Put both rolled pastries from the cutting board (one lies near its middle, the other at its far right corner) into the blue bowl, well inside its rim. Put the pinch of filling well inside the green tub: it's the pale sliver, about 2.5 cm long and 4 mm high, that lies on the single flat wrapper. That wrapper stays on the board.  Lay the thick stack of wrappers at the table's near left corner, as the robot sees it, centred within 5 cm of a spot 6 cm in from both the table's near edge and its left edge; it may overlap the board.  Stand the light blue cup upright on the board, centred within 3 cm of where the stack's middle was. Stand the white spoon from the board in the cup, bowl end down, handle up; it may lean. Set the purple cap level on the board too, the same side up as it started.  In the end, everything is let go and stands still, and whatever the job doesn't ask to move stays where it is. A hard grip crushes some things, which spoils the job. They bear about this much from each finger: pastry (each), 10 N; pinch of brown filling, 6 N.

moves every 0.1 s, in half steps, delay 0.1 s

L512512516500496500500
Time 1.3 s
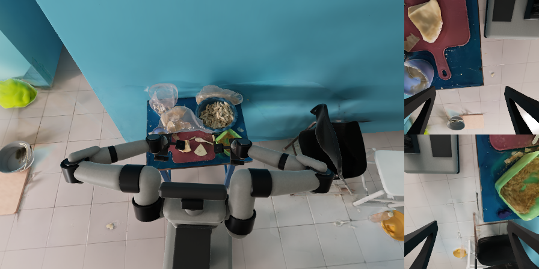C562 R537782365499600502503498600089e591695309 L449780370500600502496502400089e392694320

R495502497 L521524532500490500500
R495502497 L535534544500486500500
L543540546498486499500
L542536541499488497500e535544553
L539534541499488497500e538542548
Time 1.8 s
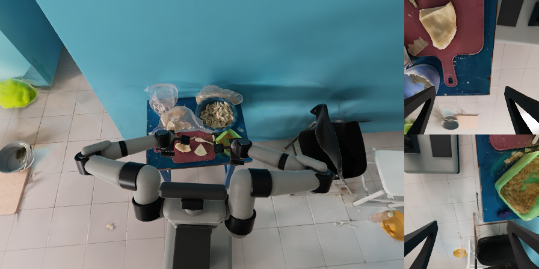C562 R537782365499600502503498600089e591695309 L455787379499600501506501400089e397704330

L537534549500486500500
L540532549501488498500
L539536537499488497500
L531534535500488500500
L528530533500490500500
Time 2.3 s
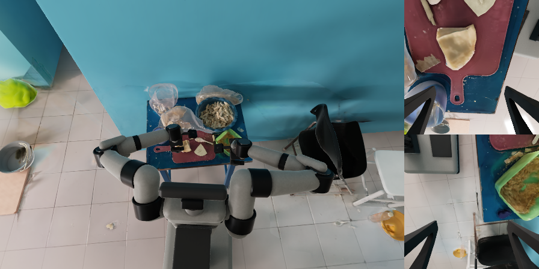C562 R537782365499600502503498600089e591695309 L463795389499600500517500401089e406714340

L524522527501492498500
L515514519501494498500
L507516513502494501500
L502518513
L503518511503496499500
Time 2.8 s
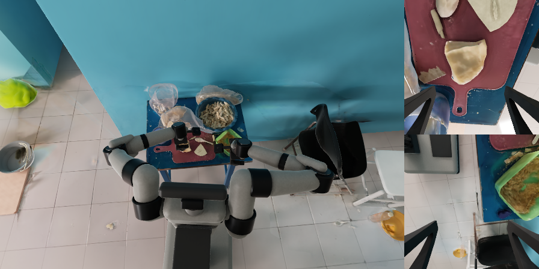C562 R537782365499600502503498600089e591695309 L467801393500600499522499402089e412720344

L503514511
L501512510500496500500e510500507
L504510509e510498507
L504506509
L506506510503498499500
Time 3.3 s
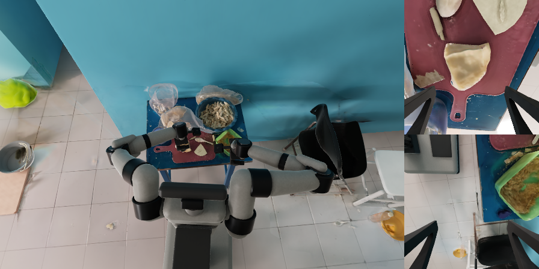C562 R537782365499600502503498600089e591695309 L468804394500600498525498403089e414722344

L501508510
L501506507
L501502507
L501500507
L498500508
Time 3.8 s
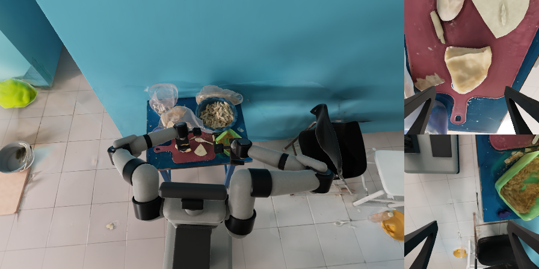C562 R537782365499600502503498600089e591695309 L468805394500600498525498403089e415722345

L498500508
L498500508
hold
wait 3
L503520499500496500500
L507540499500490500500
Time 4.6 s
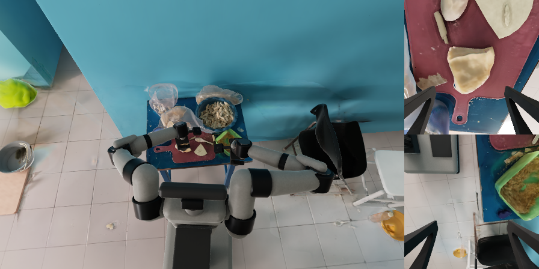C562 R537782365499600502503498600089e591695309 L468806396500600500526500403089e415723345

L506550494500492500500
L505546491
L499534497
L502526501
L504512502500500500495
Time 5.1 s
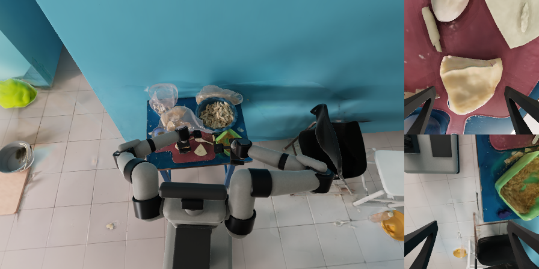C562 R537782365499600502503498600089e591695309 L469816395499600500530500405089e418730344

L503504499498500499495
L503500499500500500492
L500500500500500500492
L500498500500500500492
L500498500500500500492
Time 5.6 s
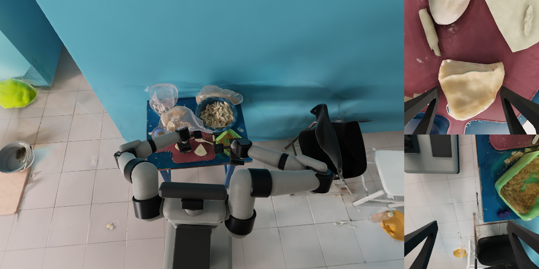C562 R537782365499600502503498600089e591695309 L469817396500600500530500405077e418731344

L500500500500500500492
L500500500500500500492
L500498500500500500492
L500498500500500500492
L500500500500500500495
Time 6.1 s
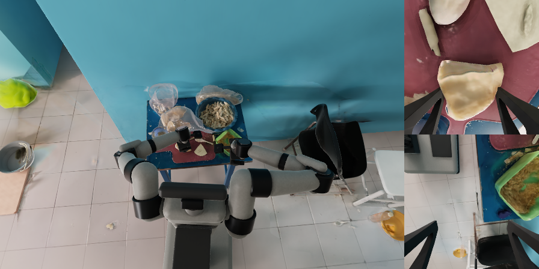C562 R537782365499600502503498600089e591695309 L469817396500600500530500405066e418731344

L500500500500500500495
L500484500500500500506
L500472500
L502460501
L494458499
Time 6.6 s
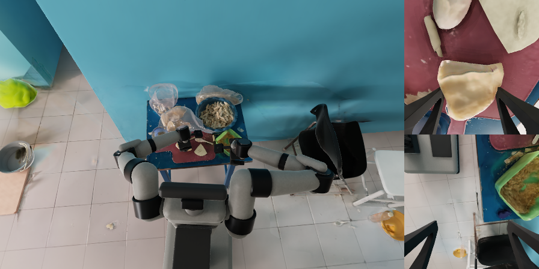C562 R537782365499600502503498600089e591695309 L470814396500600501530501405066e418730344

L495474497
L496492495
L497500494
L497502494e501490503
L497502494
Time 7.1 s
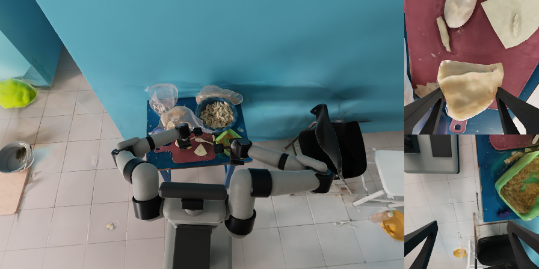C562 R537782365499600502503498600089e591695309 L470809396500600501530501405066e417727345

L494500499
hold
hold
hold
hold
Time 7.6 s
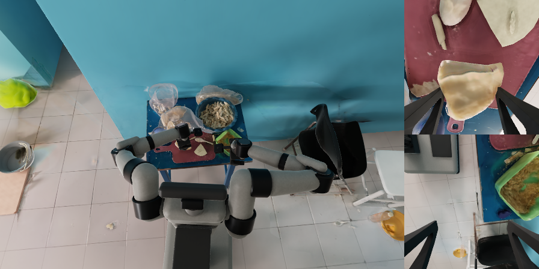C562 R537782365499600502503498600089e591695309 L470809395500600500530500405066e417727345

hold
hold
hold
hold
L480500491500510500500
L460500481500520500500
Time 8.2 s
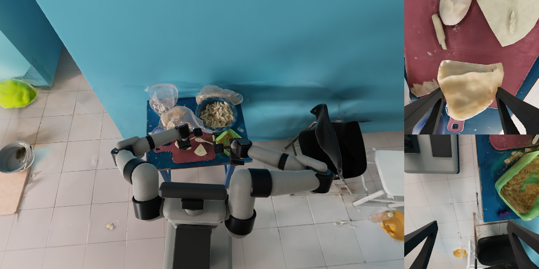C562 R537782365499600502503498600089e591695309 L469809395500600500529500404066e416725344

L441498470499526502500
Re494482503 L437496469500530500500
Re493478505 L452494476498522499500
R498494508 L446496478499522502500
R495494509 L444496472500530500500
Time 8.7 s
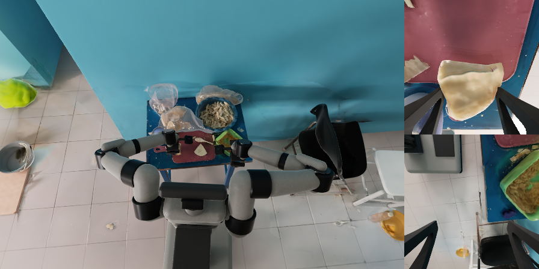C562 R537783363499600500504500600089e591693310 L456810389500600500507500400066e405716338

L454496471498524499500
L445496475499522502500
Re490478506 L445494471500530500500
Re490476506 L454496471497524501500
R502494505 L445502475499522502500
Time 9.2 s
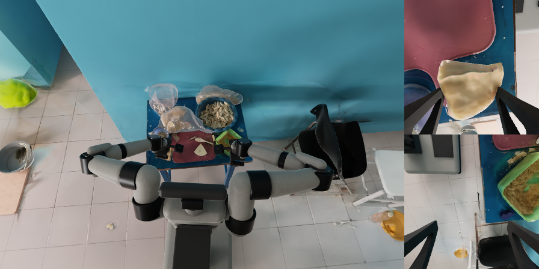C562 R537783363499600500503500600089e590692310 L443810381500600500483500401066e397706330

R499496506 L447506472500532500500
R502502496 L453506473499522502500
R502502496 L467524489501512503500
L486542501503516499500
Re490482506 L500544496498512499500
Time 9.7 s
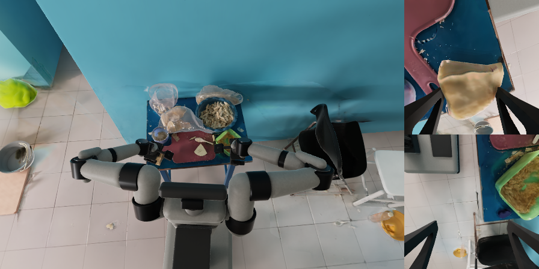C562 R537782364499600501503499600089e589690310 L432813377499600501465500406066e393701324

Re490480506 L507532490
R500496504 L514512499501502498518
R499496506 L509506500501502498518
L507504499500502500512
L505504498
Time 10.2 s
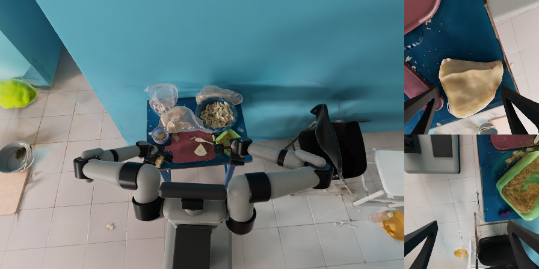C562 R537782364499600501503499600089e588688311 L431817376499600500462500408082e394704325

L505504498
R499502497 L506504497
L505502498
L503476499
L502452501
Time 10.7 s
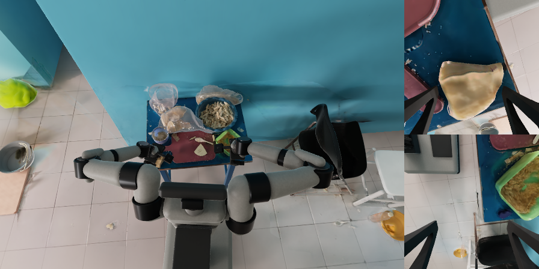C562 R537782364499600501503499600089e588688312 L432818376500600500461500408083e394704325

R478510511500494500460 L489436517501514498495
R456518522500488500460 L470438530503524499495
R439524529500484500460 L464452533504526502492
R439526529498484499468e465528565 L465462536505522503492
R439524529498484499483e462526561 L473468529503520499492
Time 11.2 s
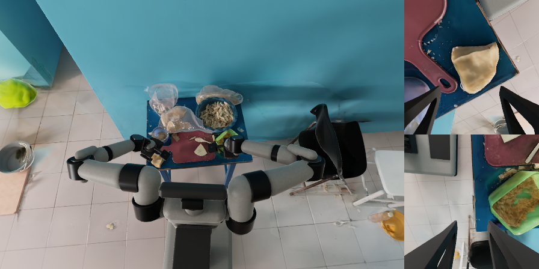C562 R528786369498600502495498600032e584692320 L430806380502600500446501416074e393697322

R437522528498482499500 L474468527503520499492
R435524528498480499500 L470468530504522502492
R434524530498482499500 L471468528504522502492
R434526526498482499500 L473468529502522501492
R434526526498482499500 L473468529503522499492
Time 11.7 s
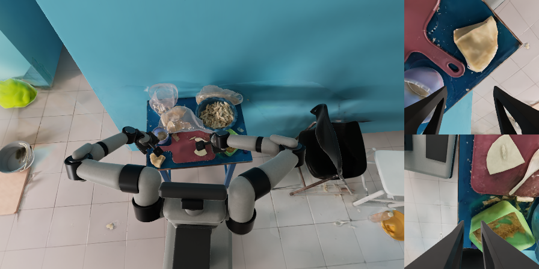C562 R513792378500600501480499598021e574699334 L426800386504600501430504429058e393694322

R434524526498482499500 L474468531504520500492
R434526526497482501500 L480468528504520500492
R440524522499484502500 L485470528503520499492
R451520519500488500500 L490474527504518497492
R459516517498490499500 L492478523504514497492
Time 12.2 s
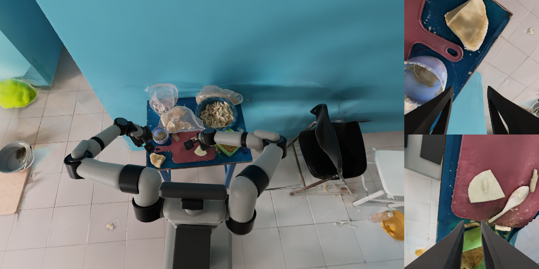C562 R499798385500600501466499594021e563705343 L420793391504600501418504443042e393693323

R474510511497494501500 L496484516503508499494
R483512507499496502500 L496484516503506499500
R489518503500496500500 L497484514503508499500
R489520503498496499500 L494484515504508500500
R487514502500496500500 L497486514503506499500
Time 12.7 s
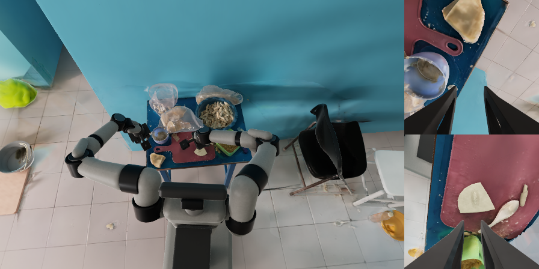C562 R494801388500600501462499592021e558709345 L418791393505600502414505450035e394693324

R491512500 L498488512503504499500
R494512499498496499500 L498488512503504499500
R496514500 L499488511
R496512500 L498488512504504497500
R495512497498498499500 L499488511503506499500
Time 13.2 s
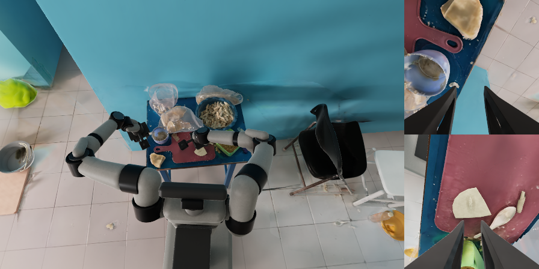C562 R492804389500600501459499591021e555711346 L417790395505600502412505453035e394693325

R496508498 L498490508
R500506496 L501494507
R500504496 L501492507
R502504496 L501492507
R502504496 L499492506
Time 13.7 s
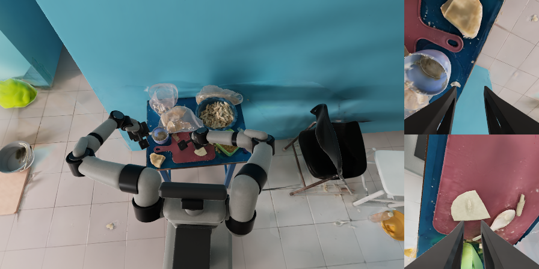C562 R491805389500600501459499591021e555711347 L417789395506600502411506455035e394693325

R502504496 L500494504
R502502496
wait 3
R500504500
R501510498
R501512498
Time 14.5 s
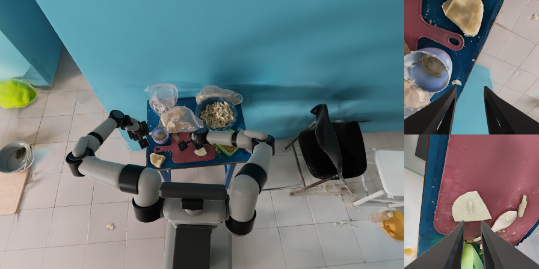C562 R491806389501600500459500591021e555712347 L417788396506600503411506455035e394693325

R498510499
R497508501
R497510501
R497510501
R496508503
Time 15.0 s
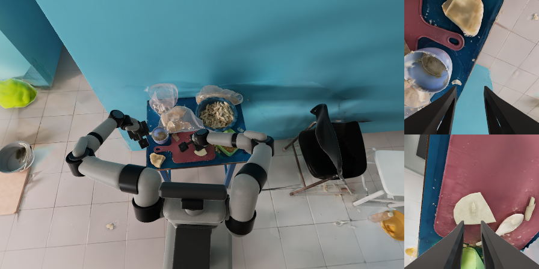C562 R492808388501600499459501591021e554714347 L417788396505600503411506455035e394693325

R496508503
R496510503502502501500
R497512501
R497510501
R498508504
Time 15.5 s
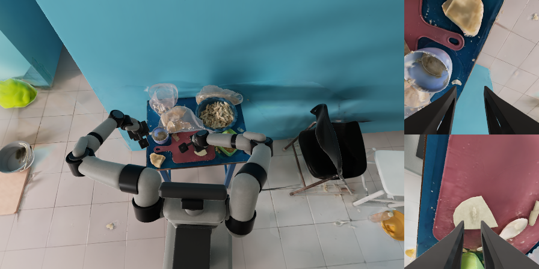C562 R492811388501600499459502591021e554715346 L417788396505600503411506455035e394693325

R497508505
R498510504
R496508503
R496508503
R496510503
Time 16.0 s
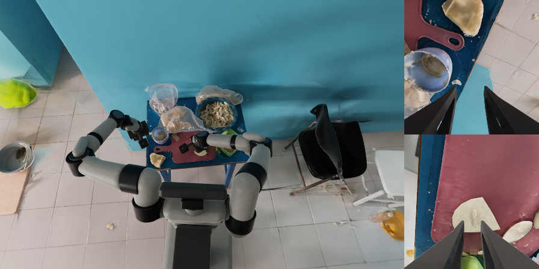C562 R492813388502600499460502592021e553717346 L417788396505600503411506455035e394693325

R495510502
R495510502
R495508502
R496510503
R496510503
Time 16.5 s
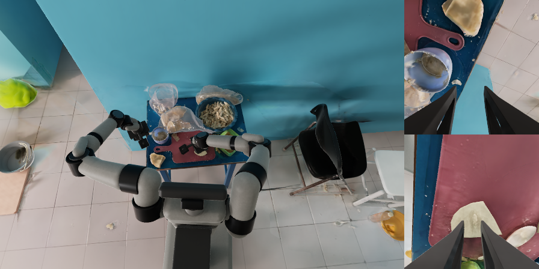C562 R492816388502600499460502592021e553718346 L417788396505600503411506455035e394693325

R496510503
R496508503
R496508503
R496510503
R496510503
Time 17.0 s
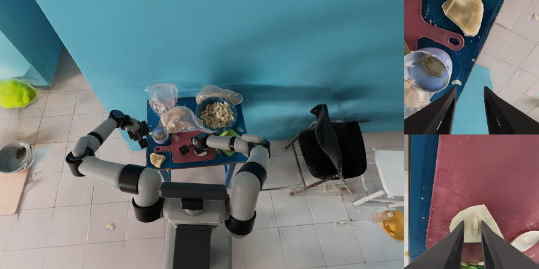C562 R492818388502600499460502592021e552720346 L417788396505600503411506455035e394693325

R500500500
R500500500
R500498500
hold
R497498501500500500487
R499500502500500500487
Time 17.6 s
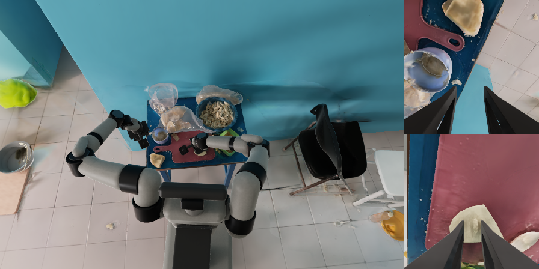C562 R492818388501600500459501591017e552720346 L417788396506600503411506455035e394693325

R500500500500500500494
hold
hold
hold
R500478500
R500454500
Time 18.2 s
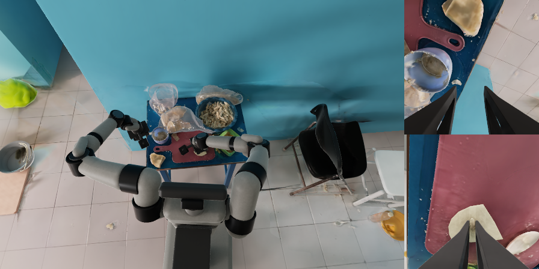C562 R491818388501600499459501591007e552719346 L417788396506600503411506455035e394693325

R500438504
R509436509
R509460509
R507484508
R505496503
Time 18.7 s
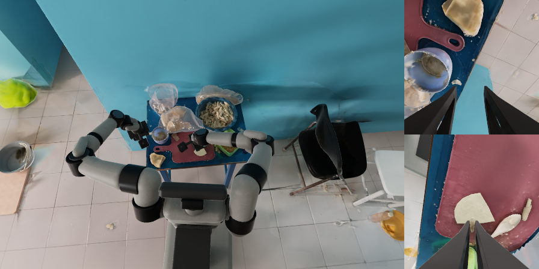C562 R491806388501600500457500591006e554712347 L417788396505600503411506455035e394693325

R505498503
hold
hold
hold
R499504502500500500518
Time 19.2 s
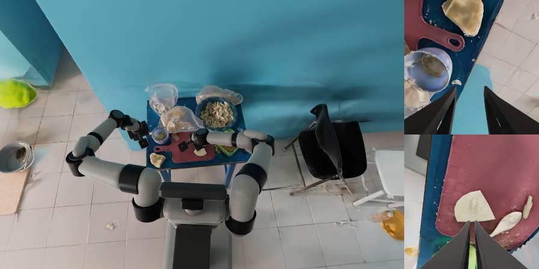C562 R491806388501600500458501591006e555712347 L417788396506600503411506455035e394693325

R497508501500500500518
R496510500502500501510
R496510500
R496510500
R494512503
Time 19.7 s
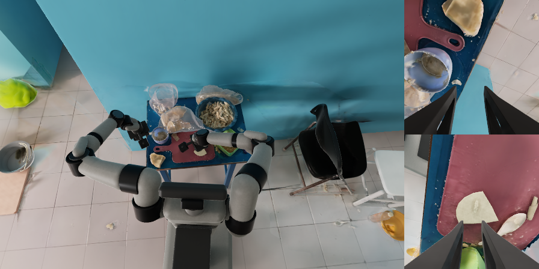C562 R492808387502600499460502591023e555713346 L417788396506600503411506455035e394693325

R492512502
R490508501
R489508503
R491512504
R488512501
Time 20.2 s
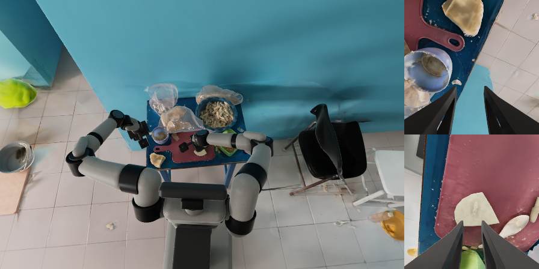C562 R492810388502600499460502592023e554715347 L417788396506600503411506455035e394693325

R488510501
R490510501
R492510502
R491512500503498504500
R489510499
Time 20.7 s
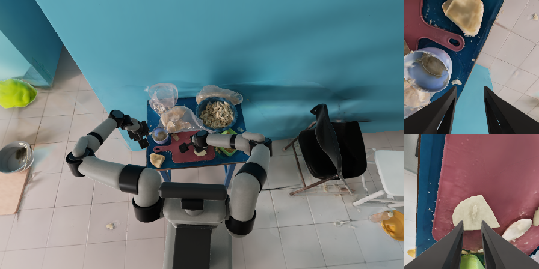C562 R492813388502600499461501592023e553716347 L417788396506600503411506455035e394693325

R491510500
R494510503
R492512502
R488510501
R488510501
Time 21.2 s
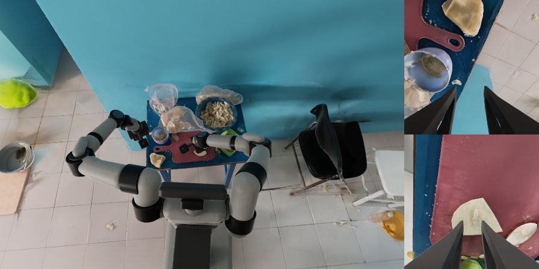C562 R492815388501600499461501592023e553718346 L417788396506600503411506455035e394693325

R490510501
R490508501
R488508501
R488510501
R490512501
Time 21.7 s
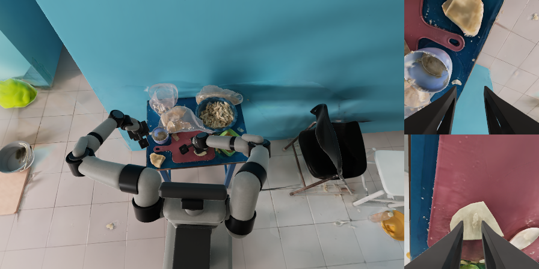C562 R492817388501600499461501592023e552719346 L417788396506600503411506455035e394693325

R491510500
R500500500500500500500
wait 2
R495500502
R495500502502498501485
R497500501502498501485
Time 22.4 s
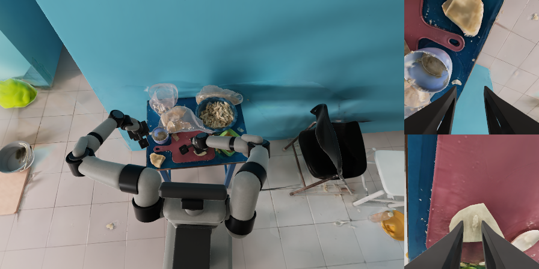C562 R492818388501600499461501592019e552720346 L417788396506600503411506455035e394693325

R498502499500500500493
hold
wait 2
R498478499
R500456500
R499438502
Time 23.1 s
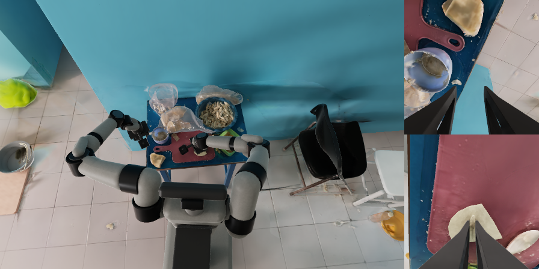C562 R491816387500600499461501592007e552719346 L417788396506600503411506455035e394693325

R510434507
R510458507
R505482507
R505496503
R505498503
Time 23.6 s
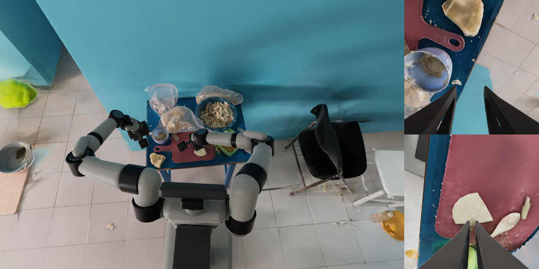C562 R491807388500600500460500592007e554713347 L417788396506600503411506455035e394693325

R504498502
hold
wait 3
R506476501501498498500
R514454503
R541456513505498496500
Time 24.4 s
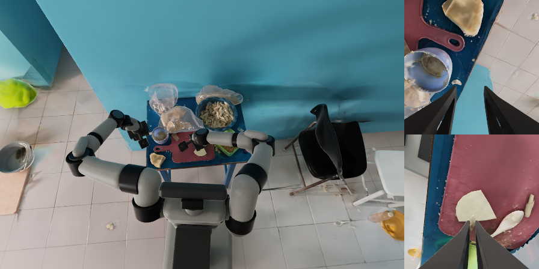C562 R492804387501600499460501592007e556711346 L417788396506600503411506455035e394693325

R563474518506498494500
R568486516504496493500
R568494514501496494500
R567496516503496495500
R568498516505496496500
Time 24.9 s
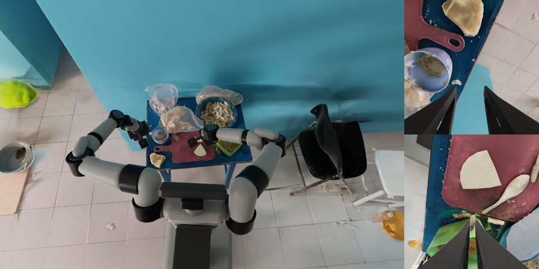C562 R506799391505600501459501591007e563703343 L417788396506600503411506455035e394693325

R571500516505496496500
R571500516503496495500
R567500518505496496500
R569512519506496494500
R568524516506496494500
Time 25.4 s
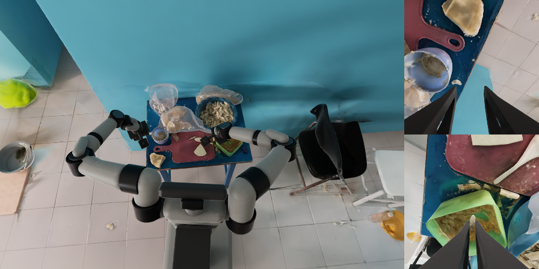C562 R524799394509600503457501590007e569700338 L417788396506600503411506455035e394693325

R551522511
R525540504
R506562501501496498500
R497566496
R482554495499494502500
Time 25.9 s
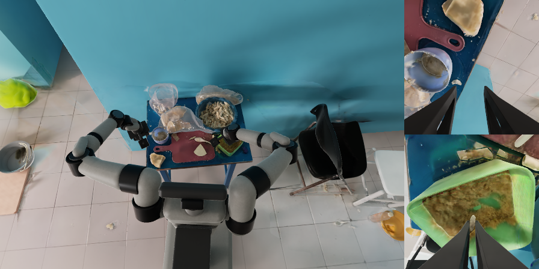C562 R536808397514599506458501591007e571703337 L417788396506600503411506455035e394693325

R485528499501494503517
R491510500502496501517
R492502502502496501510
R491500504
R491500504
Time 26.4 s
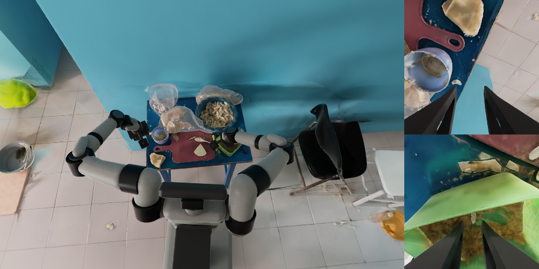C562 R534814396513599505457501590023e570707338 L417788396506600503411506455035e394693325

R492500502
R493500501
R496474500
R497448501501500498500
R477428506507500490500
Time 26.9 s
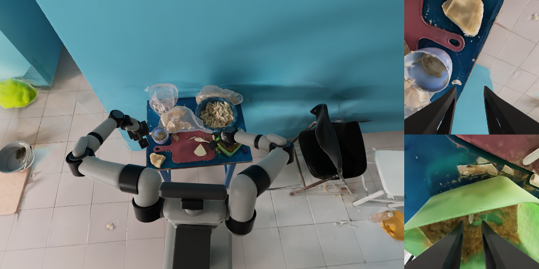C562 R532811396512599506454500589023e569706338 L417788396506600503411506455035e394693325

R468424508512502482500
R442454503510500485500
R422482506509498491500
R424496502507498490500
R427502497504498488500
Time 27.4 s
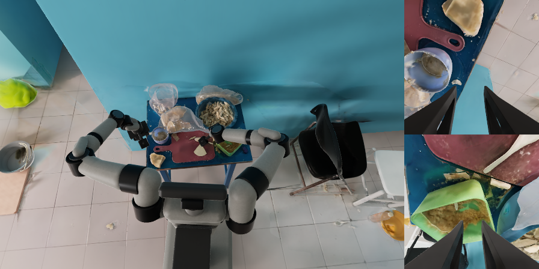C562 R520799398523596515455497589023e562700342 L417788396506600503411506455035e394693325

R426500503506498489500
R426500503507500490500
R426502499506500489500
R426502499506498489500
R425500500506498489500e430524517
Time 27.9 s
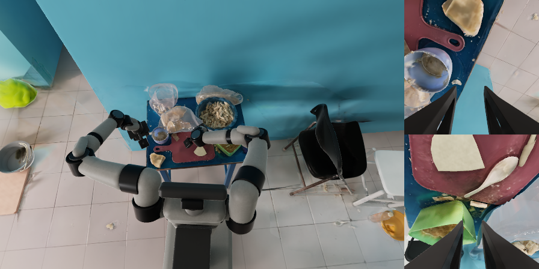C562 R502799400532592521454496589023e546705349 L417788396506600503411506455035e394693325

R426502499506500489500e427526513
R424504498507500492500
R424502498507500492500
R427506501506500489500
R433510502506500489500
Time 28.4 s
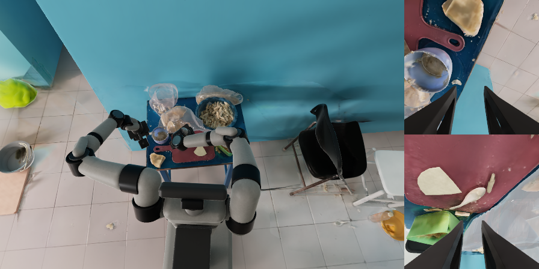C562 R484799401540587528453494588023e527710351 L417788396506600503411506455035e394693325

R442512498507500492500
R452510497505500496500
R472506496
R495512502499500497500
R509520505500502496500
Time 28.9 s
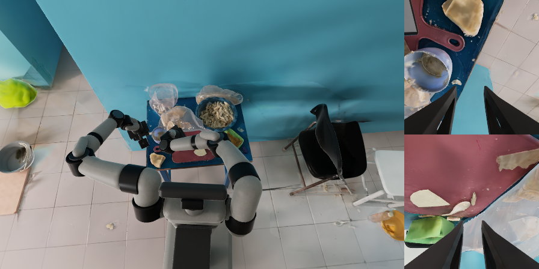C562 R473801402545584532452493587023e513714349 L417788396506600503411506455035e394693325

R512524504
R502520501501500498500
R501514503
R501512503
R503510504
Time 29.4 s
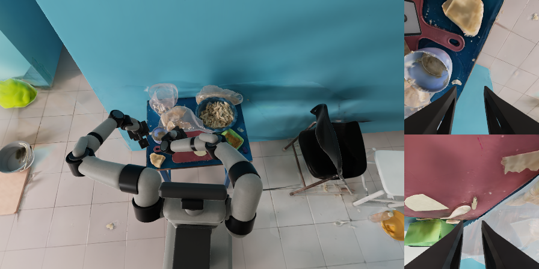C562 R475805404547582532452493588023e511717349 L417788396506600503411506455035e394693325

R504512502501500498500
R501512503
R500508500
R498504499
hold
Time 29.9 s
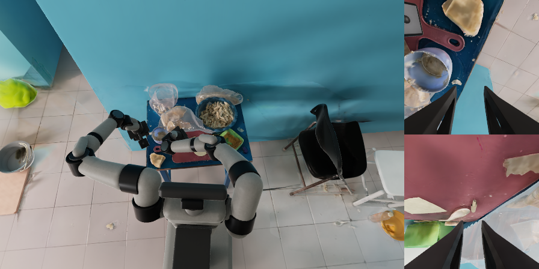C562 R476807404548582532452493588023e511719348 L417788396506600503411506455035e394693325

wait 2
R512520511500496500500
R523538524500494500500
R528542520
R529538513
R520526506
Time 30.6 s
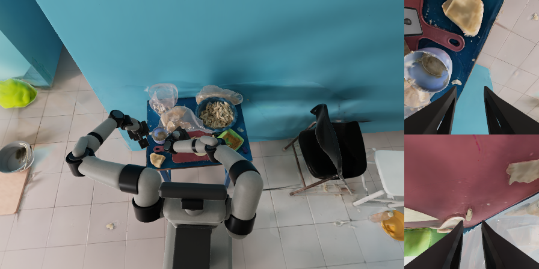C562 R478813408546581535449493586023e511723347 L417788396506600503411506455035e394693325

R514518503
R509512505
R511512506
R505506503
R503504499
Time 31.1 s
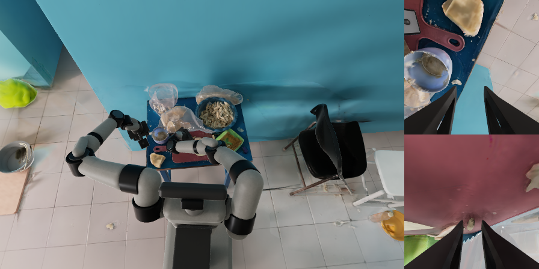C562 R481817409547581534449493586023e511725347 L417788396506600503411506455035e394693325

R503502499500500500486
R503502499498500499486
R503500499500500500493
R504500500
hold
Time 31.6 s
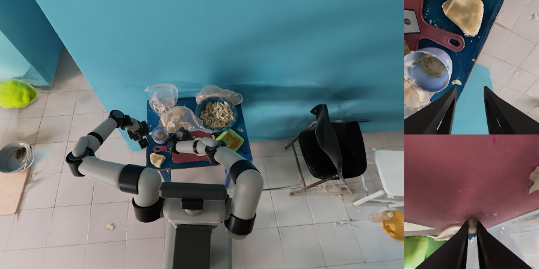C562 R481817409547582534449493586010e511725347 L417788396506600503411506455035e394693325

hold
R490482493
R481464485
R475450482
R475448482
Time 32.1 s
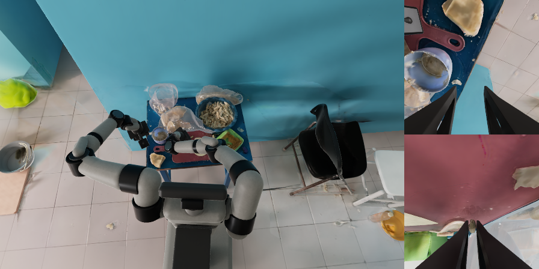C562 R477813407546582535449493585010e512723347 L417788396506600503411506455035e394693325

R490470490
R501490498
R505500498
R506500497
R504500497
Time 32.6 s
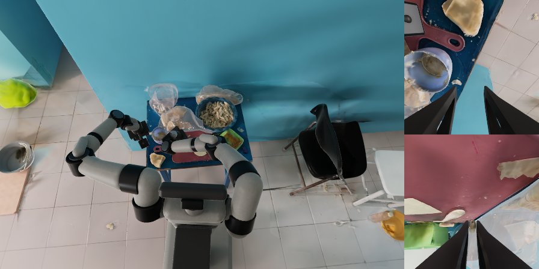C562 R474807405546582535448492585010e512719348 L417788396506600503411506455035e394693325

hold
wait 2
R502474501497492501500
R501446503496484503500
R508428515496476503500
R517426523496472503500
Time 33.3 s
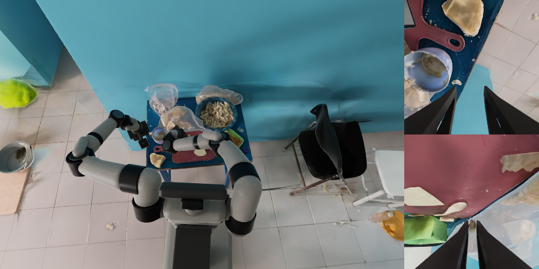C562 R475801404542583536442494581010e517713350 L417788396506600503411506455035e394693325

R520446522499478502500
R533460536498476504500
R539468541494468506500
R538476534498480504500
R542486541501484503500
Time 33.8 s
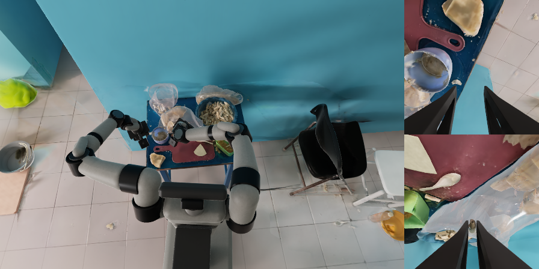C562 R482790411531586541425496566010e531701352 L417788396506600503411506455035e394693325

R538496543497476505500
R542496545495476504500
R556494555499480502500
R552494555500476504500
R546496550497476505500
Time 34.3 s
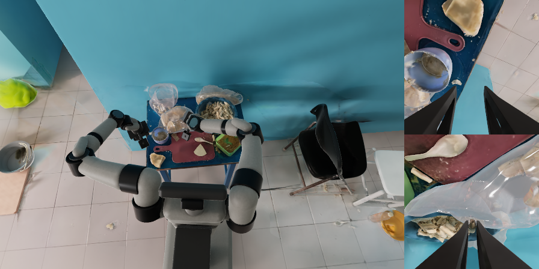C562 R492790421520588543414496550010e540697350 L417788396506600503411506455035e394693325

R550498550498476504500
R549498552497474505500
R544502544495476504500
R537526536496480503500
R525554525495476504500
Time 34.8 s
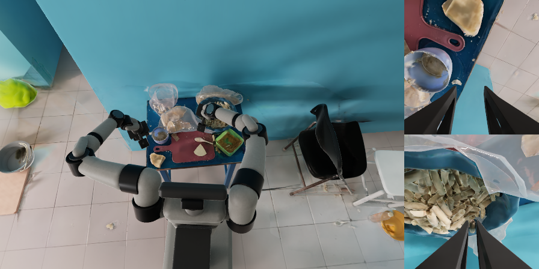C562 R506789434509589544405494531010e544697350 L417788396506600503411506455035e394693325

R503564506495482504500
R481558492495490504500
R472530494498494504510
R474512493497496505510
R480504494498496504506
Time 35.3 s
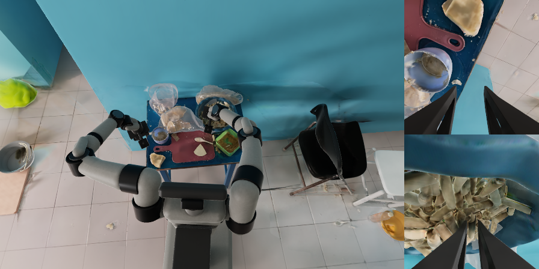C562 R511800437505590542403495524016e541705351 L417788396506600503411506455035e394693325

R486500497
R486500497
R488500498
R489476499500492500500
R492452498500486500500
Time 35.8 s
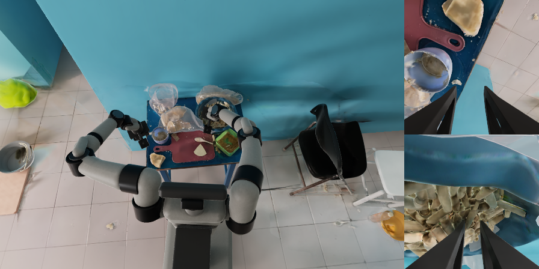C562 R509800436504591542403494522019e541704351 L417788396506600503411506455035e394693325

R499446493500476496500
R517456489500470491500
R520480472499466490500
R512490461499466493500
R511494454499466493500
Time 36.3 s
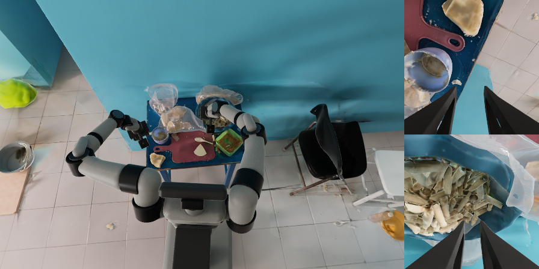C562 R506791431496591541400497496019e544696350 L417788396506600503411506455035e394693325

R515492456499466490500
R516490458499466490500
R512494457499466493500
R512498452499466493500e524478486
R514496453499466490500
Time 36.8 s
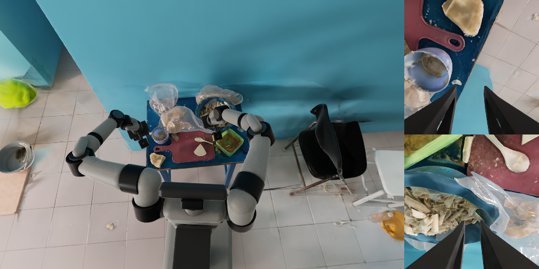C562 R507791418489592537407503464019e548690347 L417788396506600503411506455035e394693325

R514496453499466490500
R513496455499466493500
R510498456499466493500
R508500459499466493500
R504506463499466493500 L509506512
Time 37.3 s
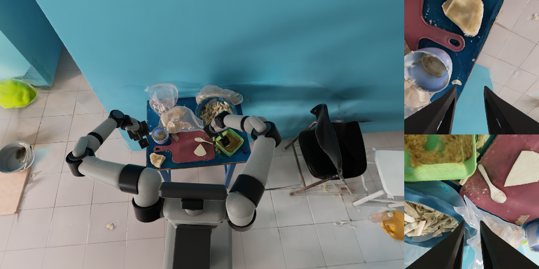C562 R508791405485594530424509436019e551685344 L417788396506600503411506455035e395694326

R504514468499466493500 L521510525
R501528478499468493500 L536518535
R493532487500472496500 L539524533
R486532492501478498500 L534528525
R495524493498488499500 L519518515
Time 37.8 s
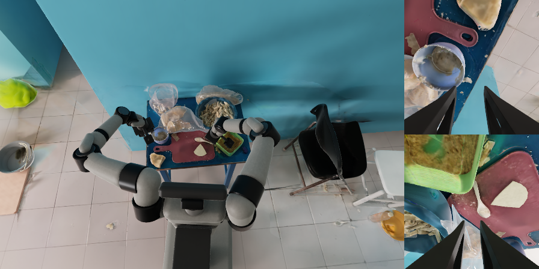C562 R508796400483595526445512418019e549685344 L423791403506600503411507456035e397697331

R498522499498492499500 L507516508
R497522505501492498500 L500518504
R495524502500492500500 L501520503
R494522499498492499500 L504518502
R496516503 L503514504
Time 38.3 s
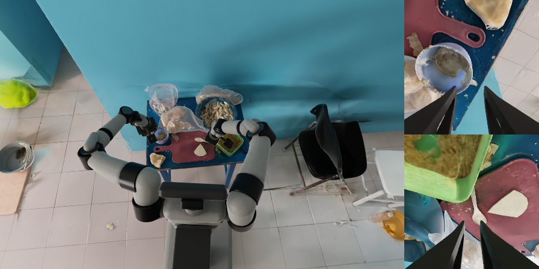C562 R507802400482596524451512414019e547689346 L426794405506600503410506456035e399700333

R497514501500496500500e505518503 L501512503
R498514499e508518502 L501512503
R498512499497498501500 L501512503
R508512502499498497500 L503512504
R507510504 L504510502
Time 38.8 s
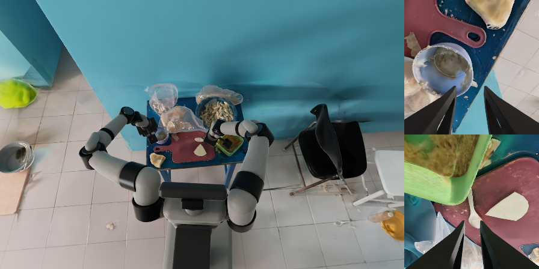C562 R506805400481596523454512412019e547693347 L426795405505600503410506456035e400701334

R502506501 L502508501
R500504500 L502506501
L502506501
L502506501
L500506500
hold
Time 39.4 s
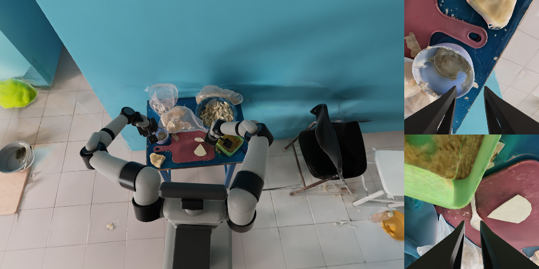C562 R506805400482596523455512412019e547693347 L426796405505600503411506456035e400702335

hold
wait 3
L499520497
L498540495
L501550489
L504548493
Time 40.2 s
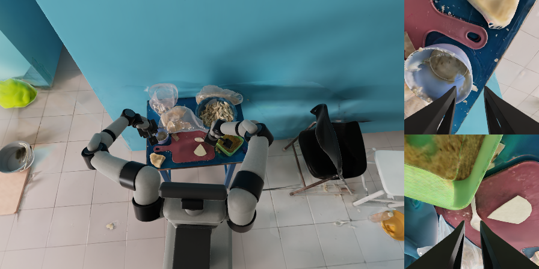C562 R506806400482596523455513412019e547693347 L426801405505600503411506455035e400705335

L505534498
L504526500
L503514499501500498494
L500504500501500498494
L500500500500500500488
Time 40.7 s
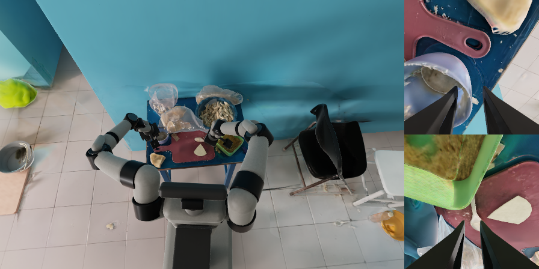C562 R506806400482596523455513412019e547693347 L426808405506600503411507455031e402709337

L498498499500500500488
L498500499499500502488
L498500499499500502489
L498498499500500500491
L498498499500500500494
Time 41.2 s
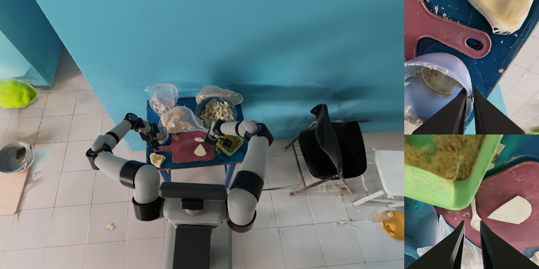C562 R506806400482596523455513412019e547693347 L426809405506600503411507455007e402709337

L500500500500500500495
L500500500500500500495
L500500500500500500495
L500482500500500500504
L501466498
L500452500
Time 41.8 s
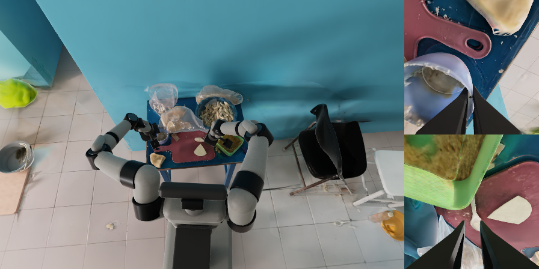C562 R506806400482596523455513412019e547693347 L427807404506600503411507455005e401709336

L495448504
L495468502
L496490498
L501500494
L501500494
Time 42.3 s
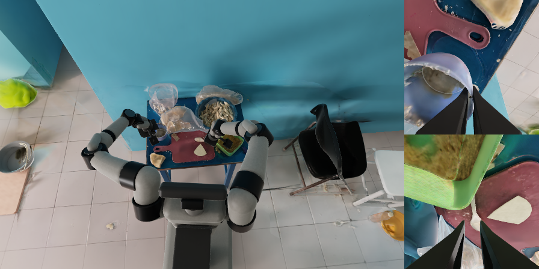C562 R506806400482596523455513412019e547693347 L426800406506600504411507455005e400704335

L501500494
L501500494
L500500496
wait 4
L521500491
L542500482
L560500478
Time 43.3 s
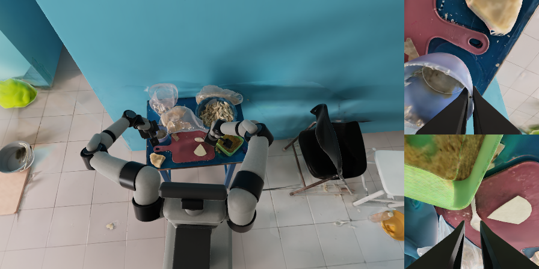C562 R506806400482596523455513412019e547693347 L429800403506600503411506455005e400703334

L562498477
L552498480
L552498480
L557498479
L558498477
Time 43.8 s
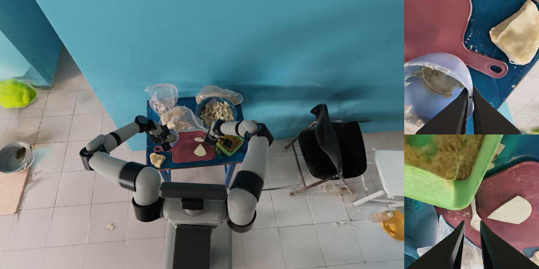C562 R506806400482596523455513412019e547693347 L444800396506600503411507455005e399702333

L557504479
L562506479
L556506480
L534522491
L513538500
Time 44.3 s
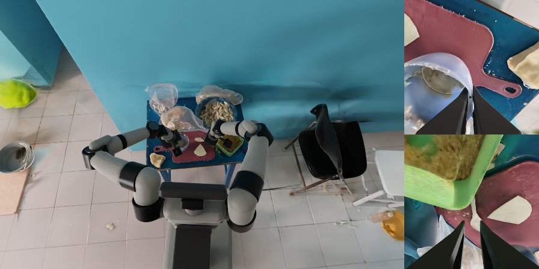C562 R506806400482596523455513412019e547693347 L457801390506600503411507456005e401704334

L505538498
L506528497
L504514505501498498523
L502508508501498498523
L503506506501498498515
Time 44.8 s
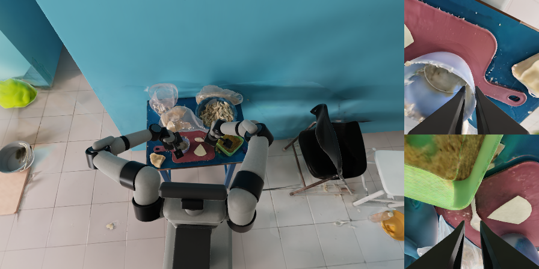C562 R506806400482596523455513412019e547693347 L458806389505600502411506455019e402706336

L503506504
L504504502
L504504502
L503504504
L503474504
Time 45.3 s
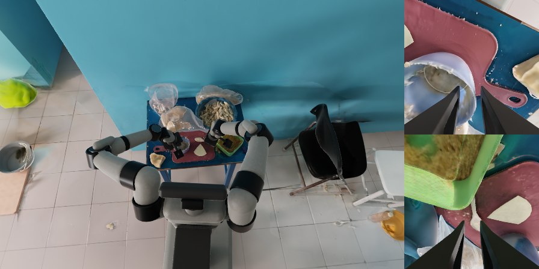C562 R506806400482596523455513412019e547693347 L458807389506600502411506455027e402706335

L500442504
L475434496502500501540
L441446487503500504540
L429460475501500503538
L433468468499500502519
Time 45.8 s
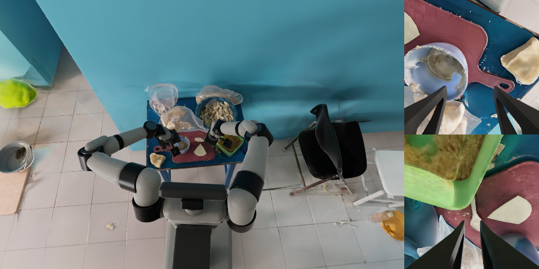C562 R506806400482596523455513412019e547693347 L453796388506600504411507455066e398699331

L436472468500500500508
L433474468
L452482479
L452480479
L452478472
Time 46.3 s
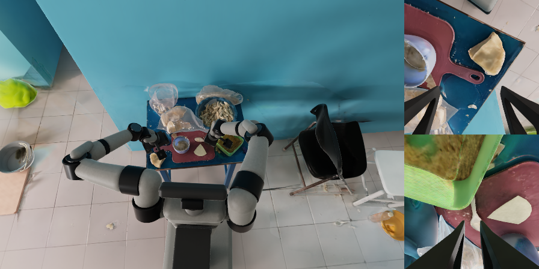C562 R506806400482596523455513412019e547693347 L438791382506600503412507454079e393690320

L443476471
L448480479
L475488487
L483490486
L481490485
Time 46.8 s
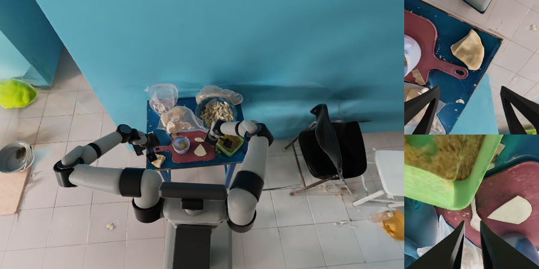C562 R506806400482596523455513412019e547693347 L428787377506600504412507454079e391685314

L476488485
L479490489
L483492489
L487494491
L487494491
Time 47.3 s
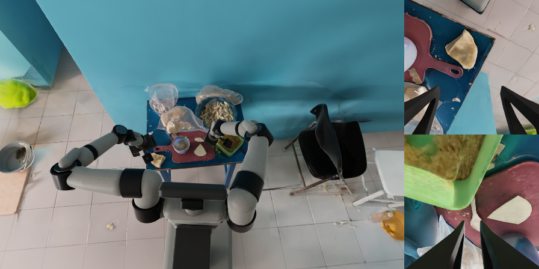C562 R506806400482596523455513412019e547693347 L424785375506600504411507454079e391684311

L487494491
L487494491
L487494491
L492496493
L496498495
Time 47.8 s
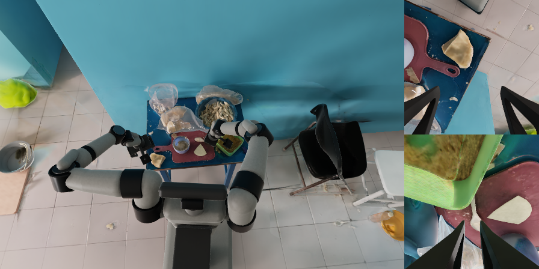C562 R506806400482596523455513412019e547693347 L422785374506600504411507454079e391683309

L498498495
L498498495
L497498496
L496498498
hold
hold
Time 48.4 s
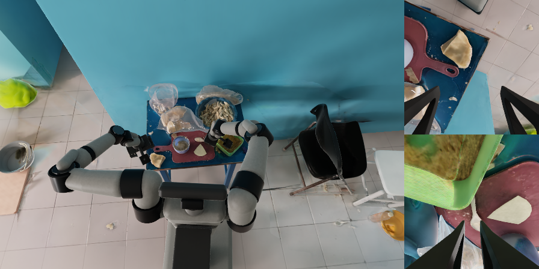C562 R506806400482596523455513412019e546694347 L422784374506600503411507455079e391682309

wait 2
R494524503500506500500
R488548509500514500500
R486552506497512501500
R483542502
R491524504
R494514503
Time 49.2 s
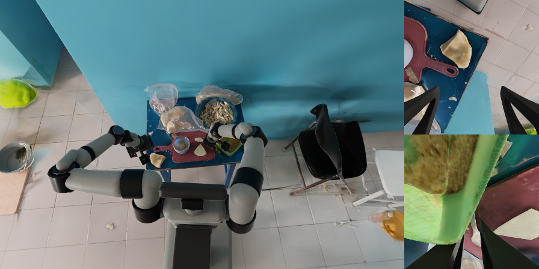C562 R505815402484596523449512415019e544702349 L422784374506600503411507455079e391682309

R494510503
R494512503
R496508500
R496502498
R498502499499500502495
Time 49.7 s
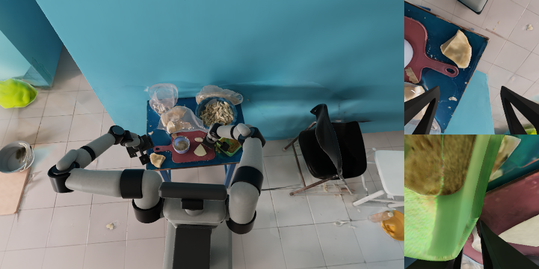C562 R505818403485596524449513415019e542704349 L422784374506600503411507455079e391682309

R498502499501500503495
R498502499501500503491
R497500501501502503493
R496500500500500500495
R497500501502500501495
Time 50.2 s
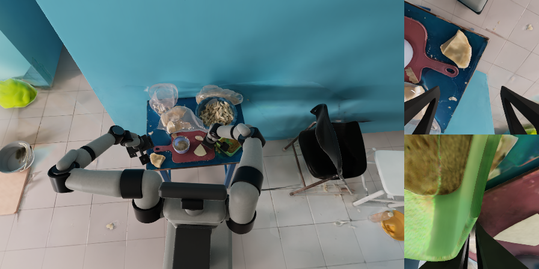C562 R504818402484596523449512415007e542704349 L422784374506600503411507455079e391682309

R500500500502502501495
R501500503500502500495
R504480497500500500505
R511460492
R517444493
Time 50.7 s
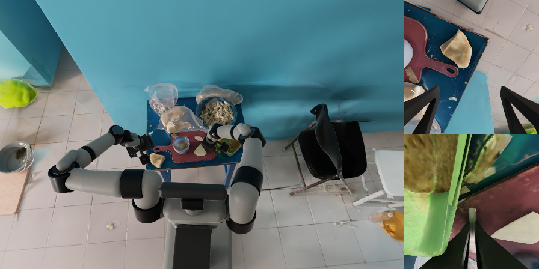C562 R503816401483596522450511414006e543703349 L422784374506600503411507455079e391682309

R530440503
R527464501
R515486501
R507498499
R505500498
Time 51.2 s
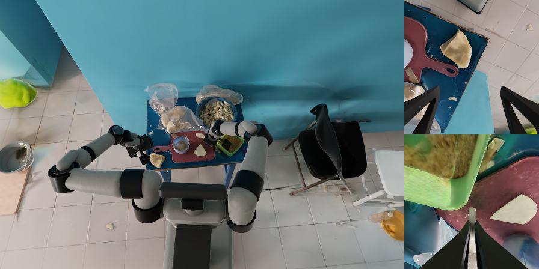C562 R506807401483596524450512414006e546695347 L422784374506600503411507455079e391682309

R507500499
R505500498
R504500500
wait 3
R500472500
R500444500
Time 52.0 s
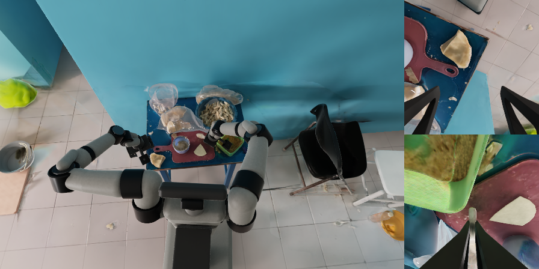C562 R506807400484596523449512415006e547694347 L422784374506600503411507455079e391682309

R494412503497506501500
R487398502492512498500
R471418498486518497500
R464448492481524497500
R461478484478526495500
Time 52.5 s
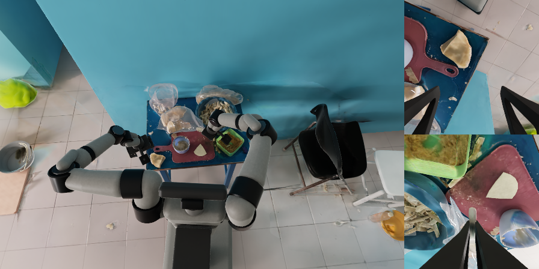C562 R505788399488598516439506421006e546683345 L422784374506600503411507455079e391682309

R457488483478526495500
R454492489480526496500
R457498483480526496500
R458502482478526495500
R455502482478526495500
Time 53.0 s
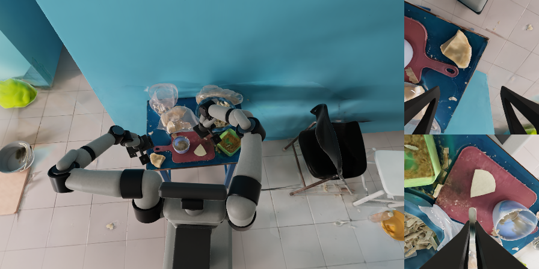C562 R497785395496600498420495440006e537685348 L422784374506600503411507455079e391682309

R452502483480524496500
R453502482477524497500
R455502482477526497500
R453502482478526495500
R452502479478526495500
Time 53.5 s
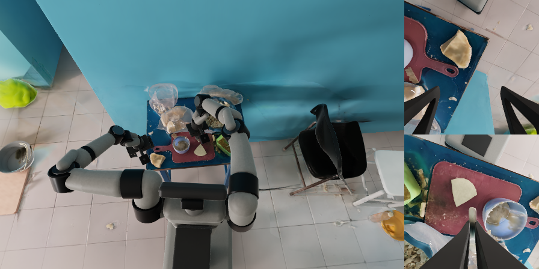C562 R488785392497598478407489464006e525692350 L422784374506600503411507455079e391682309

R454504480478526495500
R456504481478524495500
R457504479477524497500
R456506476477526497500e502534505
R461506479478528495500
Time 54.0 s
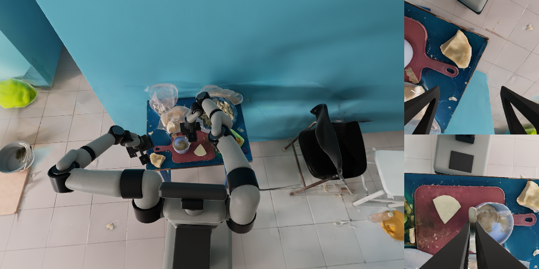C562 R479785387494591460401489491006e514701350 L422784374506600503411507455079e391682309

R460502481477528497500
R472504485476528494500
R466508484476530494500
R464510483476530494500
R466524484478528495500
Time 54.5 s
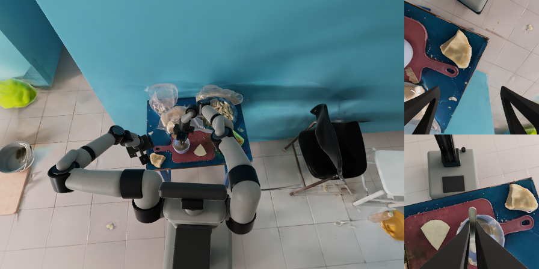C562 R469786383486582444402495518006e516707351 L422784374506600503411507455079e391682309

R470536484480524496500
R482552488488514498500
R482556491
R486544488
R488526489e535526515
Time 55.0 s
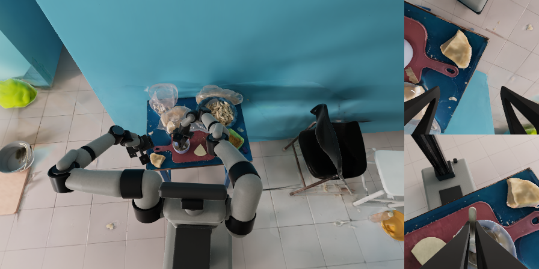C562 R466796381479576439405500533006e512714351 L422784374506600503411507455079e391682309

R496512498498500499518
R512510502498502495518
R504504500499502497512
hold
hold
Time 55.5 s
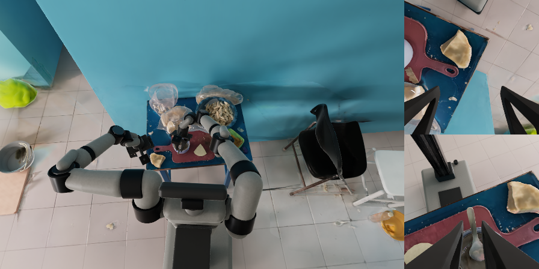C562 R465799380480575437405500531023e515717352 L422784374506600503411507455079e391682309

hold
hold
R507482517503500499500
R516464534505500498500
R535472532519494490500
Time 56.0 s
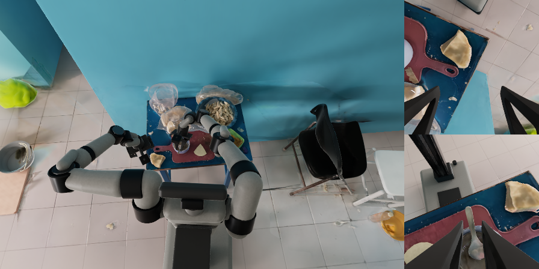C562 R465796382479576438405499532023e516716352 L422784374506600503411507455079e391682309

R548494524530492482500
R552500526537492481500e553440499
R550494525538492484500e564430503
R559498525536494483500
R562504524536494481500
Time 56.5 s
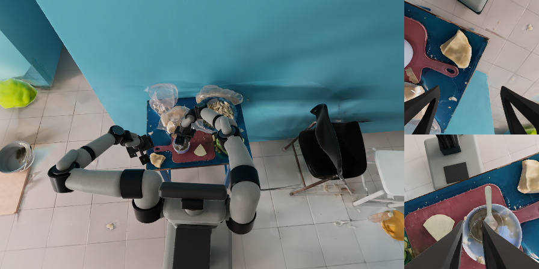C562 R474795387493591459403504526023e523704352 L422784374506600503411507455079e391682309

R551500519535492482500
R546498516534492484500
R550500518535492482500
R551500519535492482500
R548500517534492484500
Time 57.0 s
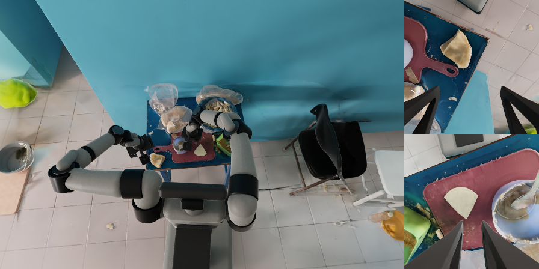C562 R486797391509599489403511522023e527689349 L422784374506600503411507455079e391682309

R548500517534492484500
R550502518535492482500
R548502517535492482500e520482493
R544506515534492484500e524496497
R547512514531496485500
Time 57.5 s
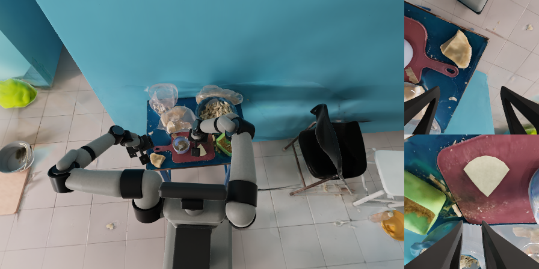C562 R497797396523595522404519520023e528682346 L422784374506600503411507455079e391682309

R549522515527494483500
R534524516524492486500
R513524509518492492500e518532509
R504526500512494495500e528536511
R514524499507500495500
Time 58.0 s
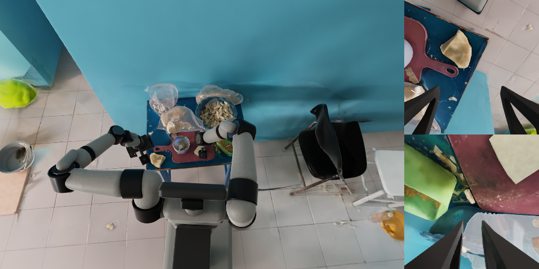C562 R505801401531584545405524520023e530685347 L422784374506600503411507455079e391682309

R522520505506502494500
R514514508505500496500
R509512505505500496500e525524504
R506512501e529526504
R512514499501502498500
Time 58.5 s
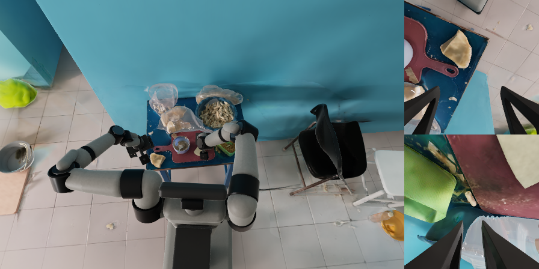C562 R507804403533580550406526521023e533691349 L422784374506600503411507455079e391682309

R519514499502500496500
R512512499503500495500
R506508501e517516502
R507504499e518512501
R506504494
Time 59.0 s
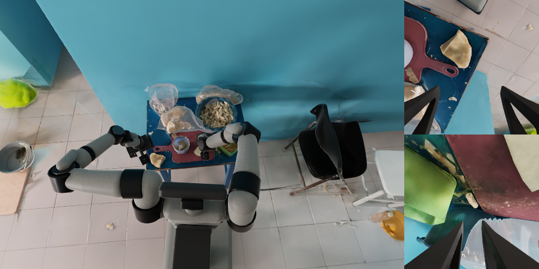C562 R508806405534578552406527522023e536694349 L422784374506600503411507455079e391682309

R512506491
R508506493
R507506492
R506502497
R504502497
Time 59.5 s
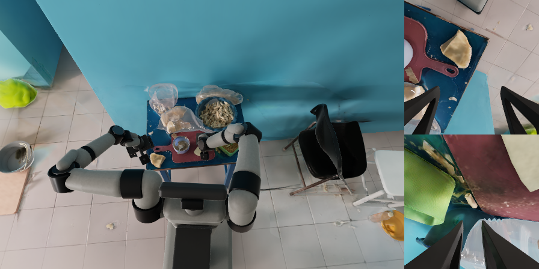C562 R509806404535578552406527522023e537695349 L422784374506600503411507455079e391682309

hold
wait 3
R509520512500494500500
R516540525500488500500
R515542526502490501500
R506534519e520542502
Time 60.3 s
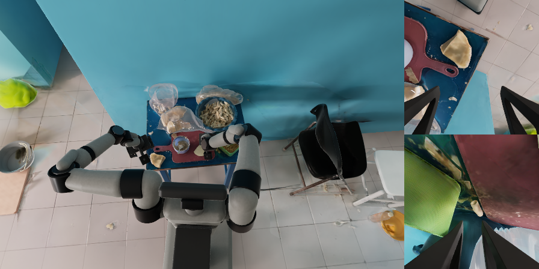C562 R514811407535578552406529519023e538698349 L422784374506600503411507455079e391682309

R493522512e521534500
R499516506
R514512508
R508508511
R499506506
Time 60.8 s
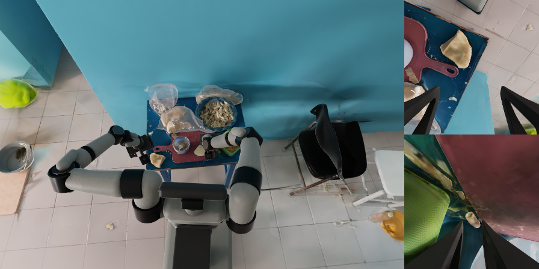C562 R514816409533578553406528517023e540704349 L422784374506600503411507455079e391682309

R495502504e510508499
R495500504499498502485e510506499
R499500502499500502485
R499500502502500501493
hold
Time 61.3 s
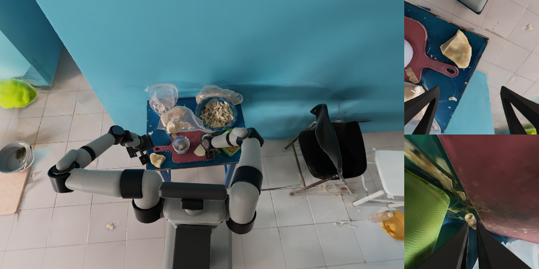C562 R514816410533579553405528517010e541706349 L422784374506600503411507455079e391682309

R496500500
hold
R489480487
R484462475
R482448474
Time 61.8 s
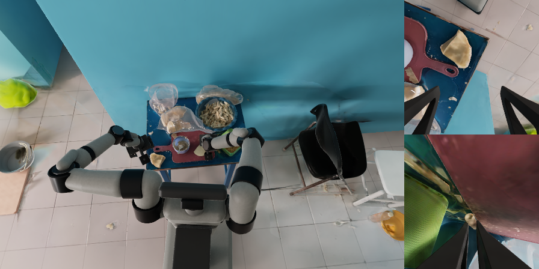C562 R511815407531579553405527516010e542705349 L422784374506600503411507455079e391682309

R492442482
R500464491e516476495
R506486501e514494496
R511496506
R506498501
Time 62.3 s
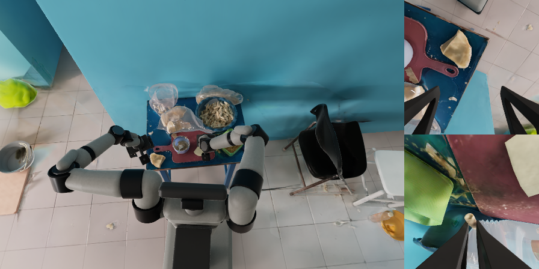C562 R509807403531578553405527516010e544698348 L422784374506600503411507455079e391682309

R506498501
R505498503
hold
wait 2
R500472500498500504500
R500446500496500507500
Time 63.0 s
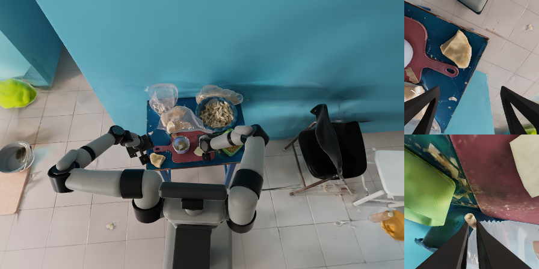C562 R509806403532579553405527516009e545696348 L422784374506600503411507455079e391682309

R500408509498502512500
R501390512499504515500
R501394532497504519500
R502404556497504523500
R505442571498506520500
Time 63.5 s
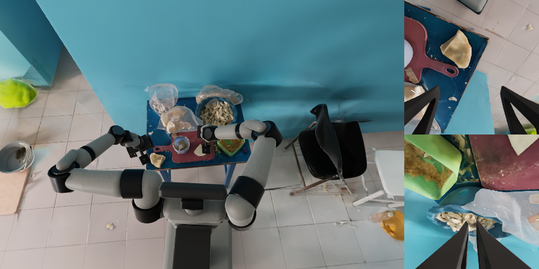C562 R508785406522585548403516516009e551682343 L422784374506600503411507455079e391682309

R509478575497506514500
R500500568494502515500
R491508534495500509500
R483510536497500510500
R480514553495500513500
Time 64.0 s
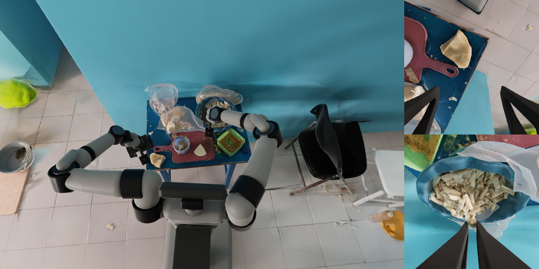C562 R511778422515587546402506521009e551684344 L422784374506600503411507455079e391682309

R488510569496502516500
R490536549497500514500
R484562534497498514500
R483556514495498509500
R486558501496500507500
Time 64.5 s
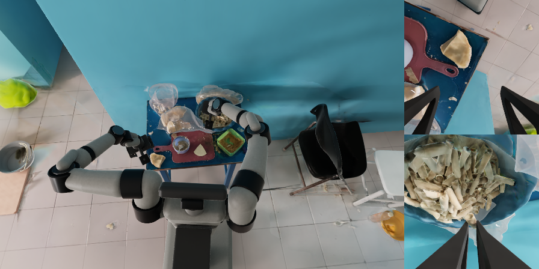C562 R512786435507590543403497523009e545694349 L422784374506600503411507455079e391682309

R482560499499498506500
R485544499
R487542495
R487538502e494534503
R489526503502500505511e499526502
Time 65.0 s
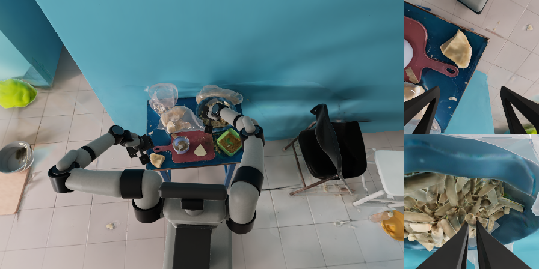C562 R511798436505591542403495522009e543702351 L422784374506600503411507455079e391682309

R491516495500500504511
R496502500501500503507
R494498503
R494498503
R494498503
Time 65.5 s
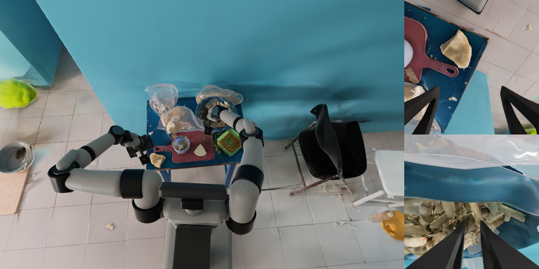C562 R510801435503591542403494522019e543705351 L422784374506600503411507455079e391682309

R496470503
R496444503500496500500
R520430479503488499527
R557440453501484498527
R577470446501486498515
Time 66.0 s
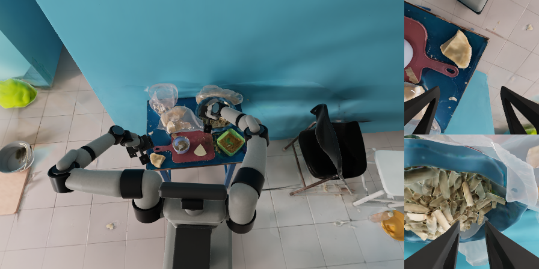C562 R508791432499591542401492514037e547698349 L422784374506600503411507455079e391682309

R573488453501490498500
R559494450501490498500
R533492472502494501500
R538492475502494501500
R545494463503490499500
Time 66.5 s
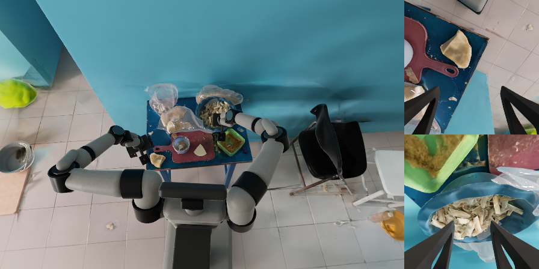C562 R522789420495591541401492506046e560689341 L422784374506600503411507455079e391682309

R560498448501490498500
R541498470
R537494474503494499500
R541492463503490499500
R552498446500488500500
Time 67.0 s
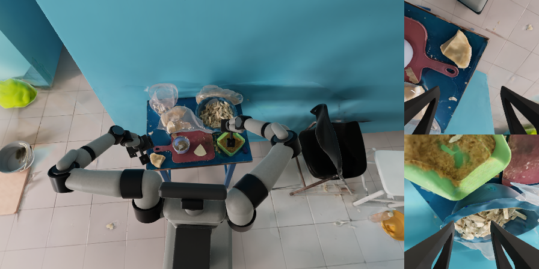C562 R531788410491590542400492497046e567684334 L422784374506600503411507455079e391682309

R544498469
R536494472500494500500
R535494460502490501500
R549496447500488500500
R545500467
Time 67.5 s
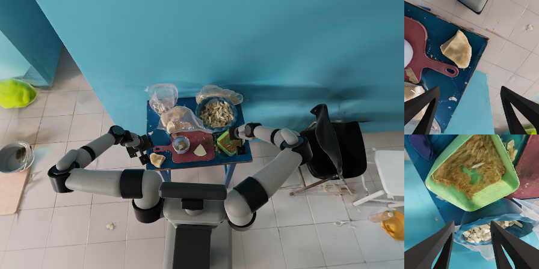C562 R541788399487591540401491489046e572680327 L422784374506600503411507455079e391682309

R536494472503494499500
R535494460502488501500
R553498444500490500500
R542498468e526500464
R531498471502494501500e525504466
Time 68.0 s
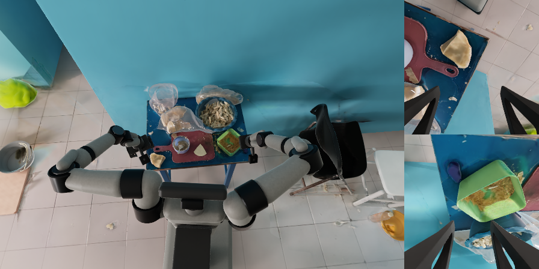C562 R552789388485591540402492482046e577677319 L422784374506600503411507455079e391682309

R538504459502488501500
R552516437497488501500
R540538465498490499500
R513550498500492500500
R497556505500492500500e510548524
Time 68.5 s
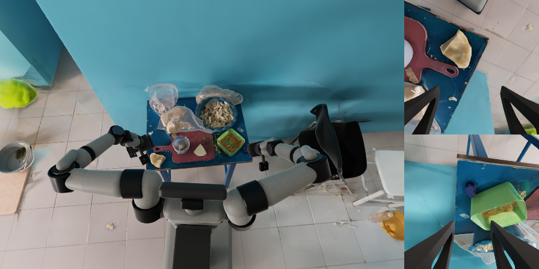C562 R562792380482590539404492474046e581678312 L422784374506600503411507455079e391682309

R492544502499492502500e513542514
R497536501
R506534497496498498500
R498528504
R488518509
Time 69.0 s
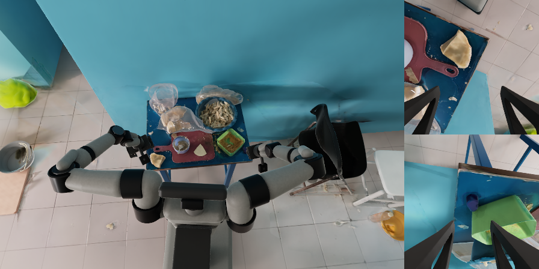C562 R562802381481591538405492470046e582686317 L422784374506600503411507455079e391682309

R490514510
R494512506
R494510506
R494510506502496501500
R494512506
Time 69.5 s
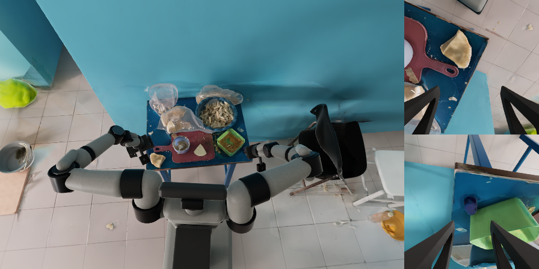C562 R560805382480590538405492469046e582689319 L422784374506600503411507455079e391682309

R495510504
R494506503
R495502504
R497500505
R498500504
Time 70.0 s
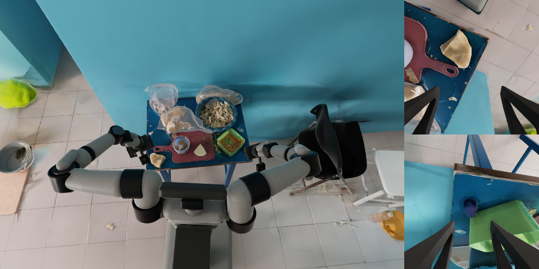C562 R560807383479590538406492468046e582690321 L422784374506600503411507455079e391682309

hold
hold
hold
R496518512
R492536523
R487544520
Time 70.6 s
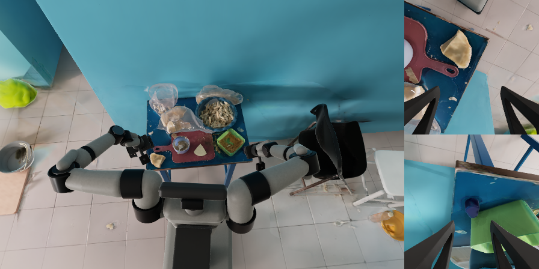C562 R560809385480590538406492468046e581692322 L422784374506600503411507455079e391682309

R483542514
R490534510
R493526510
R495514504500500500495
R497506501500500500495
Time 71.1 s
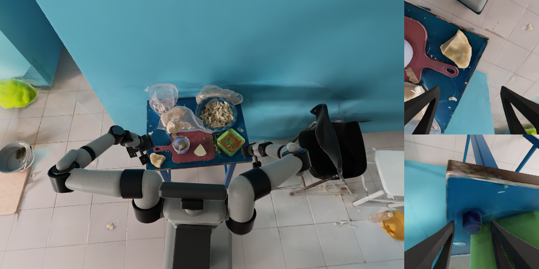C562 R558817389479590538406492468045e579700327 L422784374506600503411507455079e391682309

R499500502500500500492
R502500501500500500492
R502498501500500500492
R502500501500500500492
R500500500500500500492
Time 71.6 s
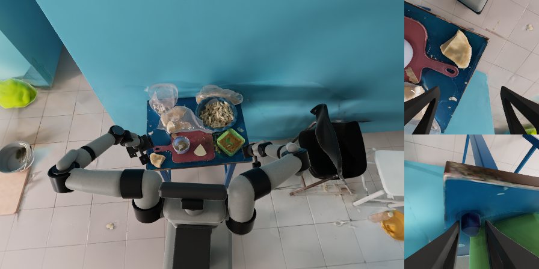C562 R557817389479590538406492468030e578700328 L422784374506600503411507455079e391682309

R500500500500500500492
R500500500500500500492
R500500500500500500492
R500500500498500499495
R500500500498500499495
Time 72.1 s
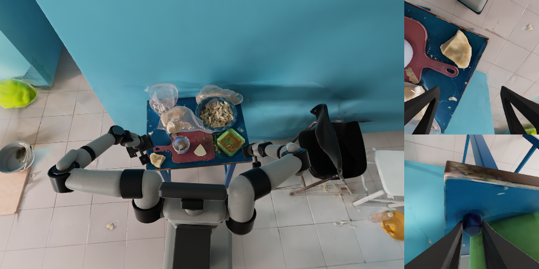C562 R557817389479590538406492468023e579700327 L422784374506600503411507455079e391682309

R503484495500500500506
R509470487
R513458484
R524458481
R517474486
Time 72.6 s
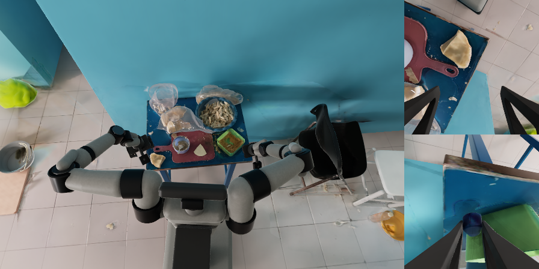C562 R557812387478590538406491467023e580696325 L422784374506600503411507455079e391682309

R508490493
R504500493
R504500493
R504500493
R504502493
R503500495
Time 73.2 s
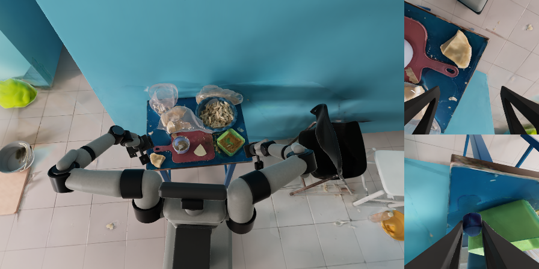C562 R558810386479590538406492467023e580694324 L422784374506600503411507455079e391682309

hold
hold
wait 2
R500472500
R497442501
R469422515
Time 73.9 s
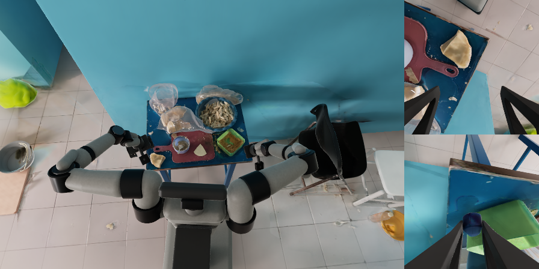C562 R558807385478591537406491467023e580691323 L422784374506600503411507455079e391682309

R438422521
R425454521
R425482521
R424498518
R445502509
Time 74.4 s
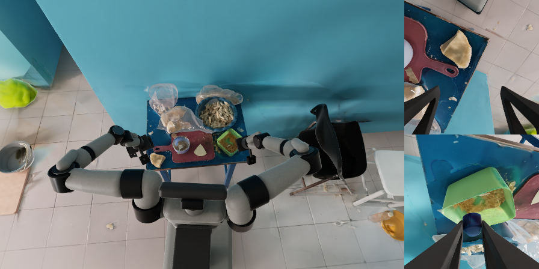C562 R544794388479590538405491468023e579684321 L422784374506600503411507455079e391682309

R445500513
R436502513
R417502514
R438502510
R446504507
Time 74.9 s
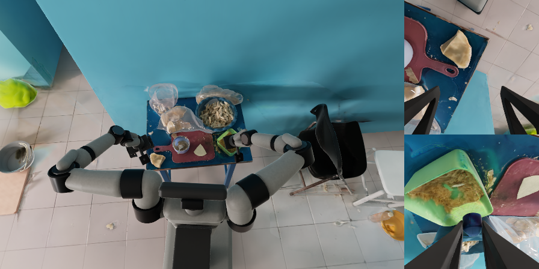C562 R529794392479590538406491468023e575686327 L422784374506600503411507455079e391682309

R437504511
R419502515
R438500510
R449518506
R444532511
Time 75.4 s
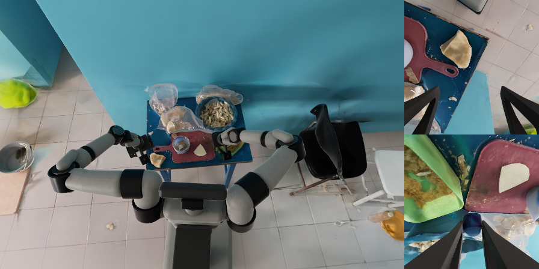C562 R515794394478590538406491467023e570689333 L422784374506600503411507455079e391682309

R438534510
R454544509
R479562509
R492552502
R490552497
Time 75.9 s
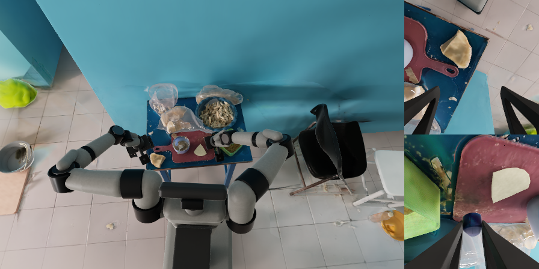C562 R507806395479591537406491468023e565698339 L422784374506600503411507455079e391682309

R494558503
R495548502
R488528498
R489510503502498501514
R493502508502500501513
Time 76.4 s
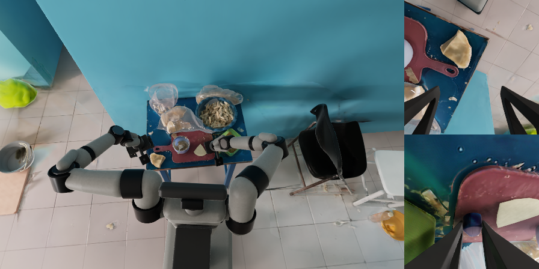C562 R507816395480591536406492468025e564706341 L422784374506600503411507455079e391682309

R494500506502500501508
R494500503
R494500503
R493500505
R496474503
R498446499
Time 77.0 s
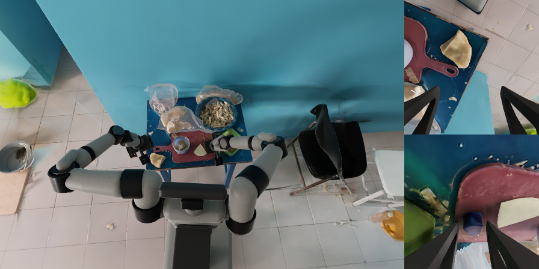C562 R507816395479591536406492468035e564704341 L422784374506600503411507455079e391682309

R513428468503500499540
R540432442502502496540
R553442419499504497530
R552440424502504496511
R549436426
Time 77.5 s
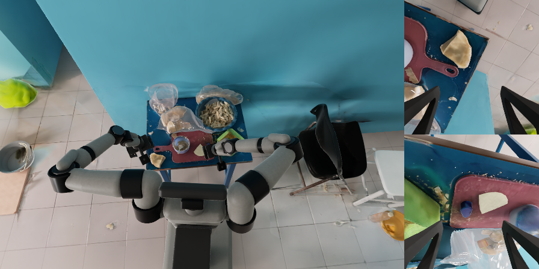C562 R509801380477591535407490466077e571691332 L422784374506600503411507455079e391682309

R545434429
R543444437
R537452447
R523472478e522484451
R511488497e514500478
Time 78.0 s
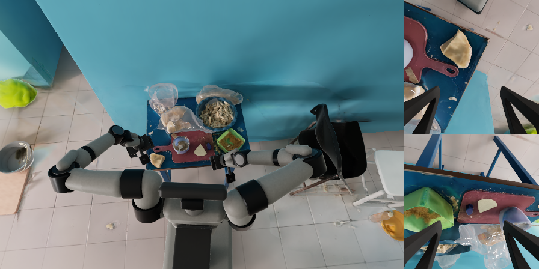C562 R518788363478590537406491466079e579678316 L422784374506600503411507455079e391682309

R507500504
R508502498
R506502497
R506502497
R504502497
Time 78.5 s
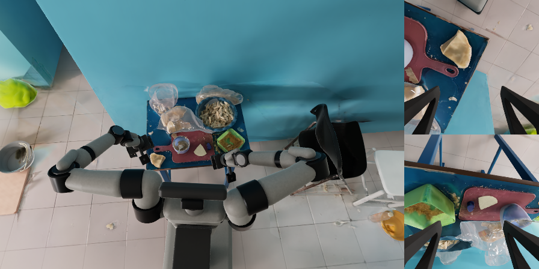C562 R518786363478590538406491467079e581678313 L422784374506600503411507455079e391682309

hold
hold
hold
hold
hold
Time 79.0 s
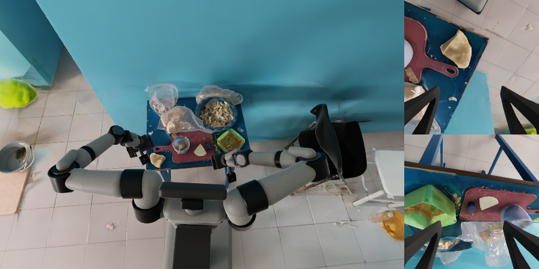C562 R519787363479590538406492467079e581678313 L422784374506600503411507455079e391682309

hold
hold
hold
hold
hold
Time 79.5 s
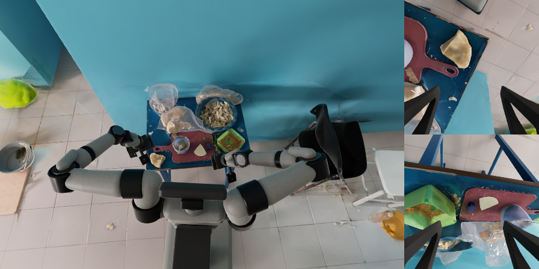C562 R519787363479590538406492467079e581678313 L422784374506600503411507455079e391682309

hold
hold
hold
hold
hold
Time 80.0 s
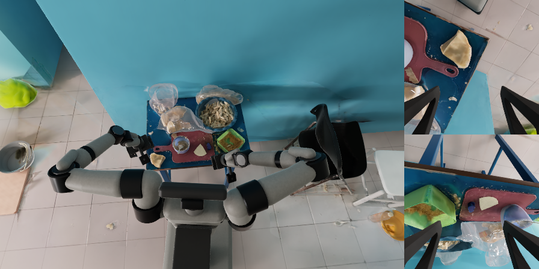C562 R519787363479590538406492467079e581678313 L422784374506600503411507455079e391682309

done
